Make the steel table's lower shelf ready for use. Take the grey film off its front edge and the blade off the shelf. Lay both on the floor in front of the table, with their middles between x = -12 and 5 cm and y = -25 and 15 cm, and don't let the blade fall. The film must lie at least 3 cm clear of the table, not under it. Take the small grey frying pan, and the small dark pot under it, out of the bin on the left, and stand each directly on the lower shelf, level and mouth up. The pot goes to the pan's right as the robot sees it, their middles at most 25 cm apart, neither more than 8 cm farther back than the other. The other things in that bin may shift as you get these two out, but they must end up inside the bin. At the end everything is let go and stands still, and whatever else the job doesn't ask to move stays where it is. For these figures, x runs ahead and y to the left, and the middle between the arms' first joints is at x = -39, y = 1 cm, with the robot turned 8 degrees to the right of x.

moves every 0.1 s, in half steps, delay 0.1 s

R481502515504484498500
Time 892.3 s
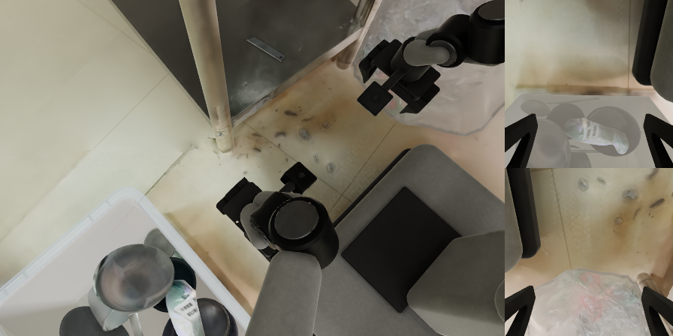C573 R565656338497600501430497571089e643570338 L502659274499600499570499428089e498570199

R462506525506466497500
R453506530507460496500
R454506528507460496500
R454508528506460497500e463498509
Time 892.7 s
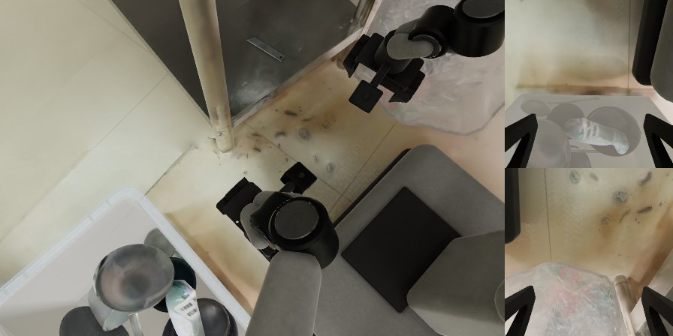C573 R558657344499600505416496555089e639571339 L502659274499600499570499428089e498570199

R456508530507460496500e463500509
R453504532508460497500
R451504528507460496500
R451504534508460497500
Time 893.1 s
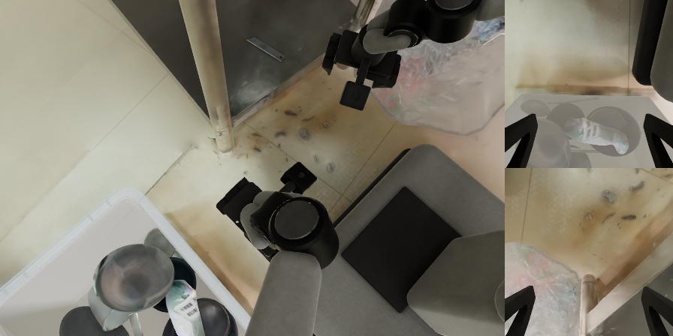C573 R549659351500600509404497529089e632572341 L502659274499600499570499428089e498570199

R450504532508460497500
R451504531507462496500
R450506530506460497500
R451508528506460500495
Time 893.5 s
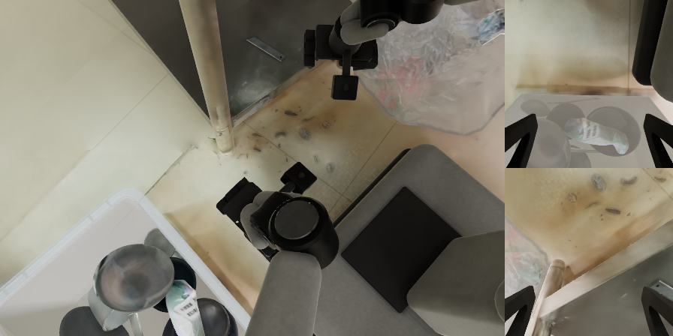C573 R540660359500599515400499501089e625575343 L502659274499600499570499428089e498570199

R450510530506462503495
R450514527504460504491
R451514525506460506494
R451512525506460506491
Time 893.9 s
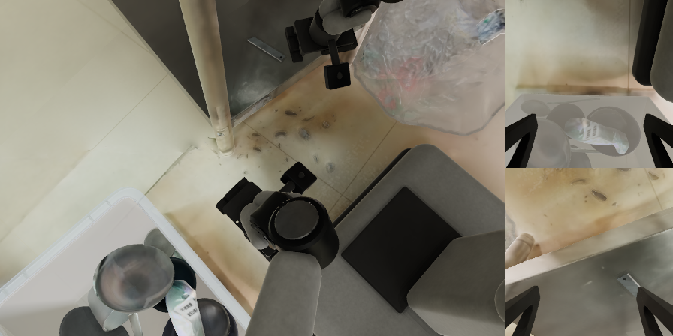C573 R529661367492598520405499469078e615579344 L502659274499600499570499428089e498570199

R451514525506460503494
R448512525506462503491
R447514521504460504495
R466510507500476503500
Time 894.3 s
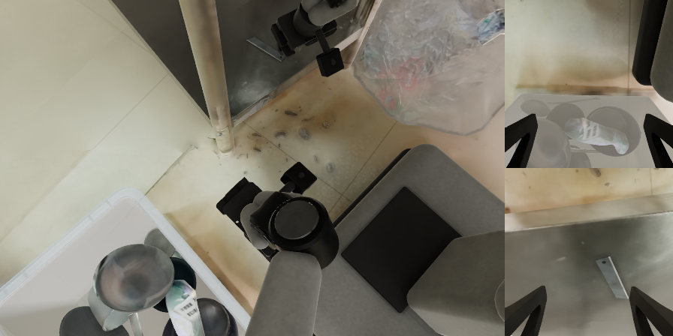C573 R520663375484596522418500443067e606583343 L502659274499600499570499428089e498570199

R472510504500480503494
R471510511501474501494
R468508514503476503500
R479508499500486503500
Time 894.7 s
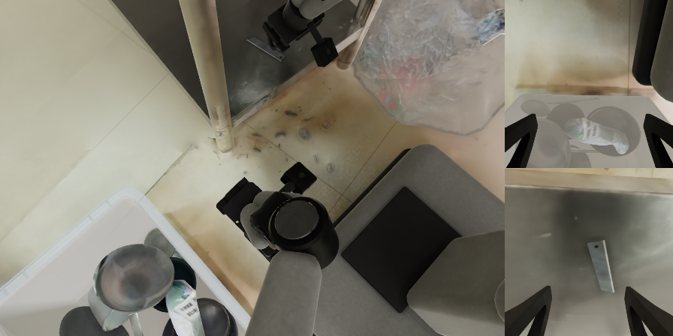C573 R516664378480596522426500433061e599585342 L502659274499600499570499428089e498570199

R482508496499488501494
R486508506500486500494
R483506503500488500500
R484506496500490500500
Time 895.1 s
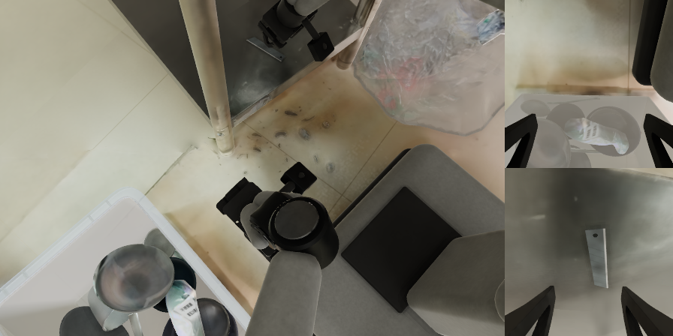C573 R512665381478595521432500426055e594586341 L502659274499600499570499428089e498570199

R486506498499490501500
R489504500499490501500
R492506500500492500500
R489506497500492500500
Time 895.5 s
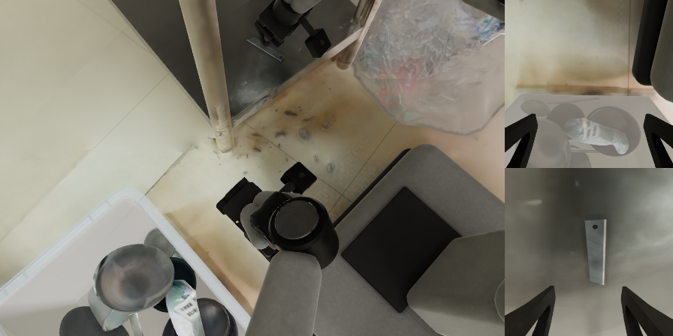C573 R510665382476595521437501422055e590587339 L502659274499600499570499428089e498570199

R490504496499494501500
R494504494
R500504494
R501504496
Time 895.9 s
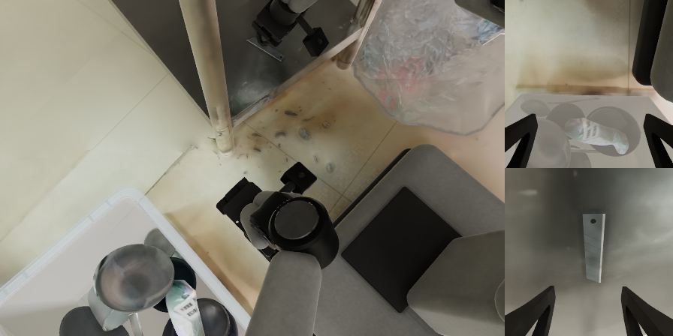C573 R509665382475595520439500421055e589587339 L502659274499600499570499428089e498570199

R500504494
R500504494
R498502496
hold
hold
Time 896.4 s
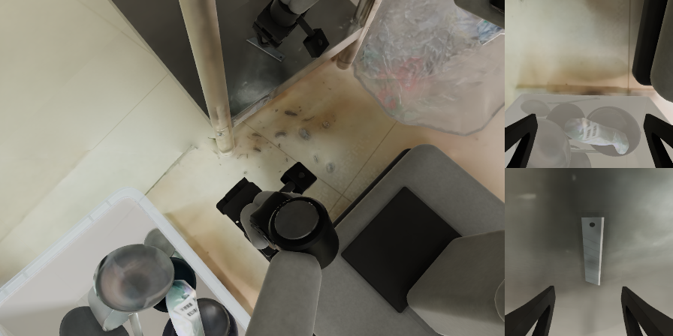C573 R509666381475595519439500421055e589587339 L502659274499600499570499428089e498570199

hold
hold
R497518500500498500482
R496532502501498499482
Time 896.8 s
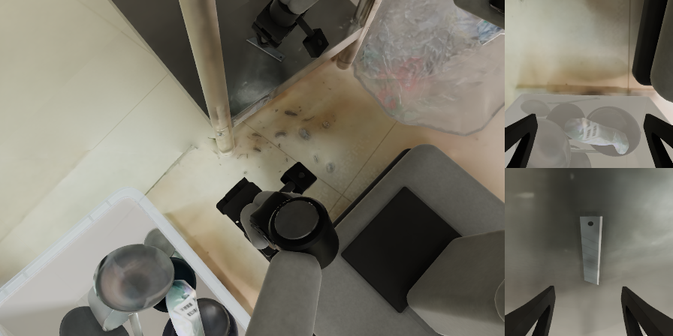C573 R509667382475595520440500420045e588588338 L502659274499600499570499428089e498570199

R493536496500498500493
R491526495
R490518499
R493514502500498500500
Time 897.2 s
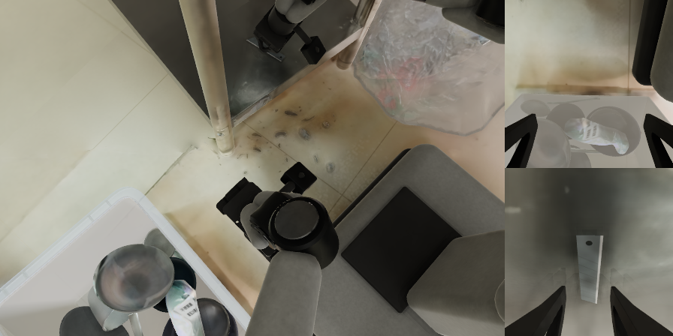C573 R508672381475595519441501420037e585590337 L502659274499600499570499428089e498570199

R494510500
R494508497
R496510499
R500512500
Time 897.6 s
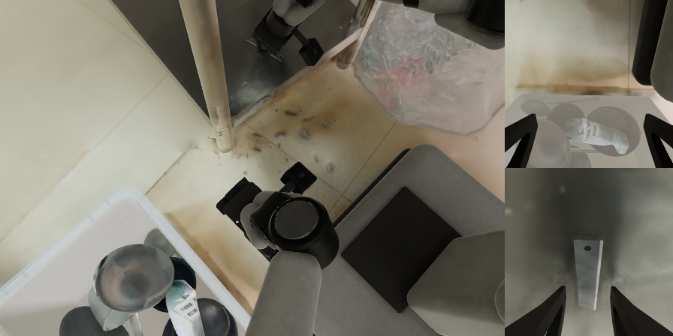C573 R508675381476595518442501419037e582591335 L502659274499600499570499428089e498570199

R497510500
R496508502
R497506500
R499506499
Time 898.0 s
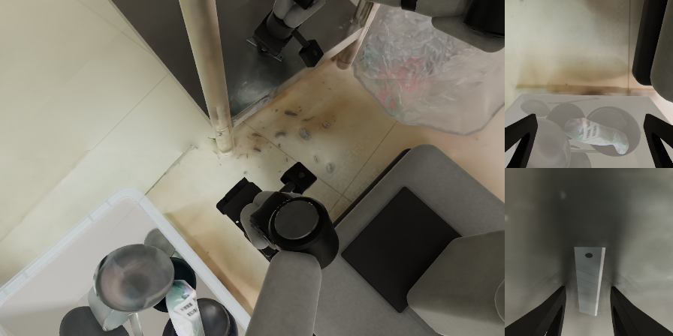C573 R508676381475595518442500419037e582592335 L502659274499600499570499428089e498570199

R499506499
R497506500
R497506500
R499506499
R499506499
R500506500
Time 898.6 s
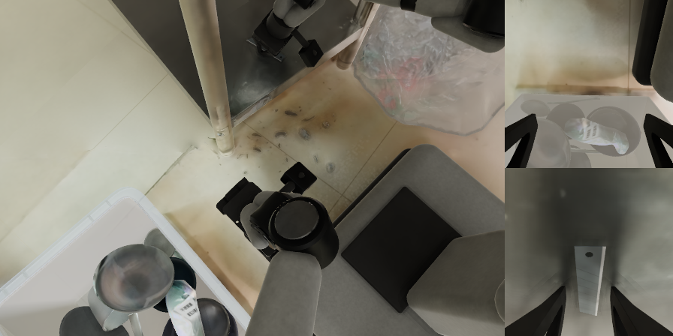C573 R508676382475595518441500419037e582592335 L502659274499600499570499428089e498570199

R499506499
R499504499
R499504499
R500506500
R501506501
R500506500
R499504499
R497504497501500501495
R500506500501500501495
R503508500500500500492
R501506499500500500492
R503504500500500500492
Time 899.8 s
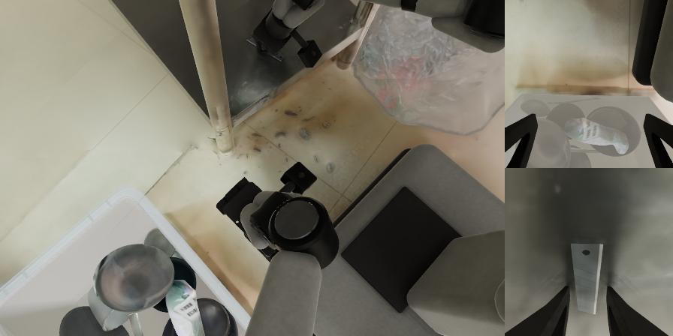C573 R507676382474595519441500419027e582592335 L502659274499600499570499428089e498570199

R506504497499500499492
R504506496499500499492
R503500494499500499492
R504500496499500499492
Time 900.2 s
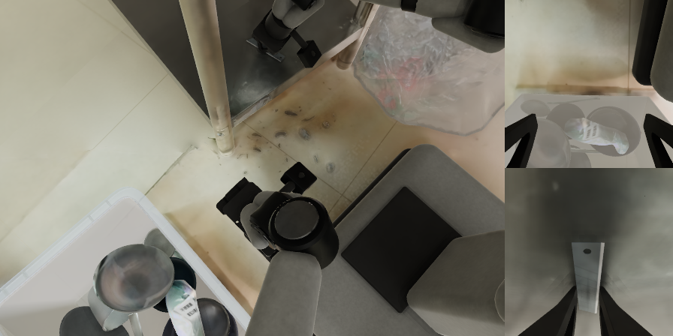C573 R506676382474595519441500419017e582592335 L502659274499600499570499428089e498570199

R504502498499500499493
R504502498499500499495
R503500497499500499495
R504500498499500499506
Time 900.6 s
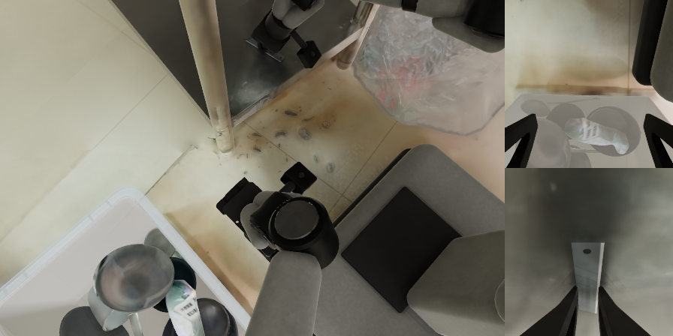C573 R506676381474595519441500419017e583592335 L502659274499600499570499428089e498570199

hold
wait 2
R517478488500514500500
R519476482501516499500
R534456491503526500500
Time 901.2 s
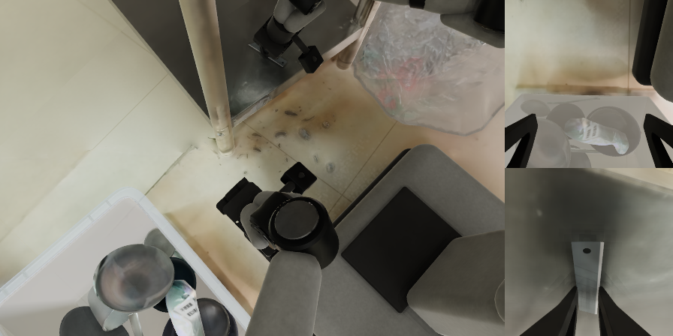C573 R509676377476595518438499422017e588592338 L502659274499600499570499428089e498570199

R534456491504538504500
R545472482504540501500
R546482483506542500500
R545484479504542501500
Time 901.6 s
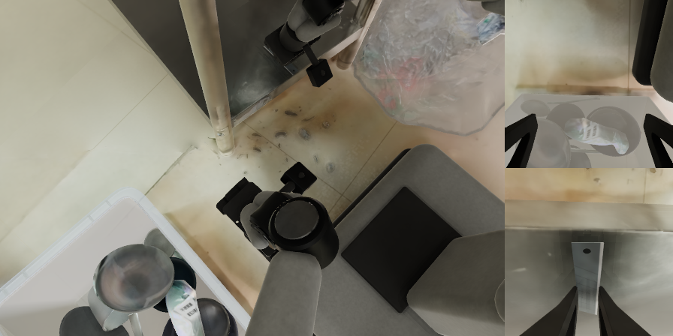C573 R518671371483595525418500442017e604589343 L502659274499600499570499428089e498570199

R545488476503542503500
R546490475501542501500
R546490475503542500500
R542488473503542500500
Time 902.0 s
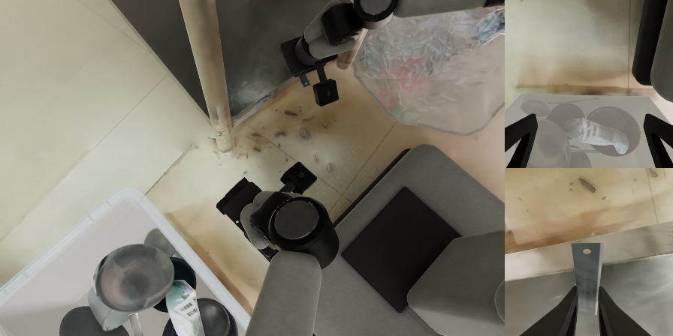C573 R527670363490595530405500468017e615588344 L502659274499600499570499428089e498570199

R542490471501542501500
R543490472501542501500
R542496473501542501500
R538502475501542501500
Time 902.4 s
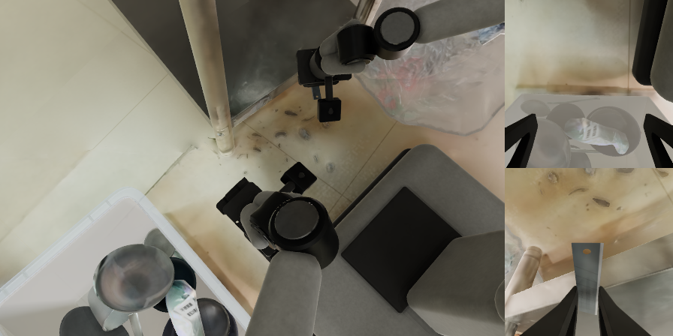C573 R535670356499595532400500497017e620588343 L502659274499600499570499428089e498570199

R535512475500540500500
R535520475499540501500
R529534481499540504500
R526546481497536503500
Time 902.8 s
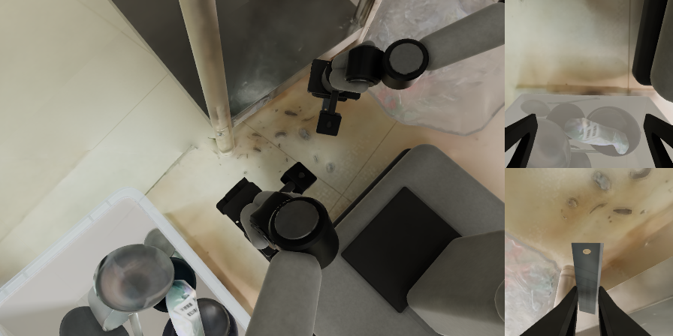C573 R543675351507595529403500522017e622592343 L502659274499600499570499428089e498570199

R519556482496534504500
R514560488497532506500
R514562497499532504500
R511562497497532506500
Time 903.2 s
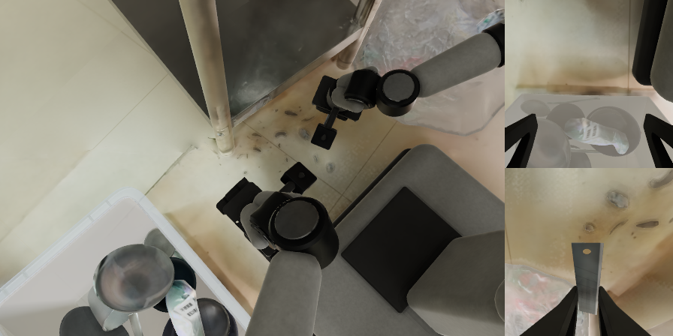C573 R548688346512597523410500544017e621601341 L502659274499600499570499428089e498570199

R506558497497532506500
R510560498497534506500
R511562494496534504500
R513562495496534504500
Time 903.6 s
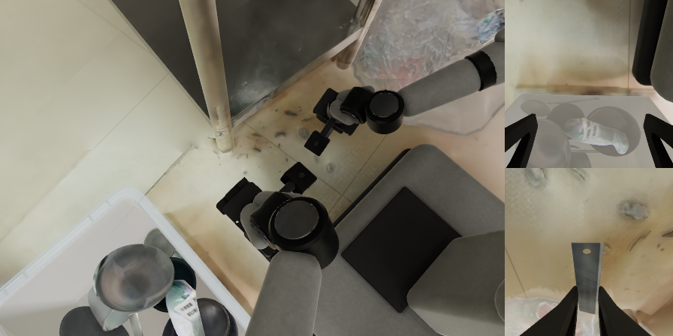C573 R552704344514598517423500564017e620614336 L502659274499600499570499428089e498570199

R508558497497528503500
R504548498499522504500
R501536501499518504500
R502528507500516503500
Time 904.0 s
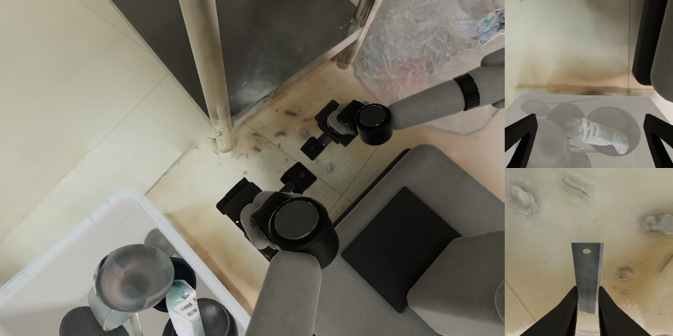C573 R554715342514598512433500575017e620622331 L502659274499600499570499428089e498570199

R500522508501514501500
R499514507501512501500
R496508510501508501500
R495506514503506503500
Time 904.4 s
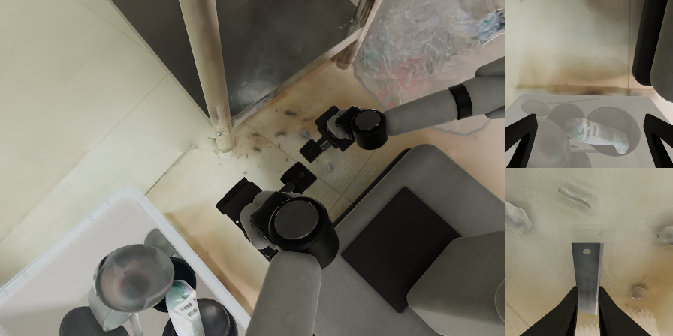C573 R555720341514598510437501578017e619626329 L502659274499600499570499428089e498570199

R495504514
R495504511
R495504511
R493504513
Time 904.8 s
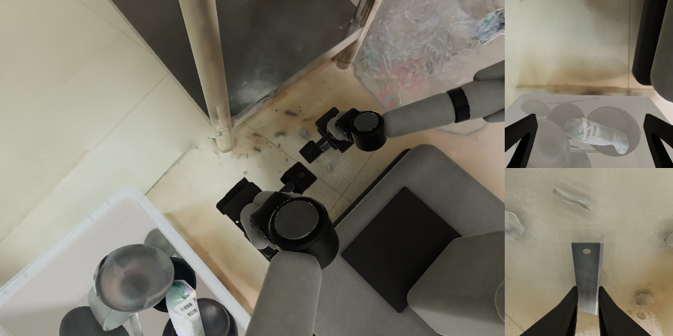C573 R555722341514598510438500579017e619627328 L502659274499600499570499428089e498570199

R493502513
R496500513
R497496511
R497496511
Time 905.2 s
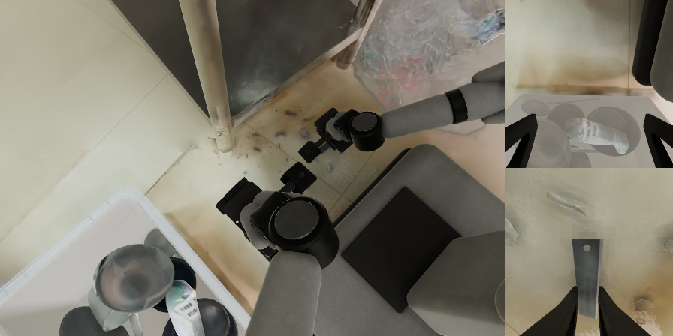C573 R555723341514598510438500579017e619628327 L502659274499600499570499428089e498570199

R497496511
R497496511
R496496510
R496496507
R496496504
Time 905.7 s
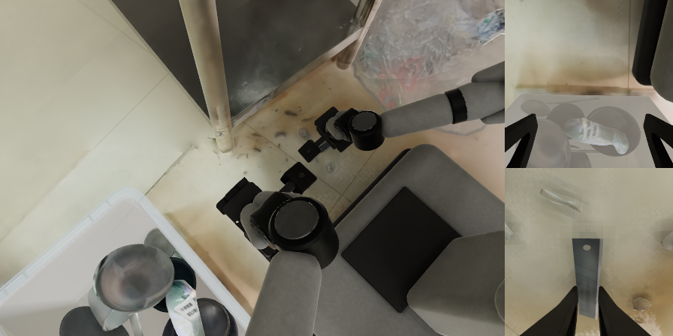C573 R555723342514598511439500579017e618628327 L502659274499600499570499428089e498570199

R499496504
R499498504
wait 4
R501498501501500499517
R500500500501500499517
R500500500500500500511
hold
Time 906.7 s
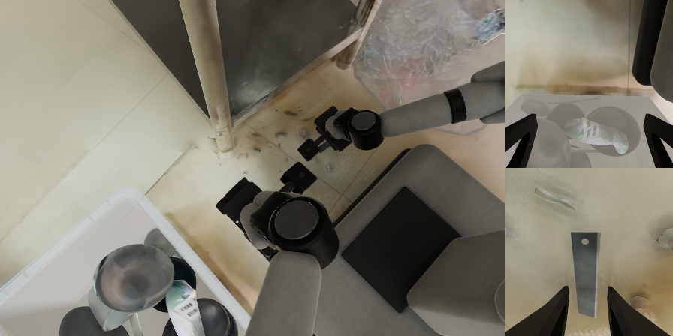C573 R555723342514598511440500580033e619628328 L502659274499600499570499428089e498570199

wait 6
R492470500509492511500
R482440502516484524500
R479444505521480528500
R481464512522482526500
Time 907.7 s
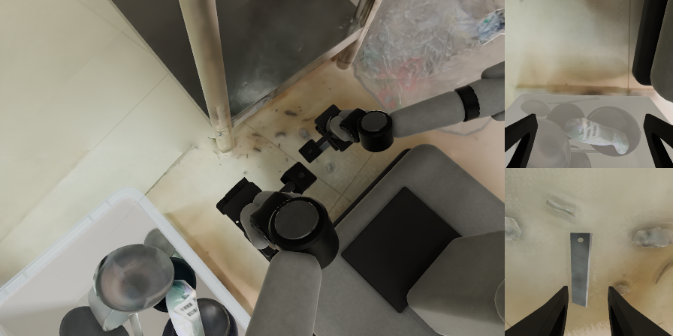C573 R551715342501598518435487575033e623626329 L502659274499600499570499428089e498570199

R476472502520482525500
R476476494518480525500
R467472497521480528500
R470474499521480528500
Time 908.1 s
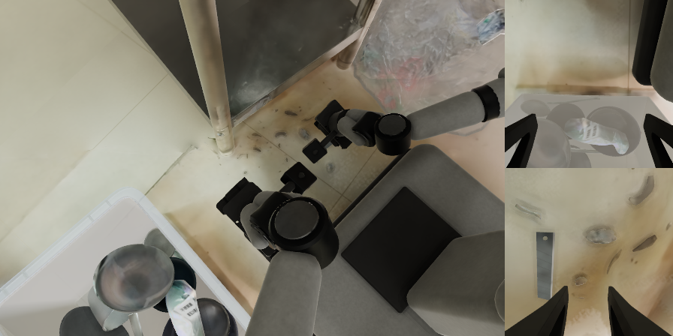C573 R544708344479592533431462562033e630624329 L502659274499600499570499428089e498570199

R470474497519480526505
R469472498519482526505
R467470499521482528500
R466470498519480529500
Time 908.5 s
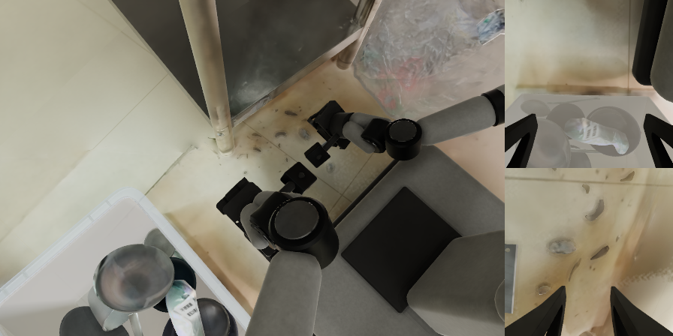C573 R536702344453578541434438542037e634625328 L502659274499600499570499428089e498570199

R466468504521480528500
R468468505521482528500
R466468504521482528500
R470472505519482526500
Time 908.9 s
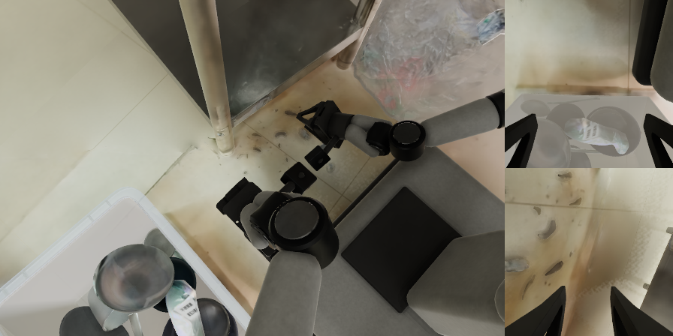C573 R528693344432559543445420523037e636625327 L502659274499600499570499428089e498570199

R469472504519482526505
R466470504521482528505
R466470501521482528500
R463468498519482529500
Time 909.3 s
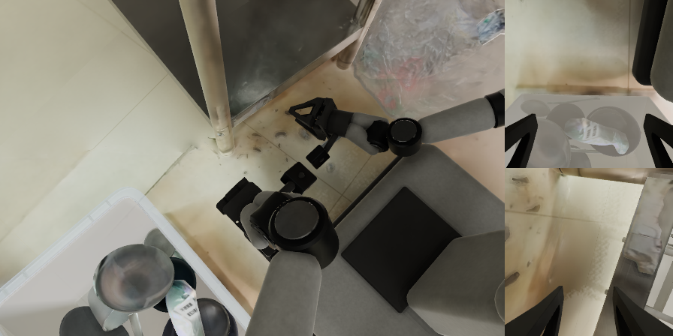C573 R522687345417538540460409504041e635627326 L502659274499600499570499428089e498570199

R465468500519482529500
R465468500521482528500
R467472499518484525500e488530478
R470474499515486522500e491534475
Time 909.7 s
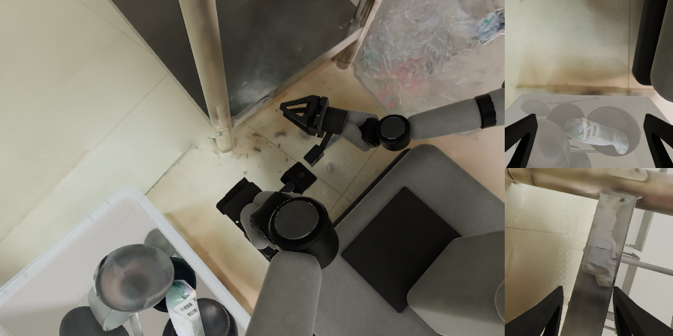C573 R515680345407515532479403486041e632630324 L502659274499600499570499428089e498570199

R487490496507492513500
R500506489
R501504496
R500502497
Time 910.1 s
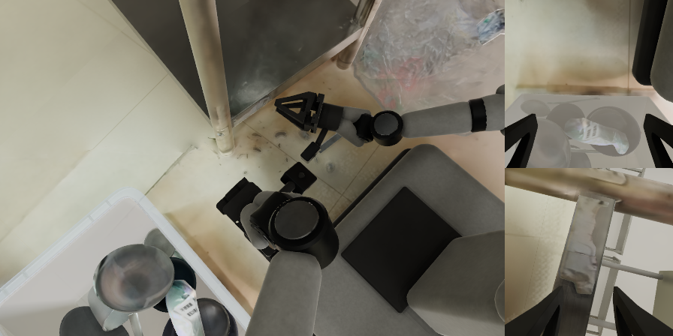C573 R513679345405509530485403482041e630633322 L502659274499600499570499428089e498570199

R500502497
R501502496
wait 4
R493502507
R489504514
R486502517
R488496519e498520482
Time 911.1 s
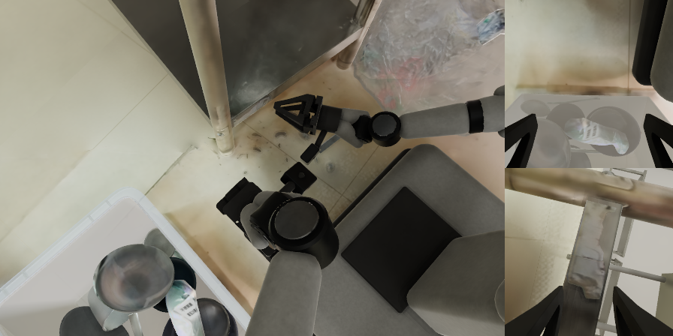C573 R512681346405510529484403483041e630634321 L502659274499600499570499428089e498570199

R490494513e504524476
R497502509
R491506495
R492500506
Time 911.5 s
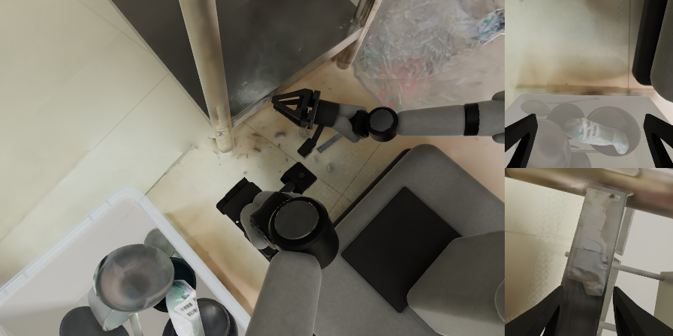C573 R511681348405509529485403482041e629637318 L502659274499600499570499428089e498570199

R492496506e501516482
R495498511e504518479
R499502507
R494500494
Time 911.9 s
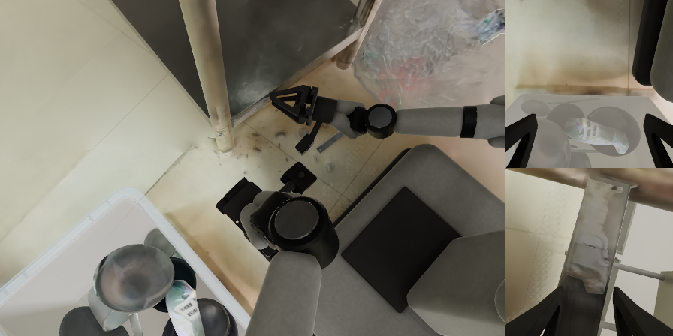C573 R510681350405510530484403481041e629639317 L502659274499600499570499428089e498570199

R494498500
R496498502e500508492
Re503506491
hold
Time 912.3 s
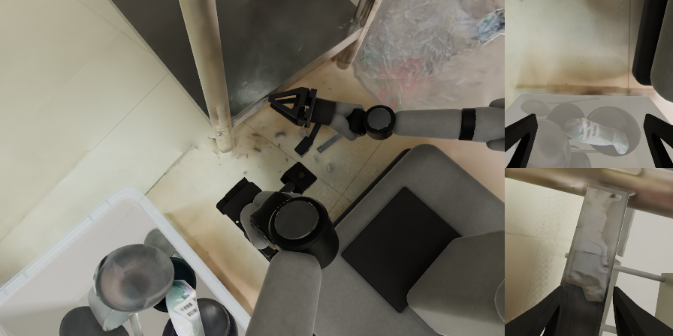C573 R510681349405510529485403482041e629640316 L502659274499600499570499428089e498570199

hold
hold
R496494502
R494492503
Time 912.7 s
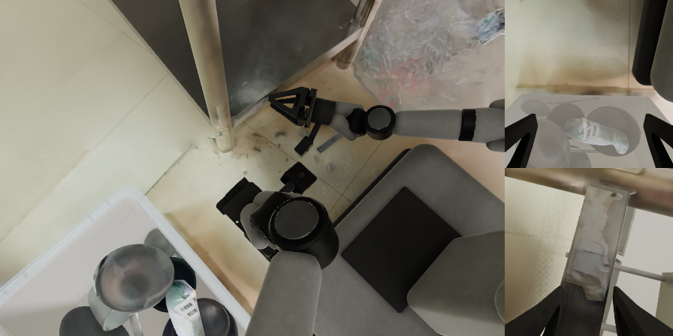C573 R509681349405510529484403482041e629640315 L502659274499600499570499428089e498570199

R493492504500500500496
R494492506
R497496503500500500488e501512484
R497494503500500500488e501512484
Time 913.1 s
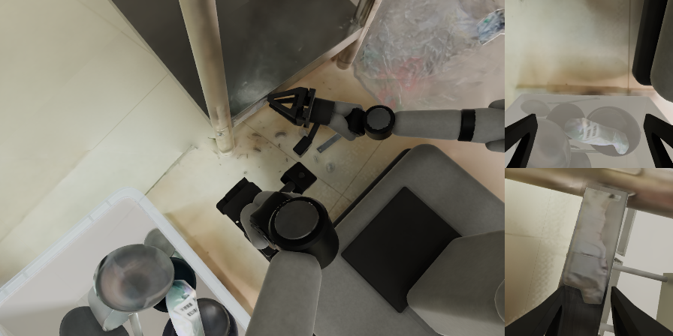C573 R509680350405511529484403482035e629640315 L502659274499600499570499428089e498570199

R500498503500502500488
R500498500501500501488
R501498501501500501488
R500498500501500501488
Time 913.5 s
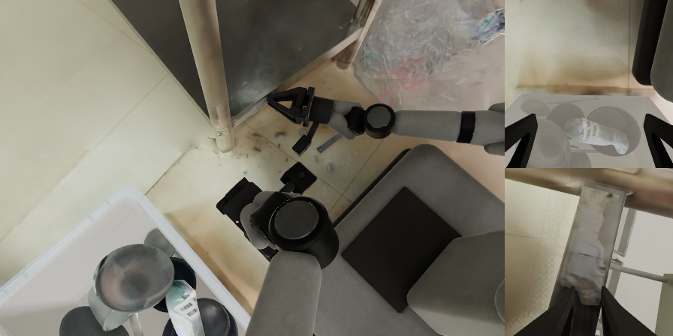C573 R508680350405511529484403483021e629642314 L502659274499600499570499428089e498570199

R499498501500500500494
R500498503500500500494
R500498503500500500494
R500498503500502500504
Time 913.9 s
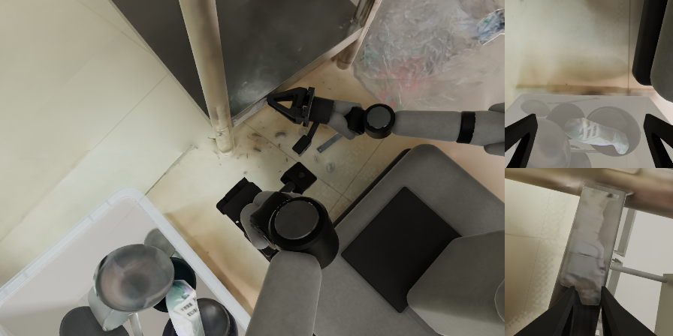C573 R508680350405511529484403483021e629642313 L502659274499600499570499428089e498570199

hold
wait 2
R514502485487502490500
R526506467474506481500
R529512461467506480500
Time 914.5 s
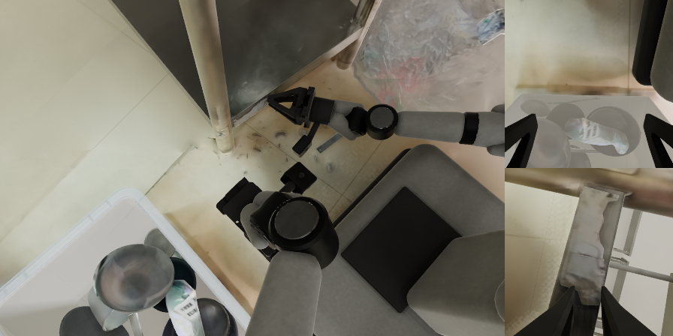C573 R510678348407518531479403491021e632641313 L502659274499600499570499428089e498570199

R527526462464504477500
R527536462464504474500
R524534463465506475500
R524538460464506477500
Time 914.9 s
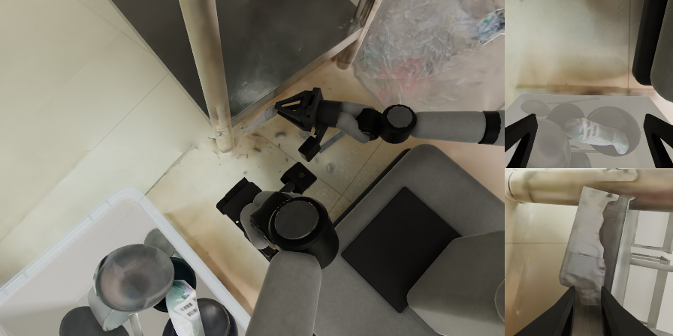C573 R514681343412539529464408515021e639639313 L502659274499600499570499428089e498570199

R527546457463504476500
R527552460464504474500
R526550461465504475500
R524550460464504477500
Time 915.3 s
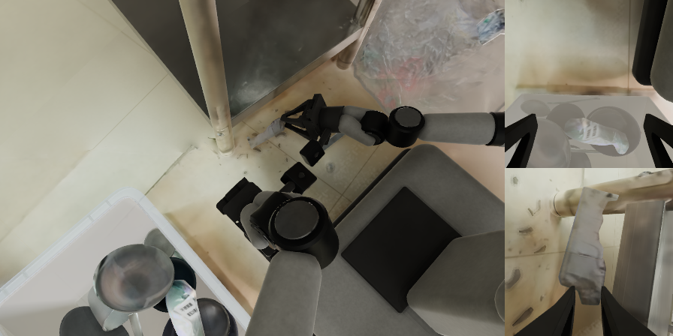C573 R518688338421558521452421537021e641639312 L502659274499600499570499428089e498570199

R524550460463506476500
R524548463463506476500
R523546461464504477500
R522544463465506478500
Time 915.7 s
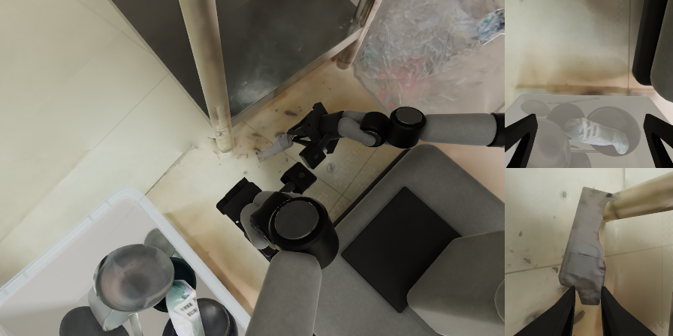C573 R523696333432572510443439555021e641639312 L502659274499600499570499428089e498570199

R520542467465506478500
R522542468464506477500e486500509
R523544470465506475500e483500509
R522542471467506477500
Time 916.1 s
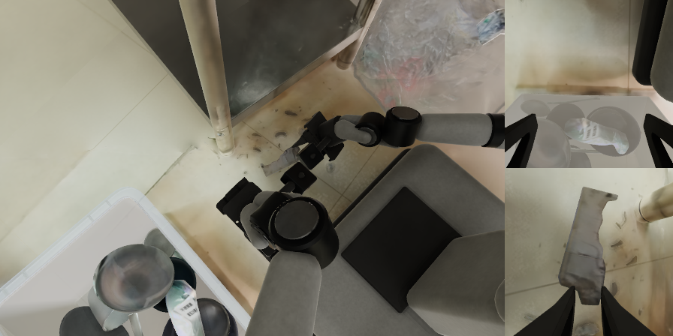C573 R527704327443582494439463570021e639640312 L502659274499600499570499428089e498570199

R517540461464506477500
R519542468464506477500
R515538478468504478500
R510524487480504486500
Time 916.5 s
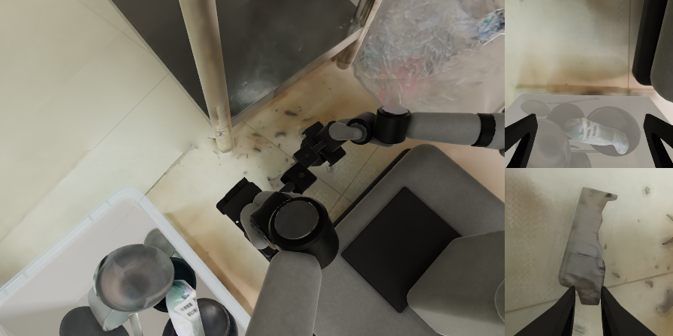C573 R531712321457587476438491578021e635641312 L502659274499600499570499428089e498570199

R503520489491502495500
R504526490
R507528490494500497500
R505522489
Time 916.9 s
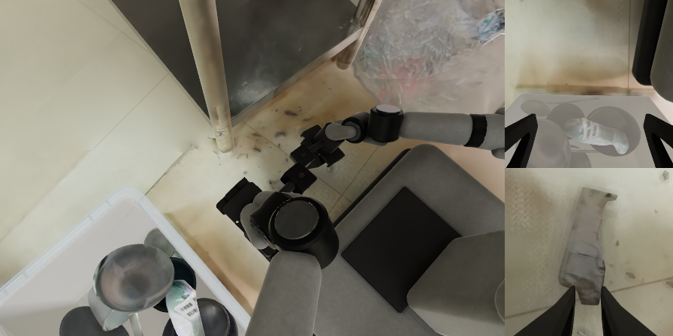C573 R532716320460587472440498580021e633642311 L502659274499600499570499428089e498570199

R503518491
R503518491
R504518490
R503516491
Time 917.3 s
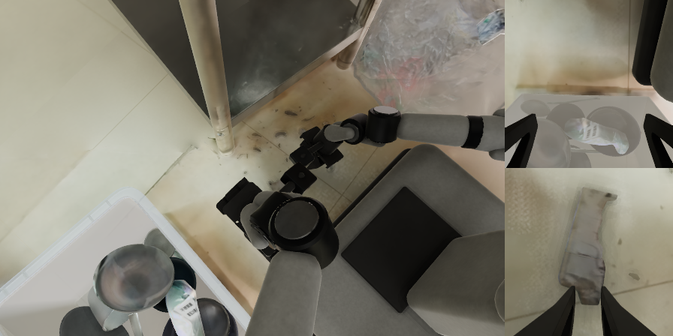C573 R532718320460587471440499580021e632643311 L502659274499600499570499428089e498570199

R503516491
R503516491
R504512493
R504508493
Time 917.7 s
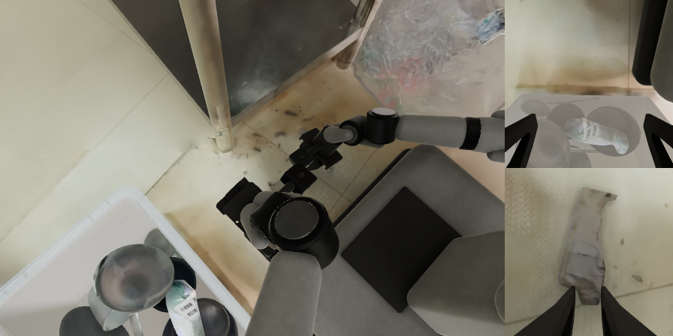C573 R532720320460587471440499580021e631643310 L502659274499600499570499428089e498570199

R504506493
R504506493
R504508493
R504506493
R503504494
R503502494
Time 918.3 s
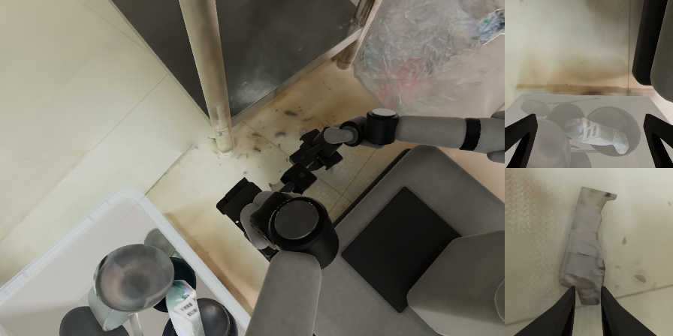C573 R532721320460587471440499580021e631643310 L502659274499600499570499428089e498570199

R501502496
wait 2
R501502499500500500514
R501500499500500500513
R500500500500500500508
hold
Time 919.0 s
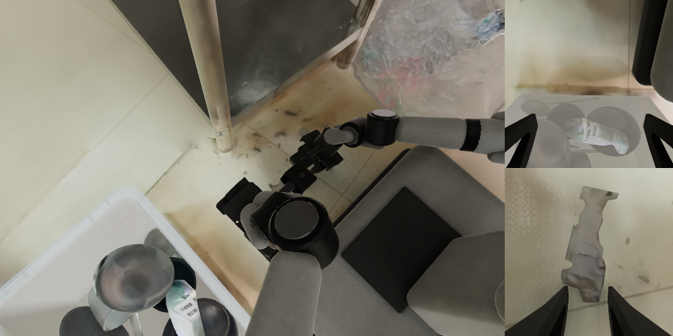C573 R532721319460587470440500580033e632643310 L502659274499600499570499428089e499570199

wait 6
R512472508503498497500 L477494486497506500492
R523446514506498494500 L453488474496512502492
R529432516505498491500 L431482462494512503500
R520456511504498493500 L454488473496508502500
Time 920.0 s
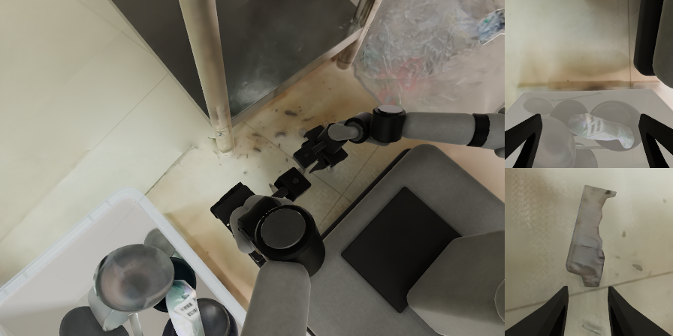C573 R536713322463589473440499580033e635640313 L496657270501600497564497423081e501566196

R529466516504498493500 L450486474497510503492
R543462521505498491500 L444484472496516502491e522464485
R553458531508498488500 L427480461494512506500e524462484
R552458538508498488500 L430480464493516504492
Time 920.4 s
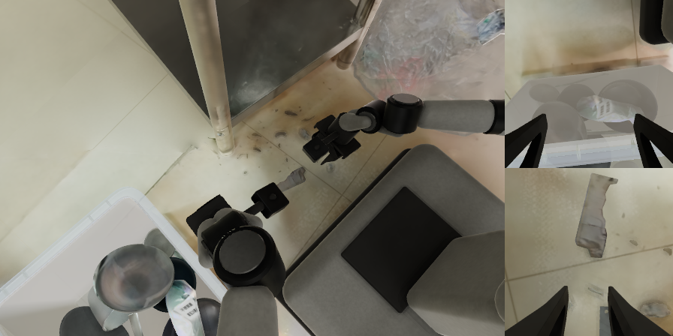C573 R543706324469592476438499578033e641634318 L484655265498600495557497418072e504561192

R554458545507500490500 L437488465493520502492
R553460542507500490500 L431490462494518503500
R556462537507498490500e532436539 L435494461492520503493
R556464534507498490500e531428540 L438500461490524502493
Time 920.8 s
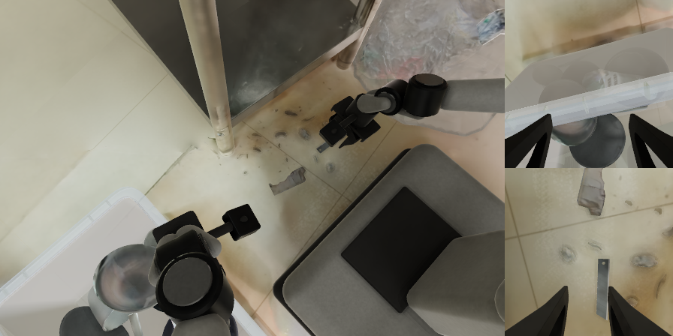C573 R552699331474594479437500578033e647626323 L473653259496600492545495411063e506558190

R555460547512500490500 L441502463490526502500
R553460540510498490500 L447504466492520503494
R555460541510498490500 L454506470493518502494
R556462537507498490500 L458506474494518500500
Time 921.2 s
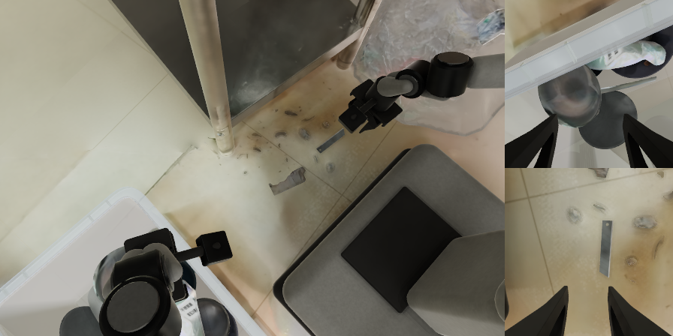C573 R564690340481597486436499577033e653610330 L461653252493599487529490405051e505559190

R555462535507500490500e514402529 L458510477493518502495
R557466532508498488500e508392527 L458514480494520503495
R555460538510496490500 L463516481496522502500
R548454545511498491500 L454526479496522502494
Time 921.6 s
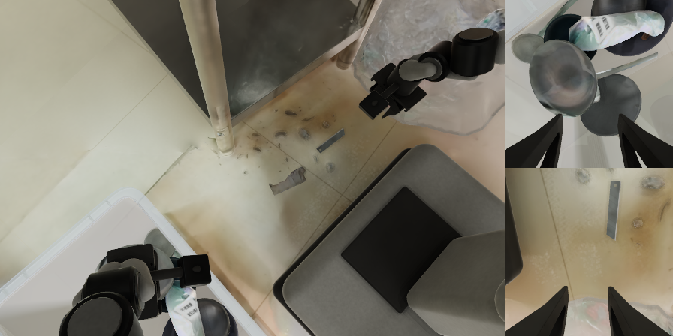C573 R574684345488599489436501577033e656595334 L453655247490598484517486402046e504561192

R552456538508498491500 L450538477493524502494
R551456540508498491500 L453546477493526502500
R548458540511498491500 L464552483494522500500
R542464531508498491500 L471550489497516500500
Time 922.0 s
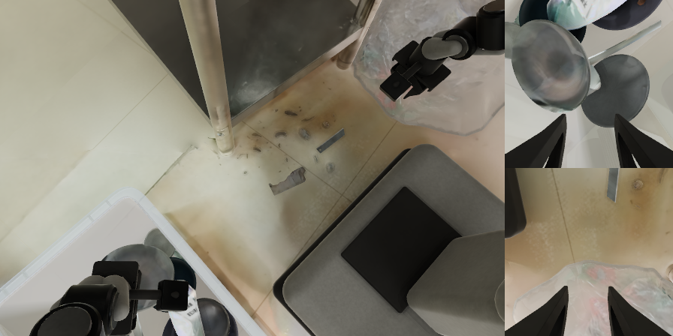C573 R585675355494600496435499576033e656575334 L442663241484597481499480402040e500567196

R536472520504498493500 L481546493499512499500
R529478516 L486536498499510499500
R523482514503500497500 L489528497500508500500
R513488507e505490489 L493516502
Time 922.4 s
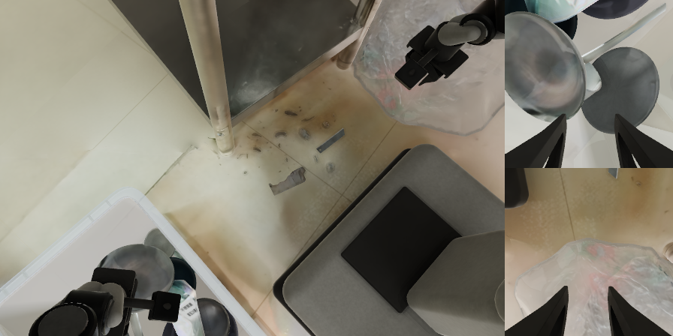C573 R591670358498600499434499575033e656566333 L438670239483597480492479403040e497572199

R510490504501500499500e508496488 L494514500500504500500
R499486510503498500500 L493514502
R494478521507496501500 L496516502500504500500
R507490510 L497514500
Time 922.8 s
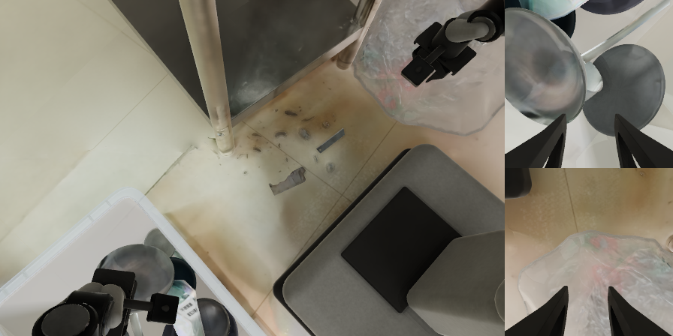C573 R593669358498600499434500575033e657564331 L437673239482596480491478403040e497574200

R507492507 L496510502501504499500
R507492510503500497500 L496508502
R507492507 L496510502500504500500
R507492504 L497512500
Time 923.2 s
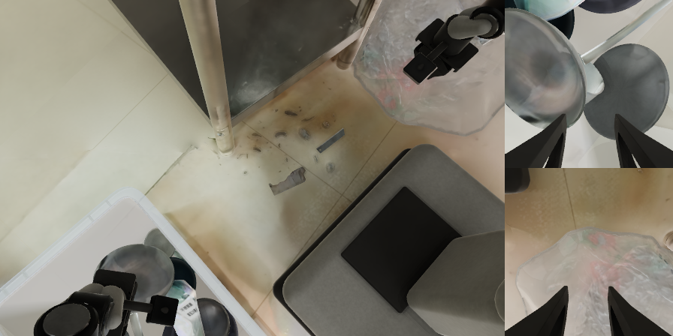C573 R594668359499600500434499575033e657562330 L437675238482596480489478403040e496575200

R506494506 L497508503
L499502504
hold
hold
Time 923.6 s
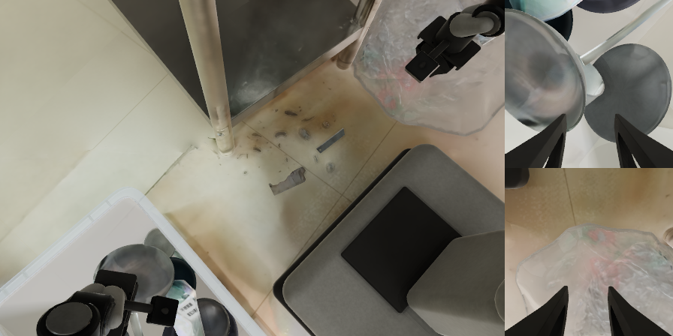C573 R594668360499600501434499575033e657562330 L437676238482596480488477403040e496577201

L494522500501502499500
L492538500503502497500
L497546497501500493500
L501540499500500494500
L497530503
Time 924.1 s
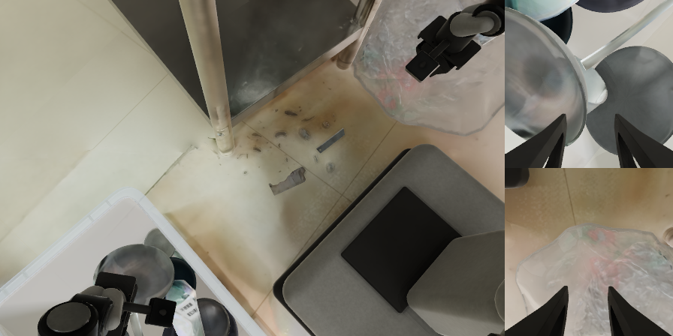C573 R594667360499600501433499575033e657561330 L435682237484597480487478403040e495581204

L497524503503502497500
L497518500
L499510499
L500510500
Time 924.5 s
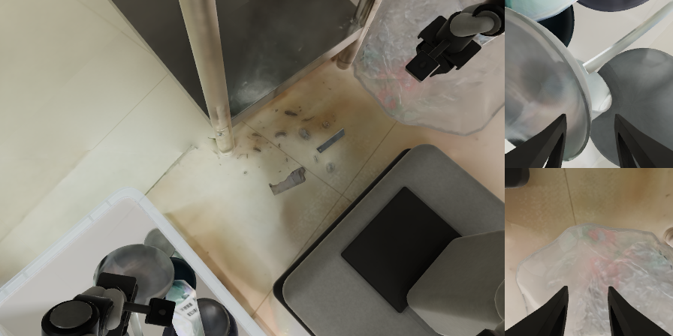C573 R594667360500600501433499575033e657561330 L434687237485597481486479403040e494585206

L500510500
L500510500
L499512499
L499512499
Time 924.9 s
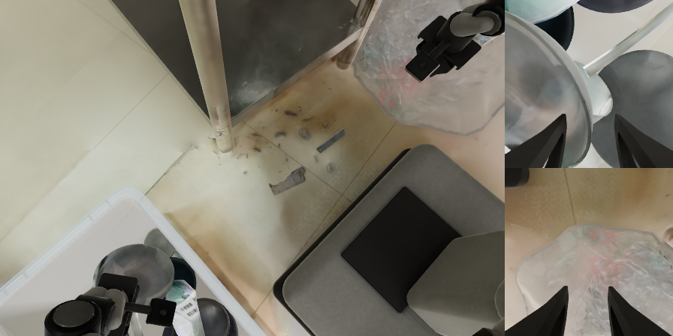C573 R594667360500600501433499575033e657561330 L434688237485597481486479403040e494586206

L501510499
L500506500500500500460
L499502501500500500460
L499500501500500500477
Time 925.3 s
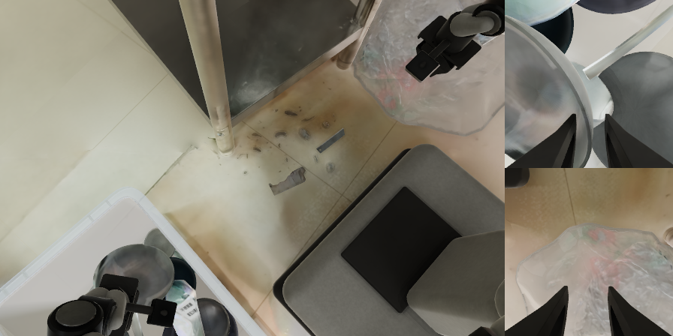C573 R595667360500600501433499575033e657561330 L434690237486597481486479403005e494587207

L499500499500500500495
L496498499500498500495
L497498500500498500495
hold
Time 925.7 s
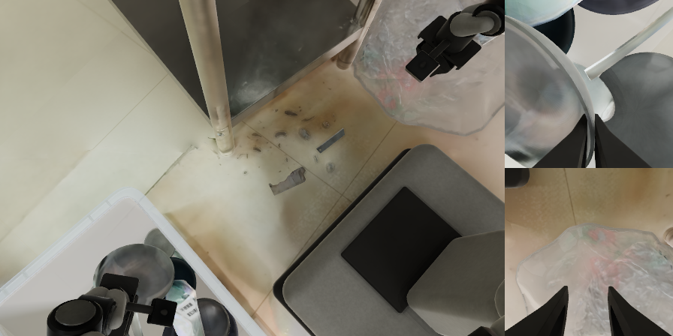C573 R595667360500600501433499575033e657561330 L434690237486597481486479403005e494587207

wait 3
L503480491
L507460484
L508418477517498497495
L504390473531496494495
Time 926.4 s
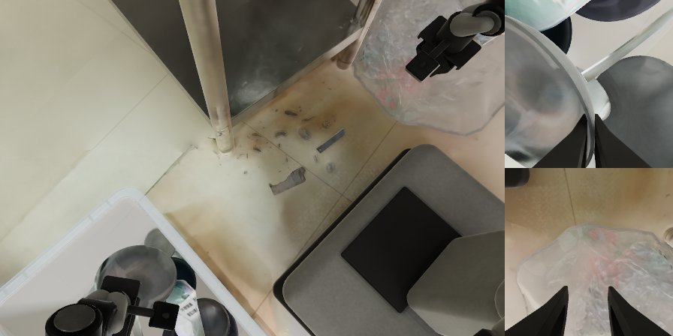C573 R595667360500600501433499575033e657561330 L437684235488598484486483402005e495581203

L496382475538496492495
L499396480538496492495
L510408490541496489495
L510406495542496488495
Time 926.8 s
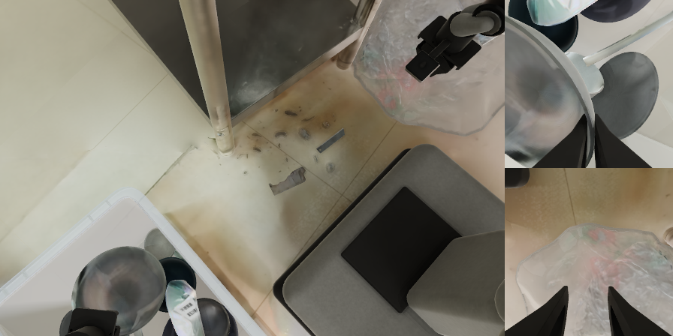C573 R595667360500600501433499575033e657561330 L437666230494600507489506401005e499570194

L508406497542496490495
L508410500542496490495
L529432516529490492495
L546450536520484497495
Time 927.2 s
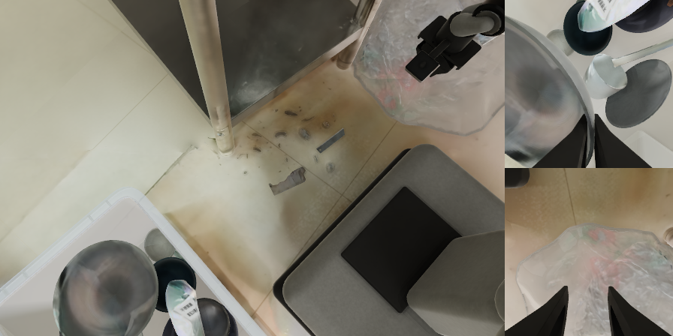C573 R595667360500600501433499575033e657561330 L440648230500594535496535407005e504562189

L552462541513488498495
L548474543508488500495
L545482543504484501495
L554488551503486500495
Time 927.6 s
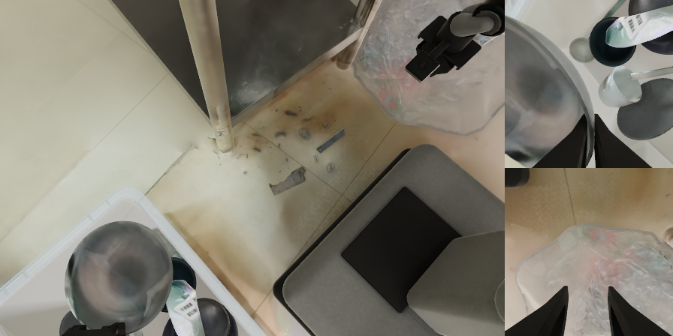C573 R595667360500600501433499575033e657561330 L451645238498592540506540408005e511555184

L555490552503488500495
L555490549503486500495
L552488550503486500495
L554490551501486501495
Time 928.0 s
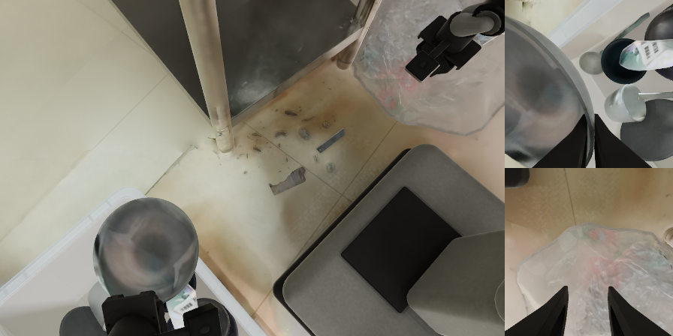C573 R595667360500600501433499575033e657561330 L461646247494592539514540409005e516551181

L557492551503486500495
L557492551503488500495
L555496549503488500495
L557496551503486500495
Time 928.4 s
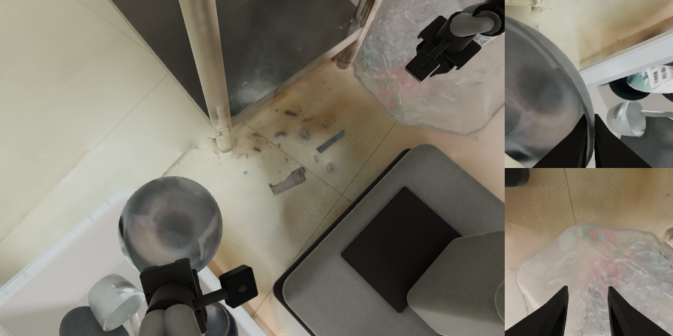C573 R595667360500600501433499575033e657561330 L472646256490592538523540411005e519549179

L559496551501488499495
L559498554501490499495
L560500556504492498495
L564502555504492498495
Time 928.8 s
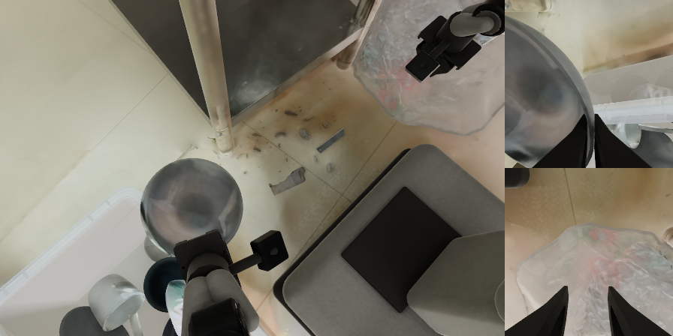C573 R595667360500600501433499575033e657561330 L483646267485592537532540414005e518551180

L562504553501494499495
L565506553
L565508553501500499495
L564510552
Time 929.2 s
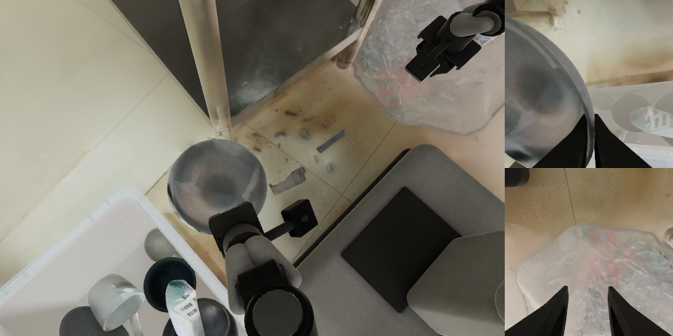C573 R595667360500600501433499575033e657561330 L494648276483592536537540416005e512555185

L565512553501500499495e463520551
L565510553e463516562
L557498565507502504495
L547490572510500507495
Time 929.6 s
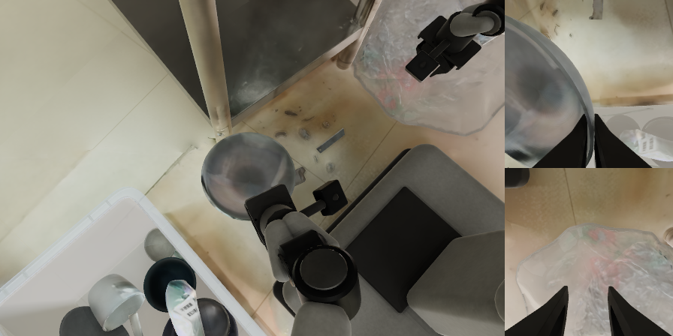C573 R595667360500600501433499575033e657561330 L505652284482592534540538417005e505561195

L565506559
L569508558506502497495e467534584
L564506561506500500495e471534591
L557504559506502503495
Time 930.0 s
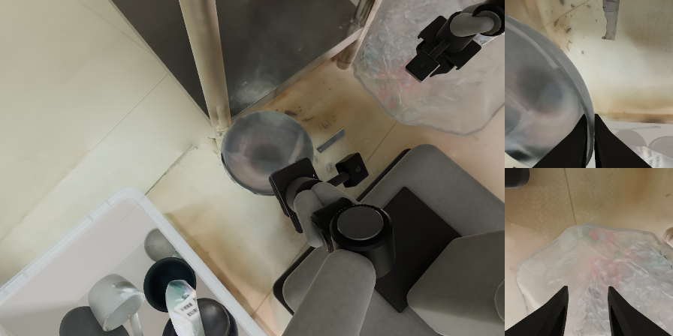C573 R595667360500600501433499575033e657561330 L517655293482593533543537418005e498570210

L555508561504500501495
L553508564
L553508566506500500495
L540510571506498500495
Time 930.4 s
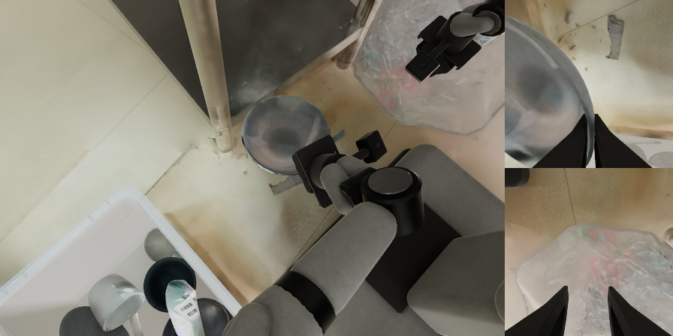C573 R595667360500600501433499575033e657561330 L526658304481593532544538418005e495580227

L528512578506498500495
L519510579e515520572
L505510571e514500558
L486504575506502500495
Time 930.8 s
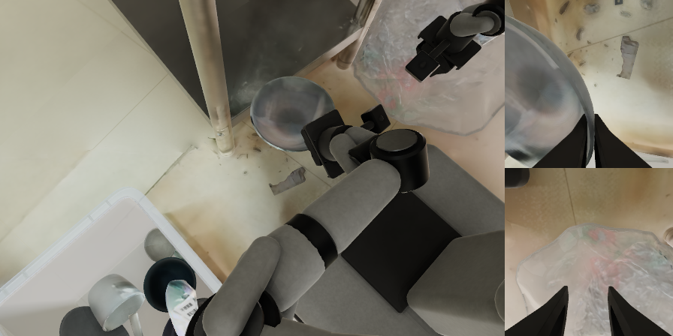C573 R595667360500600501433499575033e657561330 L529663317481593532546537419005e497587240

L472496579507502501495
L469500567
L463500562
L454496564
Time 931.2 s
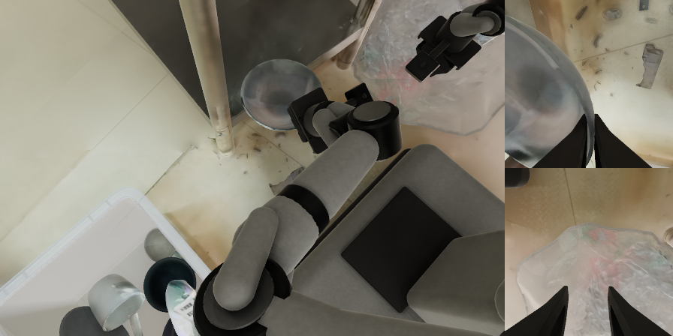C573 R595667360500600501433499575033e657561330 L521665329481593533547538420005e499586246

L454494564
L456496561
L460496556
L476492540
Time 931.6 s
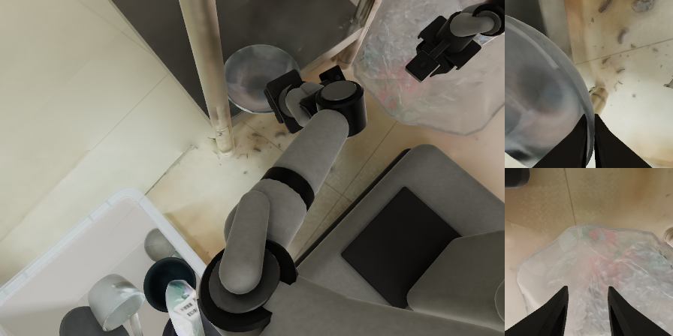C573 R595667360500600501433499575033e657561330 L512667338481592533547538420005e500586249

L483490536
L485492536
L481490534
L487492529
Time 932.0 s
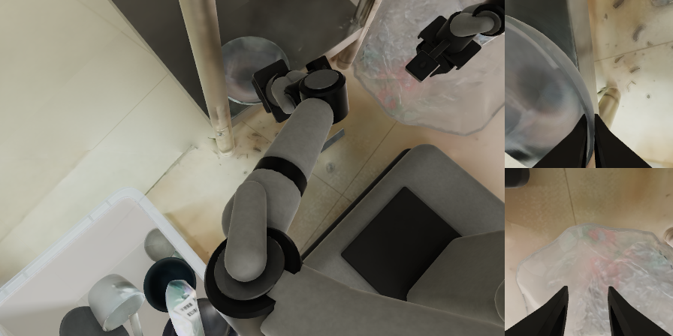C573 R595667360500600501433499575033e657561330 L506667344480592533547539420005e501586252

L492494526
L495492523
L496492518
L496492518
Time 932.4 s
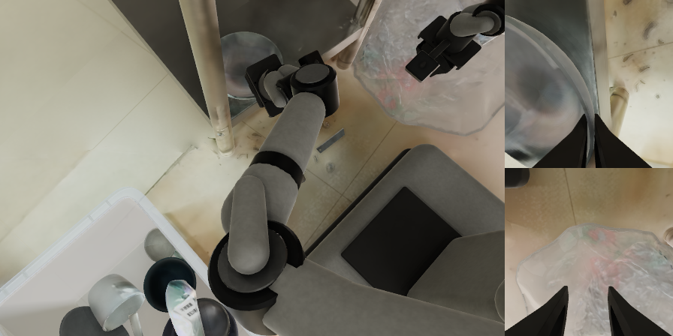C573 R595667360500600501433499575033e657561330 L504668347481592533547539420005e501586254

L496492518
L498490520
L498492517
L499492516
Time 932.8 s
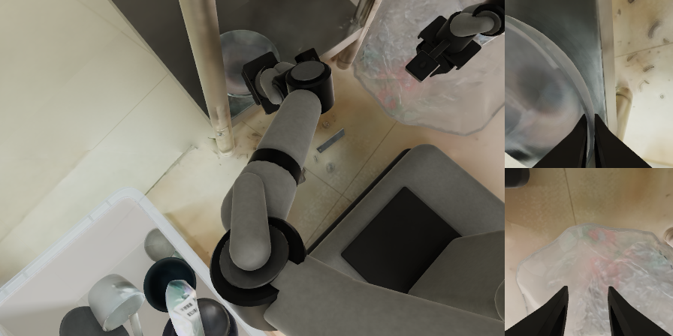C573 R595667360500600501433499575033e657561330 L503668348481592534547539420005e502586254

L502492513
L503490511
L506488511
L505490510
L503492508
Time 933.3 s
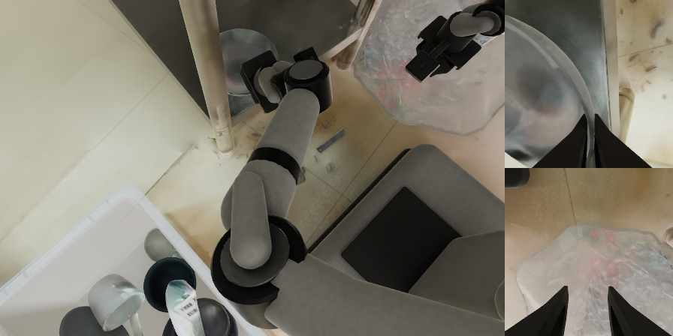C573 R595667360500600501433499575033e657561330 L502668349481592534546539420005e502587255

L503492506
L502494504
L500496503
hold
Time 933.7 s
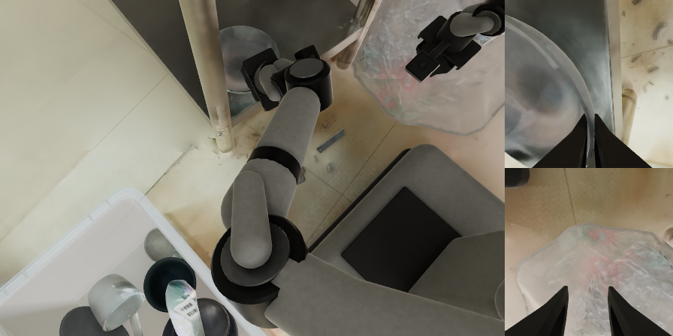C573 R595667360500600501433499575033e657561330 L502667350481592535546540420005e502586255

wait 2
L500508503
L499512504499502501495
L497518503
L496518499
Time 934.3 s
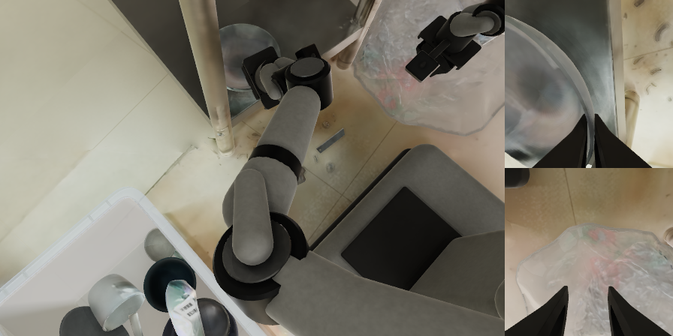C573 R595667360500600501433499575033e657561330 L503667351481591535544540420005e502587255

L498520496
L501518496
L501516496
L498516496
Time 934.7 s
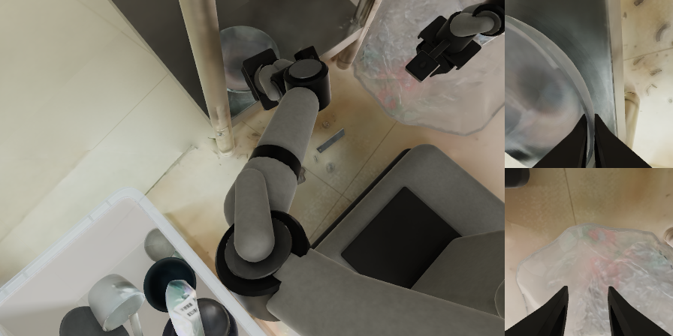C573 R595667360500600501433499575033e657561330 L503670351481592535544540420005e503588256

L498516496
L498512496
L498508496
L497508497
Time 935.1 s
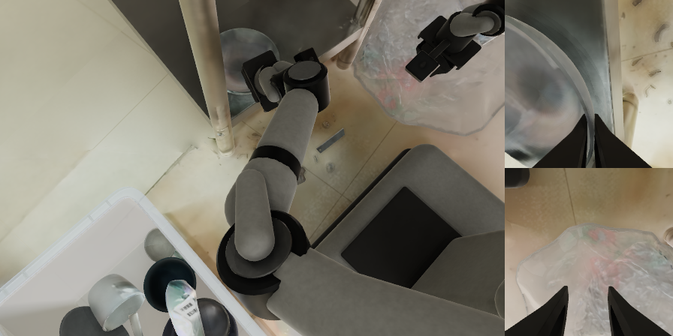C573 R595667360500600501433499575033e657561330 L503671351481592534545539420005e503589256

L497508497
L498506496
L500504497
L499504499
hold
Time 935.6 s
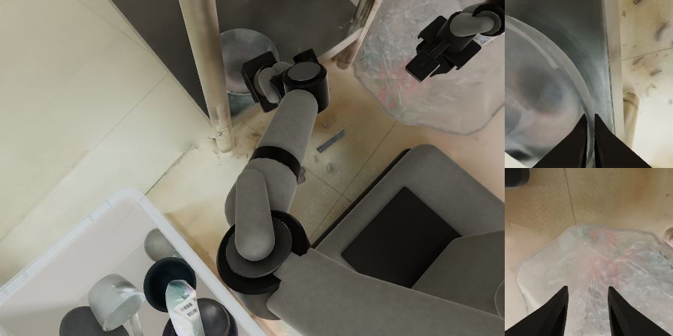C573 R595667360500600501433499575033e657561330 L502671351481592535544540420005e503589256

hold
hold
L501502499500500500526
L501502499500500500526
L500502497500500500519
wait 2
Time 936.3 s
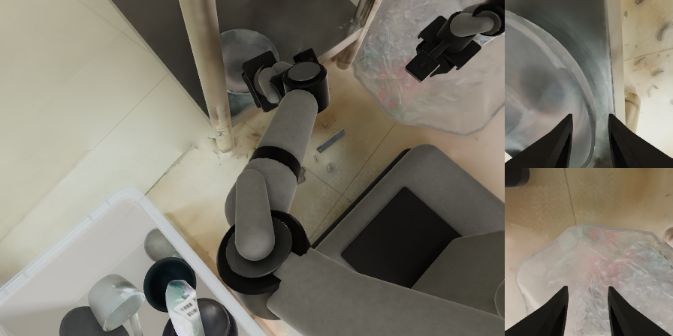C573 R595667360500600501433499575033e657561330 L502671351480591535544540420030e503589256

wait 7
L505476491
L509452481
L512446461497504500500
L513460443493508502500
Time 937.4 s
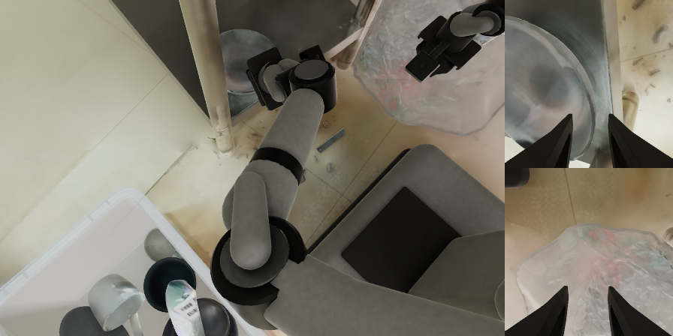C573 R595667360500600501433499575033e657561330 L505665350481591537543542420030e501585253

L511474433490506499500
L508480430490508499500
L504480426490512502500
L505486422489514500500
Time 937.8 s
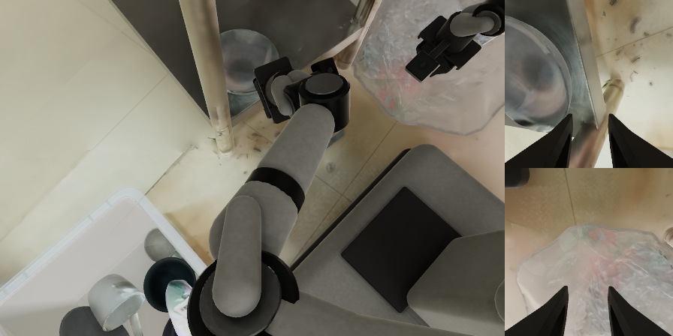C573 R595667360500600501433499575033e657561330 L508658338482592536536540416030e498577244

L498488424490512499500
L488488423490512499500
L482490423490512499500
L474492426492510500500
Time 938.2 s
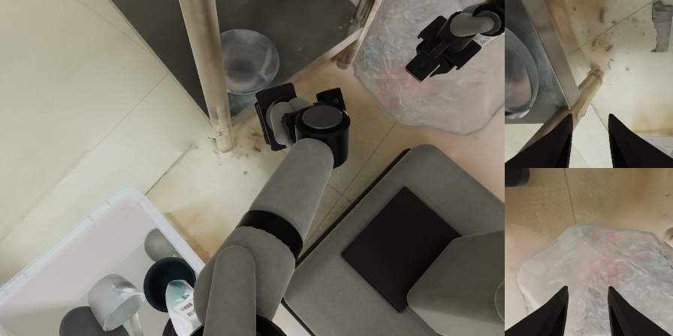C573 R595667360500600501433499575033e657561330 L508656321487594532526534410030e497567231

L466492429492510500500
L464496427492510500500
L461494430493510502500
L461496430492510500500
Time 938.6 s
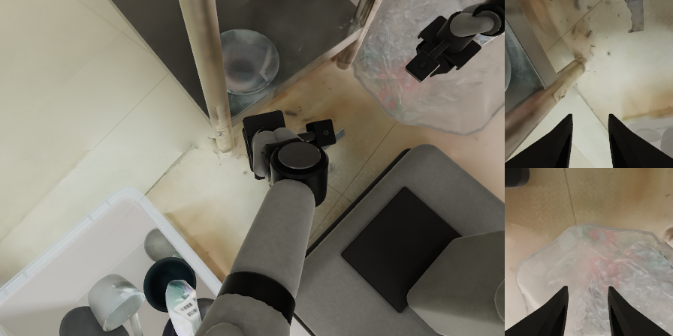C573 R595667360500600501433499575033e657561330 L502655309489595530519532407030e498561220

L460496432492508500500
L457496432492508500500
L457498429492510500500
L454498429492508503500
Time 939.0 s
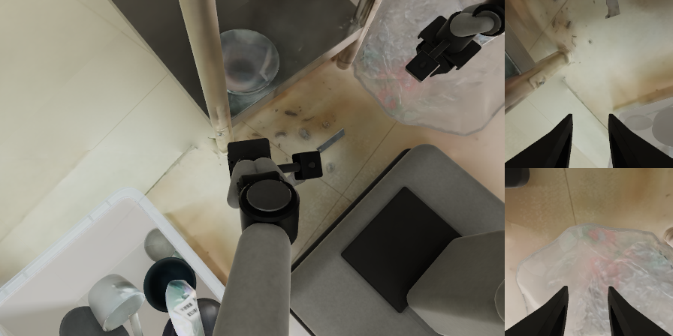C573 R595667360500600501433499575033e657561330 L495654295493596528510528405030e502556208

L456498430492508503500
L458496430492510500500
L454496429492508500500
L454498429492508500500
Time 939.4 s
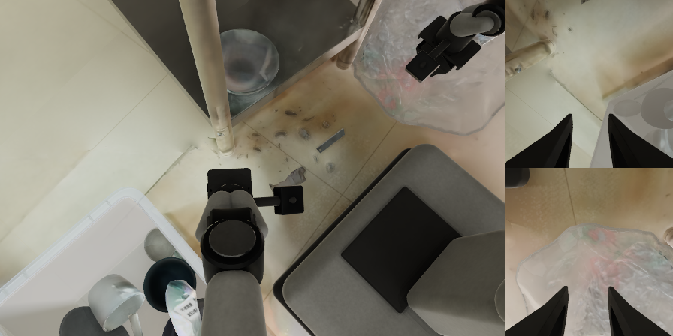C573 R595667360500600501433499575033e657561330 L487653283494597525502525403030e506553199

L457500429492508500500
L457498432493508502500
L454498435493510502500
L452498438493510502500
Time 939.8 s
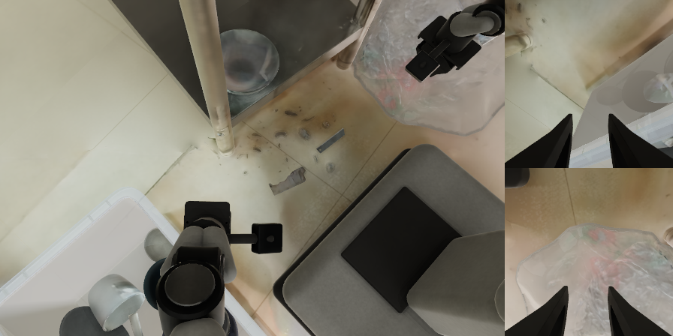C573 R595667360500600501433499575033e657561330 L479653269496598521495520402030e509552194

L450498442494510503500
L449500446496512502500
L445500448494512500500
L448502448494512500500
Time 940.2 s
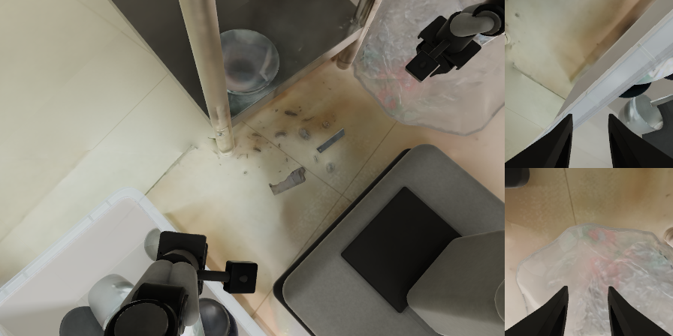C573 R595667360500600501433499575033e657561330 L471653259497598517487517402030e510552193

L449504452494514500500
L448506453494514500500
L446506455494514500500e480520509
L451516456493516499500e476526513
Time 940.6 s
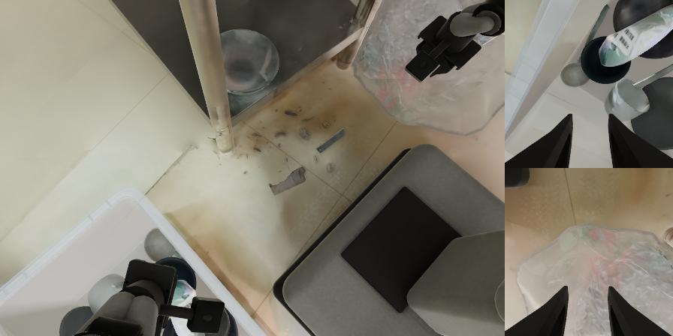C573 R595667360500600501433499575033e657561330 L458654247498599513475512404030e507554195

L455530452490516499500
L459540447489516497500
L468548470494512497500
L473556482
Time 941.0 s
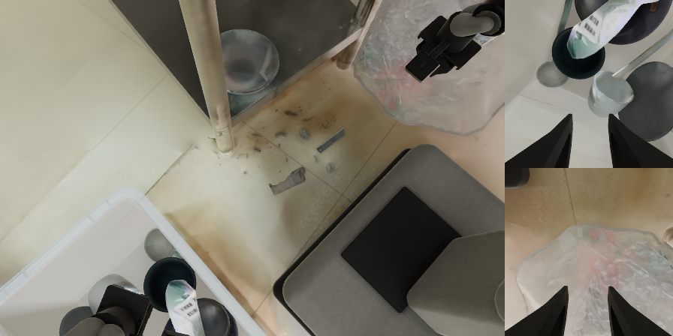C573 R595667360500600501433499575033e657561330 L450659238499600508466507406030e503559198

L481566479
L485570486
L492572500
L497574506
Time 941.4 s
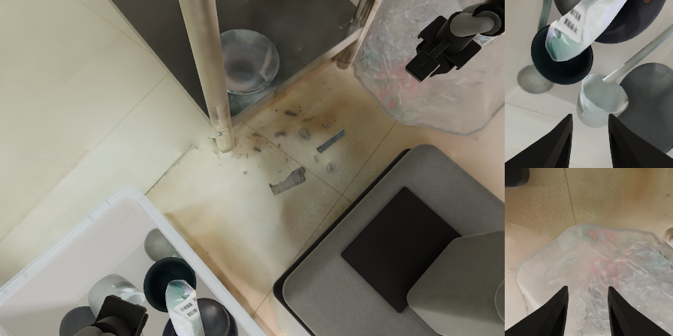C573 R595667360500600501433499575033e657561330 L446672234500600507465507407030e498567203

L502574504
L500568503
L502560504
L499544507
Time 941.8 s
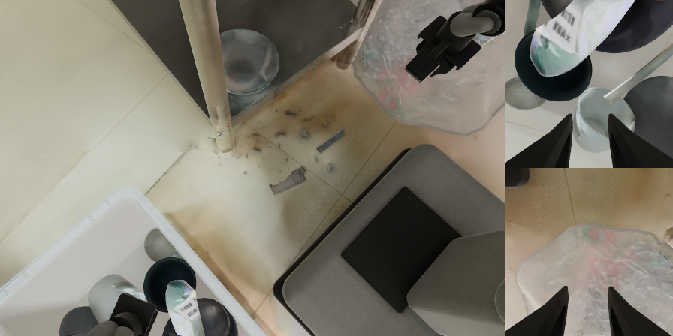C573 R595667360500600501433499575033e657561330 L447688234500600507465507407030e496577207

L497536506
L494530506
L499526504
L499520504
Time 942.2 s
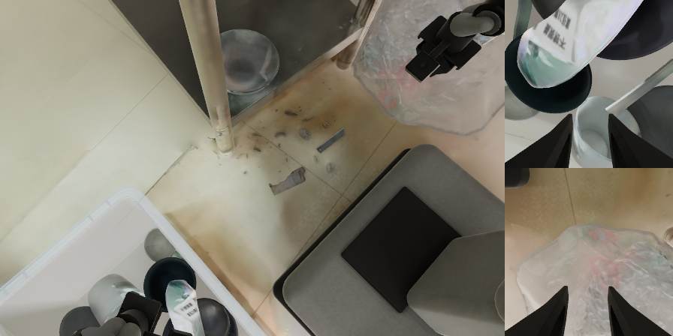C573 R595667360500600501433499575033e657561330 L447694235500600507465507407030e495582210

L496516504
L493512504
L496512504
L496510504
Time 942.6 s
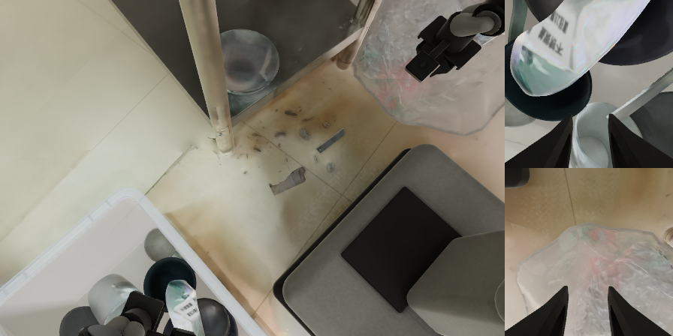C573 R595667360500600501433499575033e657561330 L447697235500600507465507407030e494584211

L496510504
L494510503
L496506504
L494502503
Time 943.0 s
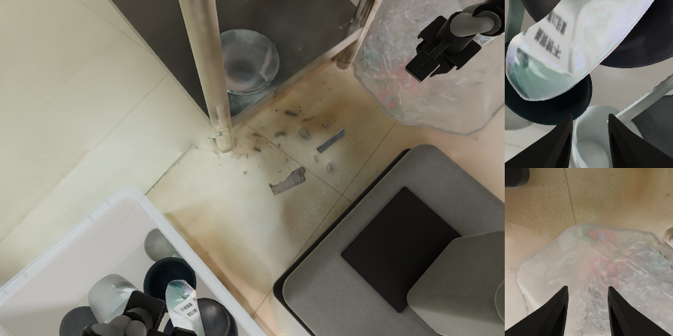C573 R595667360500600501433499575033e657561330 L447699235500600507465507407030e494586212

L494500503
L494500503
L496500504
L496498504
L496498502
L496498502
hold
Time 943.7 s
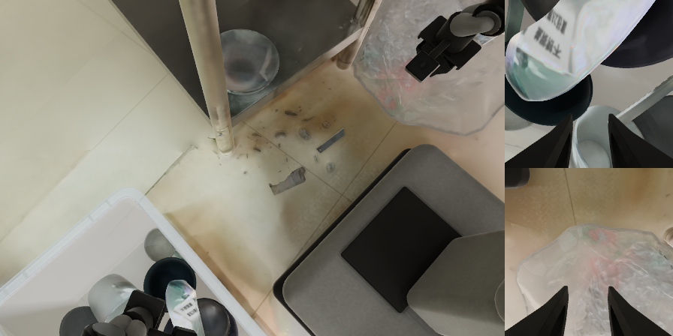C573 R595667360500600501433499575033e657561330 L446699235500600508465507407030e494586212

hold
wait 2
L501528501
L503550503
L513560504
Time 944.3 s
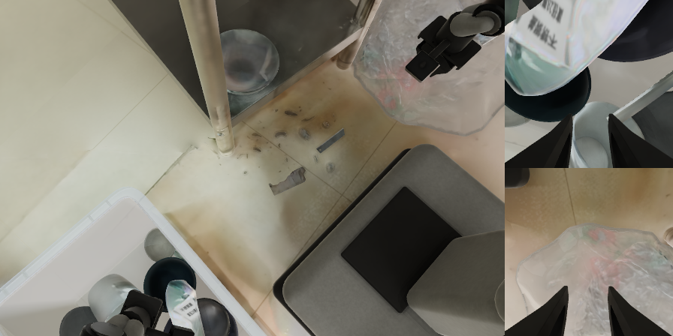C573 R595667360500600501433499575033e657561330 L445701235498600508465507406030e494588213

L514552505
L506532503
L504524501
L501522501
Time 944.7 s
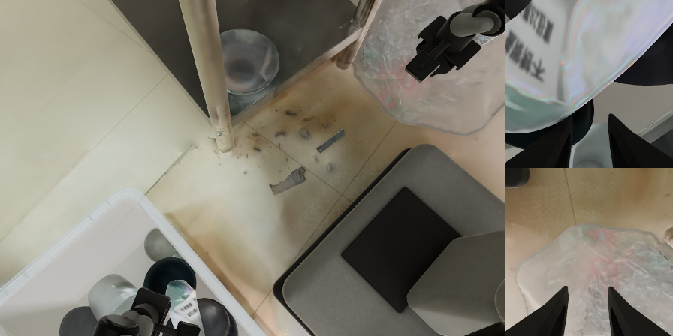C573 R595667360500600501433499575033e657561330 L446710236499600508465507407030e495596218

L503522500
L507520501
L507516501
L508514500
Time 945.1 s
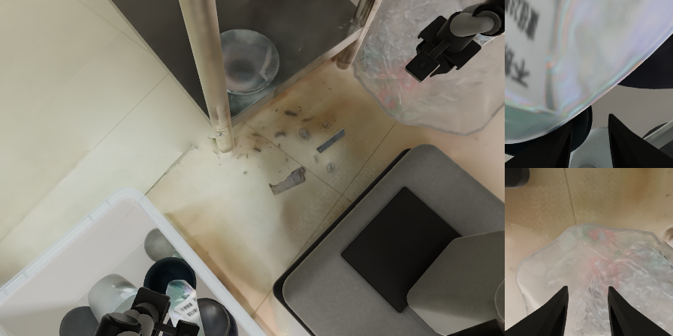C573 R595667360500600501433499575033e657561330 L445713236498600508465507406030e495599220

L510516501e501514493
L510518501e501518493
L513518493
L511516488494502497500
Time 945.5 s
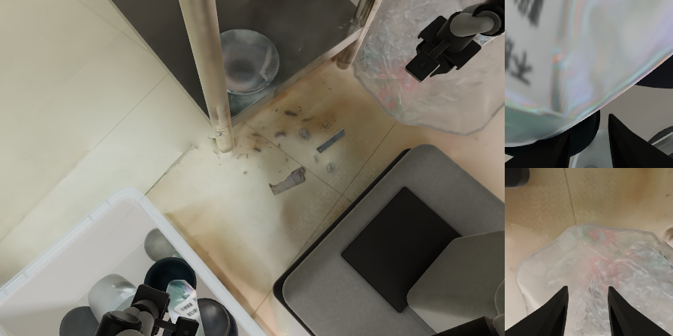C573 R595667360500600501433499575033e657561330 L445714238498600510465508407030e495602220

L514514491496502496470
L511508494497502497470
L506502494499502499485
L504502496
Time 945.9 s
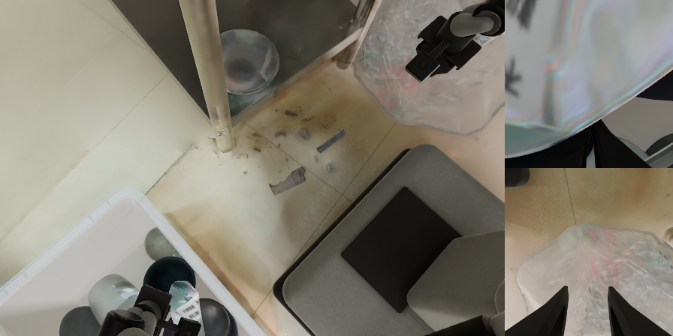C573 R595667360500600501433499575033e657561330 L446716237499600508464507407005e495603220

L506502497
L504502498
hold
hold
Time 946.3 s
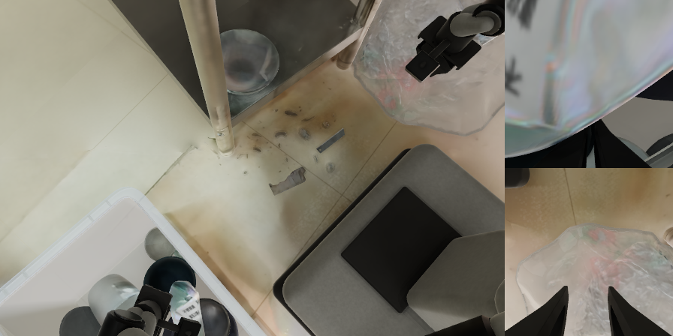C573 R595667360500600501433499575033e657561330 L446716237499600508464507407005e495602220

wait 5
L494482503
L490464507
L476456519
L460452531
L453454538
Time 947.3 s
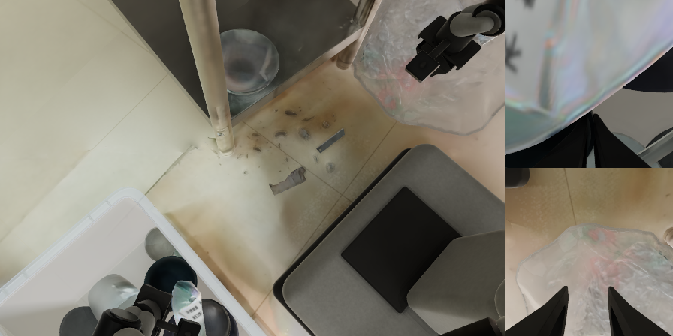C573 R595667360500600501433499575033e657561330 L446712238501600507463507407005e495600220

L459458544
L461430541
L464396535
L464416521503498506496e491450478
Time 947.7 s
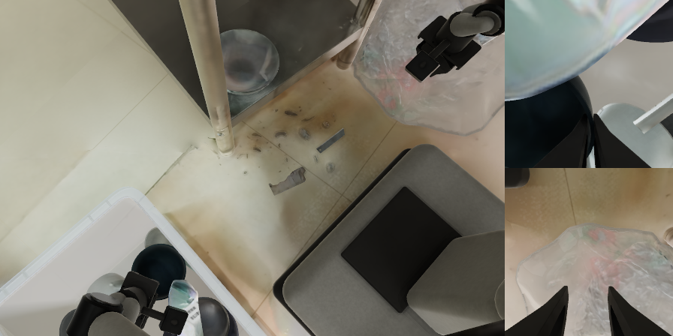C573 R595667360500600501433499575033e657561330 L441700246502600508463508408005e494596224

L470458505502496507496e497478483
L494496494
hold
L496494504
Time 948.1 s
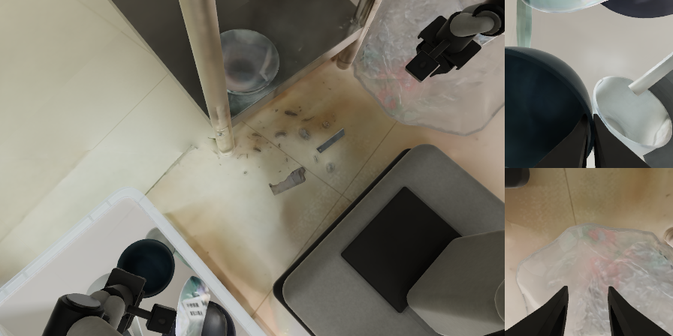C573 R595667360500600501433499575033e657561330 L438696245499600508464507407005e493591221

L493490507
L492492506
L494496503
hold
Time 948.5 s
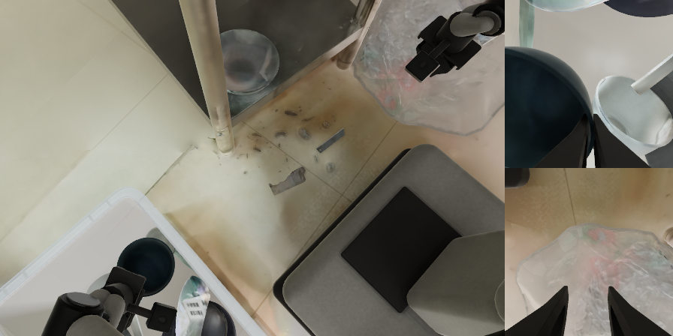C573 R595667360500600501433499575033e657561330 L438695246499600508464507407005e493591221

hold
hold
hold
hold
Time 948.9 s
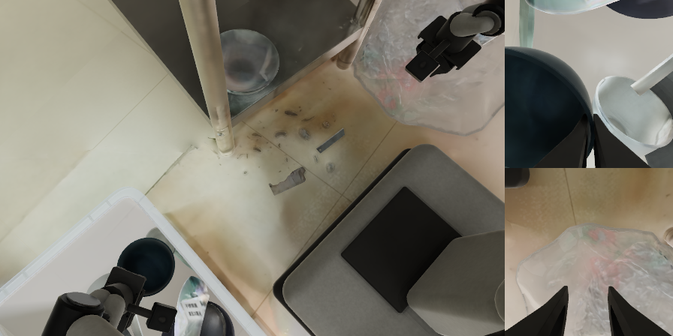C573 R595667360500600501433499575033e657561330 L438695246499600508464507407005e493589220

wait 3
L506452494500498497496
L511402488501494496496
L501370482503492500496
L494368472503490503496
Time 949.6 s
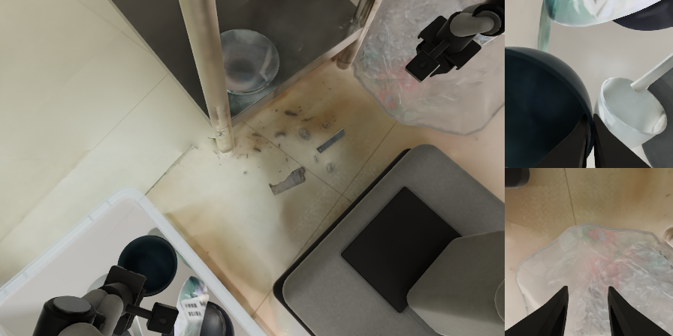C573 R595667360500600501433499575033e657561330 L440684246502600509466509406005e494582216

L505376474501492499496
L512382478501492496496
L512380487503492497496
L515380487504492498496
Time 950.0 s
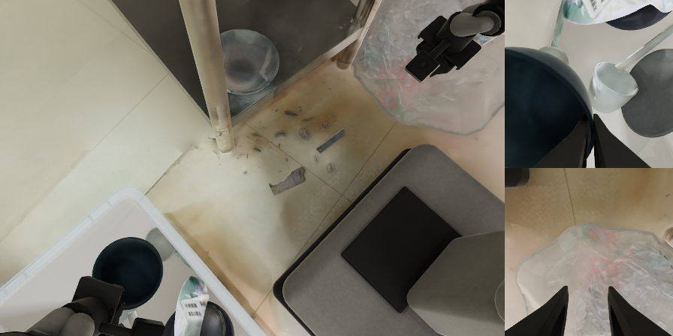C573 R595667360500600501433499575033e657561330 L442656242503599510472511405005e499564205

L536408515504490498496
L555434541501488499496
L558470558501490499496
L550488558501492501496
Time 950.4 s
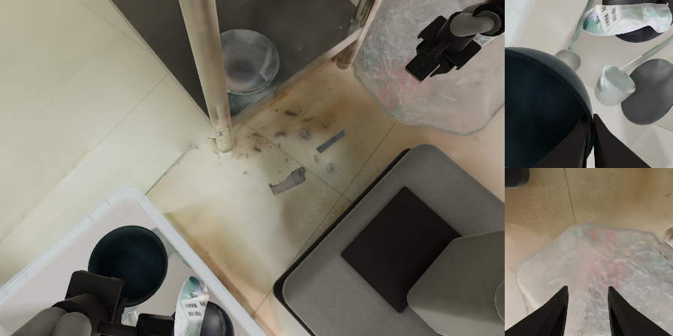C573 R595667360500600501433499575033e657561330 L450642247504599512478512403005e504555199

L547500547500492500496
L551504545500492500496
L549502550501490501496
L551500551501492499496
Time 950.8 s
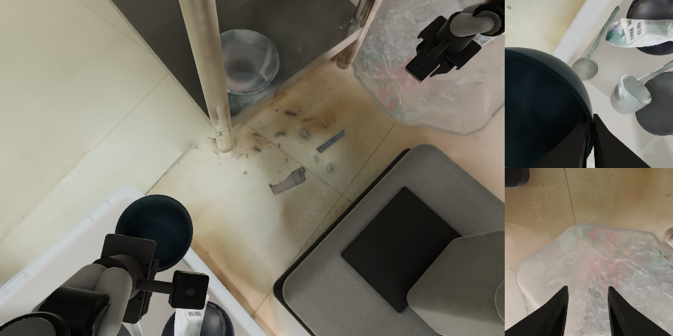C573 R595667360500600501433499575033e657561330 L460642258502599512483512402005e507551197

L549502550501492499496
L551504551500492500496
L557506551499494499496
L555506552500494497496
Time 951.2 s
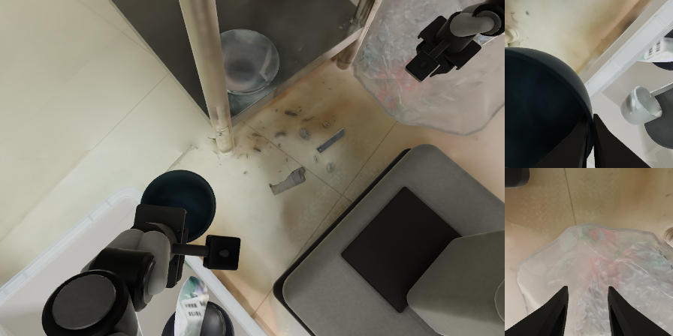C573 R595667360500600501433499575033e657561330 L469642268501599513489513401005e508550197

L557508551501492499496
L556508548499492499496
L558508547499494499496
L555508549500494500496
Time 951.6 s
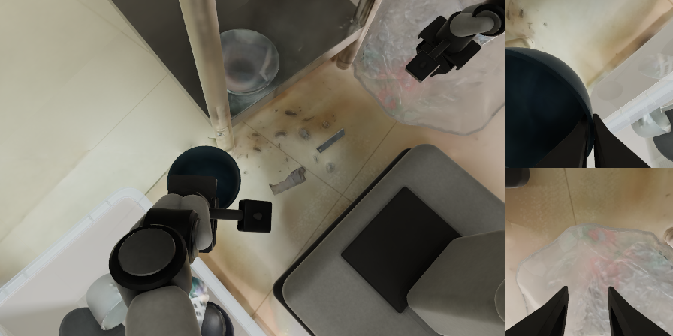C573 R595667360500600501433499575033e657561330 L480643279501599513494513401005e507550200

L556512545500494497496e486510517
L558512544498494496496e485512522
L559514545498492496496
L559512545499494499496
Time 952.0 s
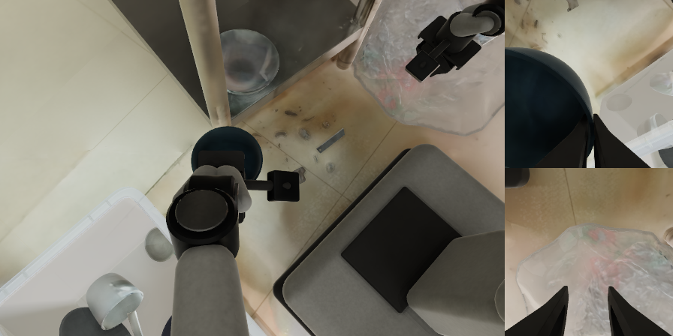C573 R595667360500600501433499575033e657561330 L489644288500599513499513401005e505551204

L562512545499496499496
L561514544499494499496
L561514544500494497496
L562514545498494496496
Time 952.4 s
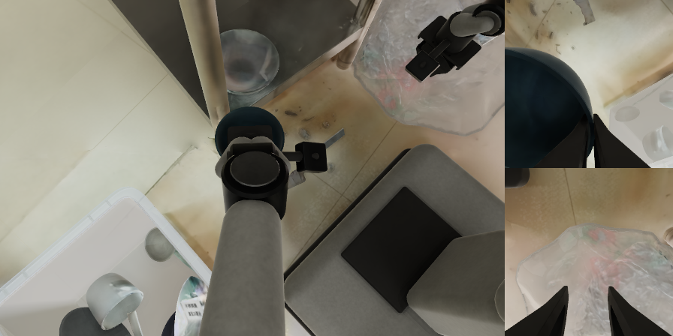C573 R595667360500600501433499575033e657561330 L500646298499599513504513401005e503552212

L561512549500494497496
L561510549501496499496
L562510548500496497496
L562512548500494497496
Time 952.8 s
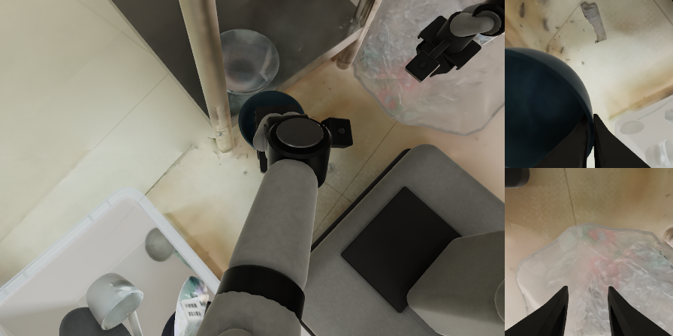C573 R595667360500600501433499575033e657561330 L510648307499599512508512401005e500555223

L559510548501494499496
L561512546501494499496
L559510551501494499496
L557510551501494499496e500538561
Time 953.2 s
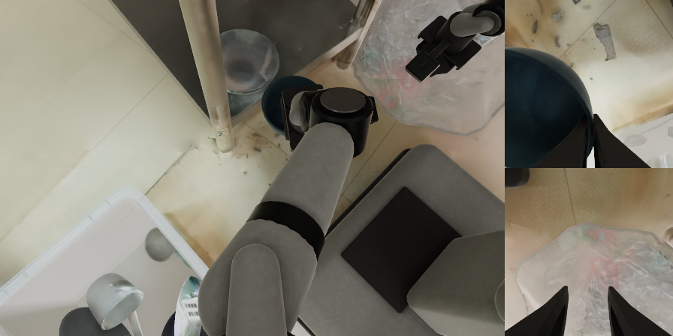C573 R595667360500600501433499575033e657561330 L522650316499599511512511401005e500559235

L554512551501494499496e505540562
L552516550499494499496
L549514550499494499496
L545512557500494497496
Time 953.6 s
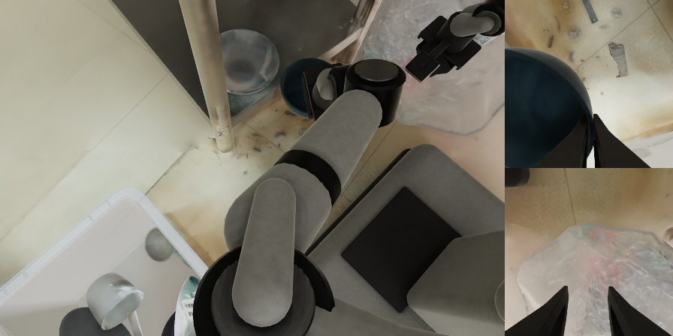C573 R595667360500600501433499575033e657561330 L532652329498599513517513402005e502567249

L540516560499492499496
L536518558499492499496
L530518561
L517520566
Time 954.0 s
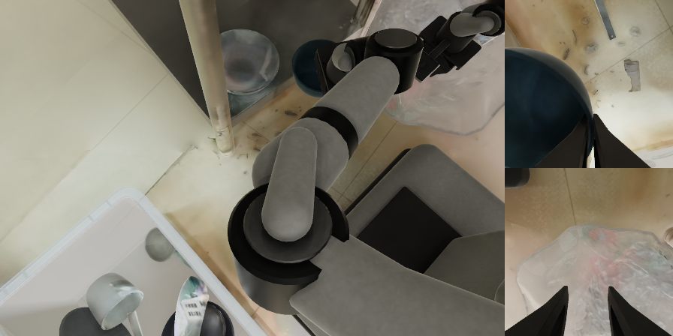C573 R595667360500600501433499575033e657561330 L538654340498599512522512403005e507572260

L510518568500498500496
L503518566
L498518567
L489520564
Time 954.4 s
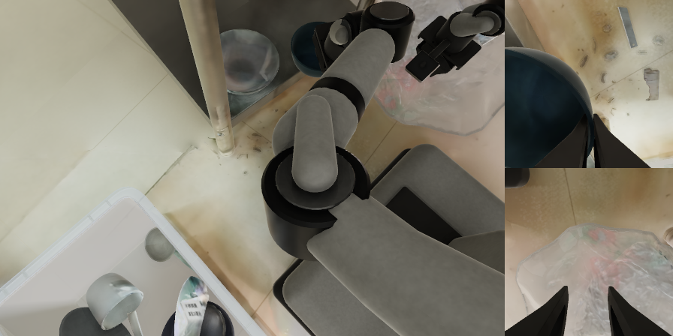C573 R595667360500600501433499575033e657561330 L537658354498599512524512404005e513577270

L485520560
L487518554
L488516544
L491514536
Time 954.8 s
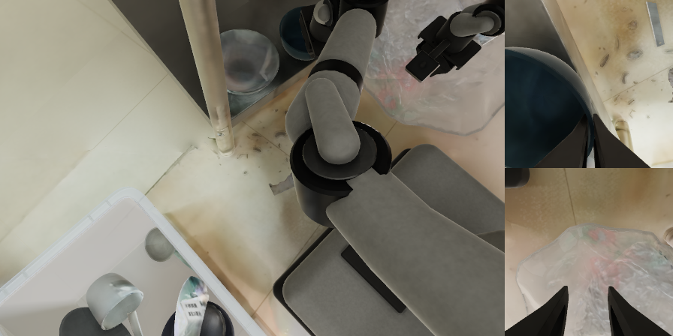C573 R595667360500600501433499575033e657561330 L532661367497599512524513404005e520581277

L499510521
L500508517
L498506517
L496506516
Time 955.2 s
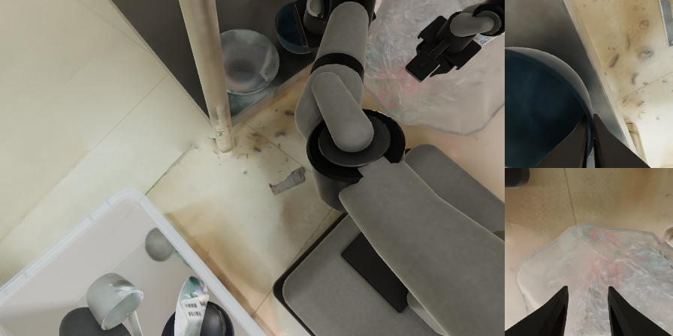C573 R595667360500600501433499575033e657561330 L530663372498599512524512404005e525583281

L499506513
L502506510
L502506510
L500506508
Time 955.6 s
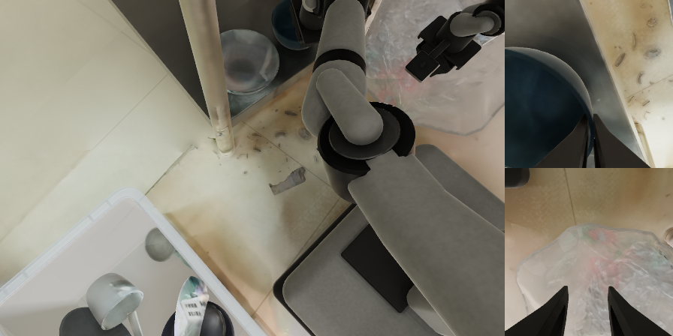C573 R595667360500600501433499575033e657561330 L528663375498599512524513404005e528583283

L502504507
L502504507
L500504506
L503504503
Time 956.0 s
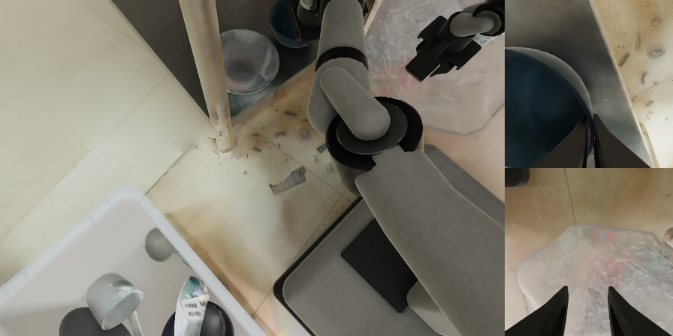C573 R595667360500600501433499575033e657561330 L527664376498599512524513404005e530584284

L506502500
L506502500
L501504499
L504504498
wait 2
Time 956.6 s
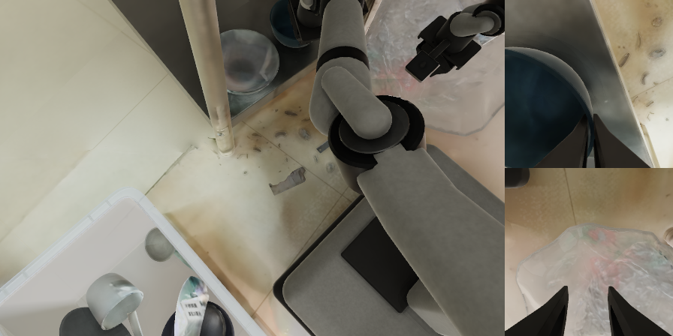C573 R595667360500600501433499575033e657561330 L528664376498599512524512404005e531584284

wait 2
L499506501
L499512501
L501514501501498501496
L501510501
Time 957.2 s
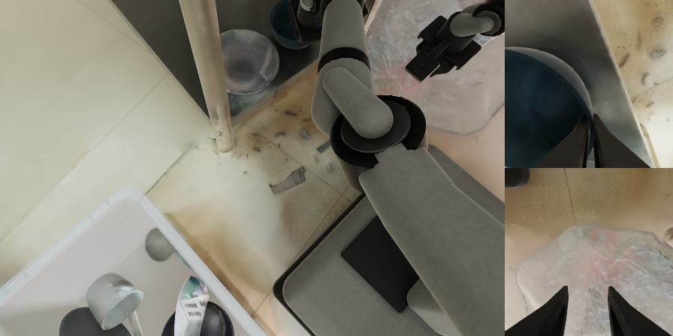C573 R595667360500600501433499575033e657561330 L528666376498599512524512404005e532584285

L500508503
L496510504
L494510503
L496508504
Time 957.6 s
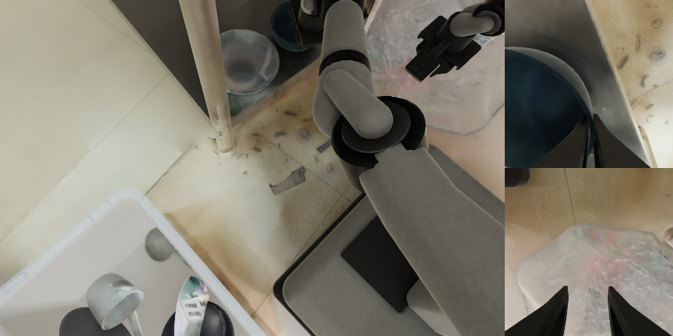C573 R595667360500600501433499575033e657561330 L529668376498599511524512404005e532585285

L499506504
L499506504
L499504501
L499504501
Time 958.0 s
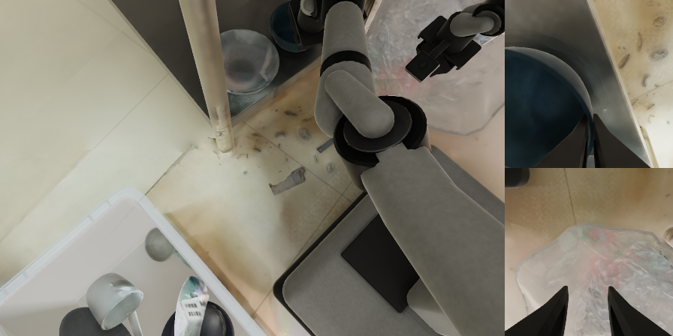C573 R595667360500600501433499575033e657561330 L528668376497599512524512404005e533586285

L499504501
hold
L499504501
hold
hold
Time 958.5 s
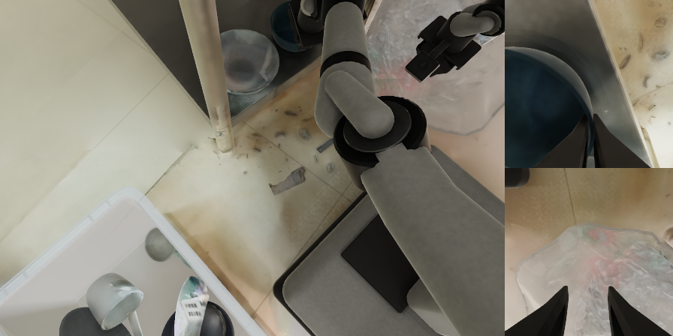C573 R595667360500600501433499575033e657561330 L528668377497599512524513404005e533586285

hold
L499500499500500500527
L499500499500500500527
L499500501500500500519
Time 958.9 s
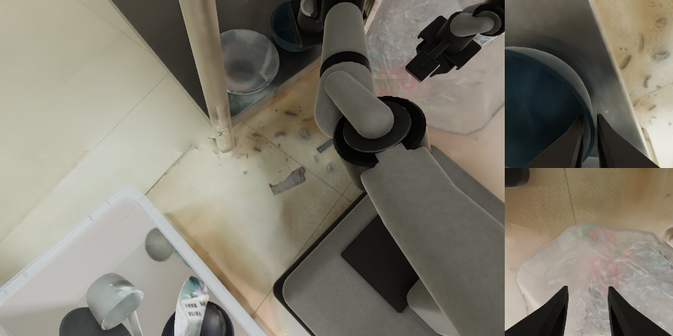C573 R595667360500600501433499575033e657561330 L528668376497599512524513404028e533586285

hold
hold
L501496501
L501496501
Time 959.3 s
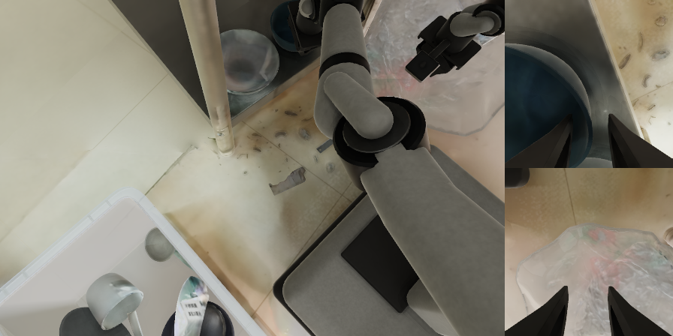C573 R595667360500600501433499575033e657561330 L528669376497599512524512404030e533586285

hold
hold
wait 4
L503478497
L503456494
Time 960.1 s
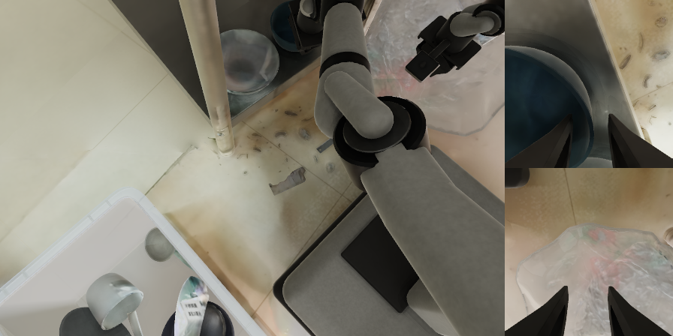C573 R595667360500600501433499575033e657561330 L529667377498599513524513404030e532585285

L497446492
L491450486
L502446455497498500511
L514438427497498500511
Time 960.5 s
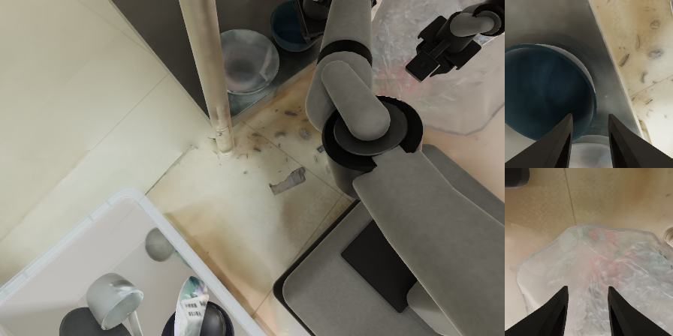C573 R595667360500600501433499575033e657561330 L532655374498599514523514404035e525578280

L512438415497498503518
L503440415499496504513
L500462445500498503508
L492482473
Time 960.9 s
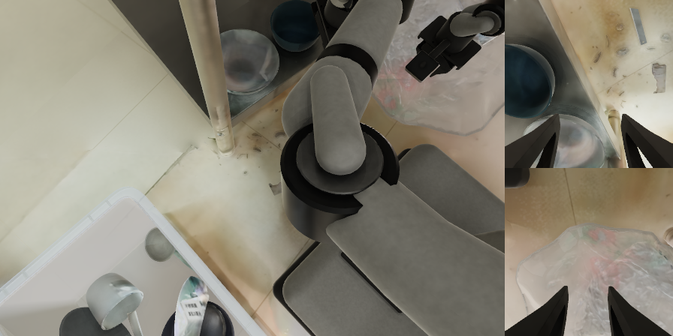C573 R595667360500600501433499575033e657561330 L536644360497599513523513403052e516570271

L491498489
L497504494
L497504497
L497502497
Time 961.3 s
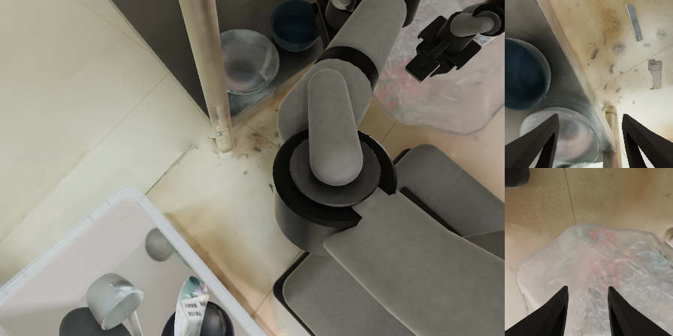C573 R595667360500600501433499575033e657561330 L535643357497599513523513404053e514568269

L497504497
L497504497
hold
hold
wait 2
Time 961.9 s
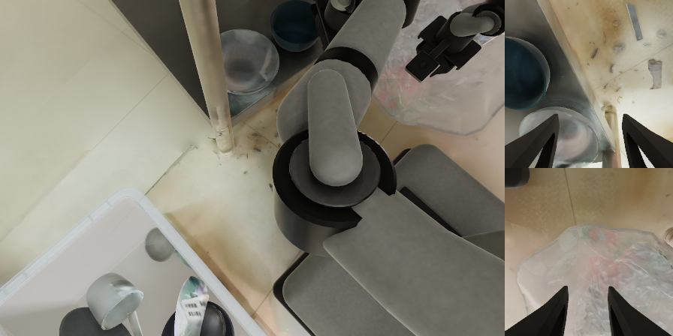C573 R595667360500600501433499575033e657561330 L535643357497599513523513404053e514568269

hold
hold
hold
hold
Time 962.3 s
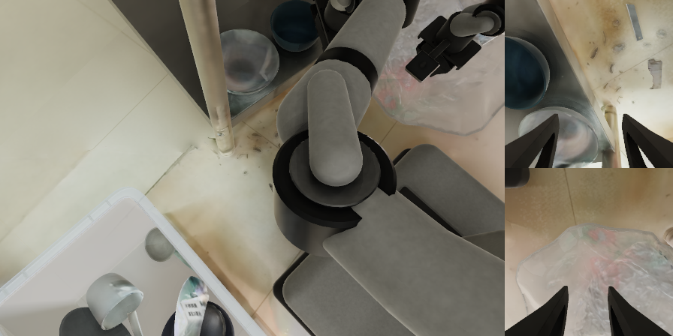C573 R595667360500600501433499575033e657561330 L535643357497599513523513404053e514568269

hold
hold
hold
hold
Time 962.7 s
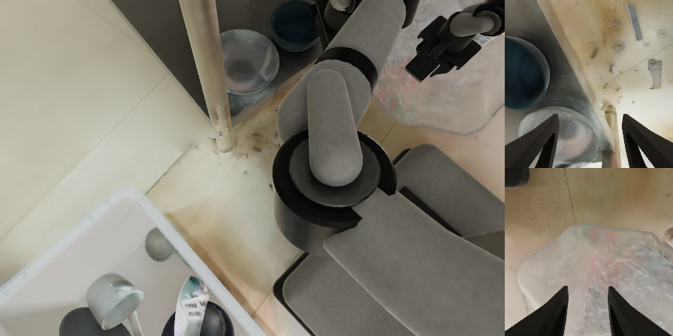C573 R595667360500600501433499575033e657561330 L535643357497599513523513404053e514568269

hold
hold
hold
hold
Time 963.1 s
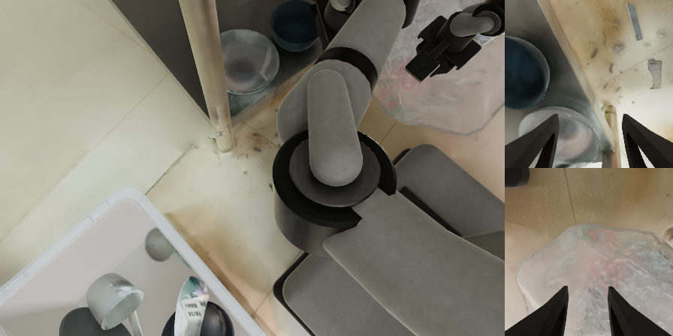C573 R595667360500600501433499575033e657561330 L535643357497599513523513404053e514568269

done
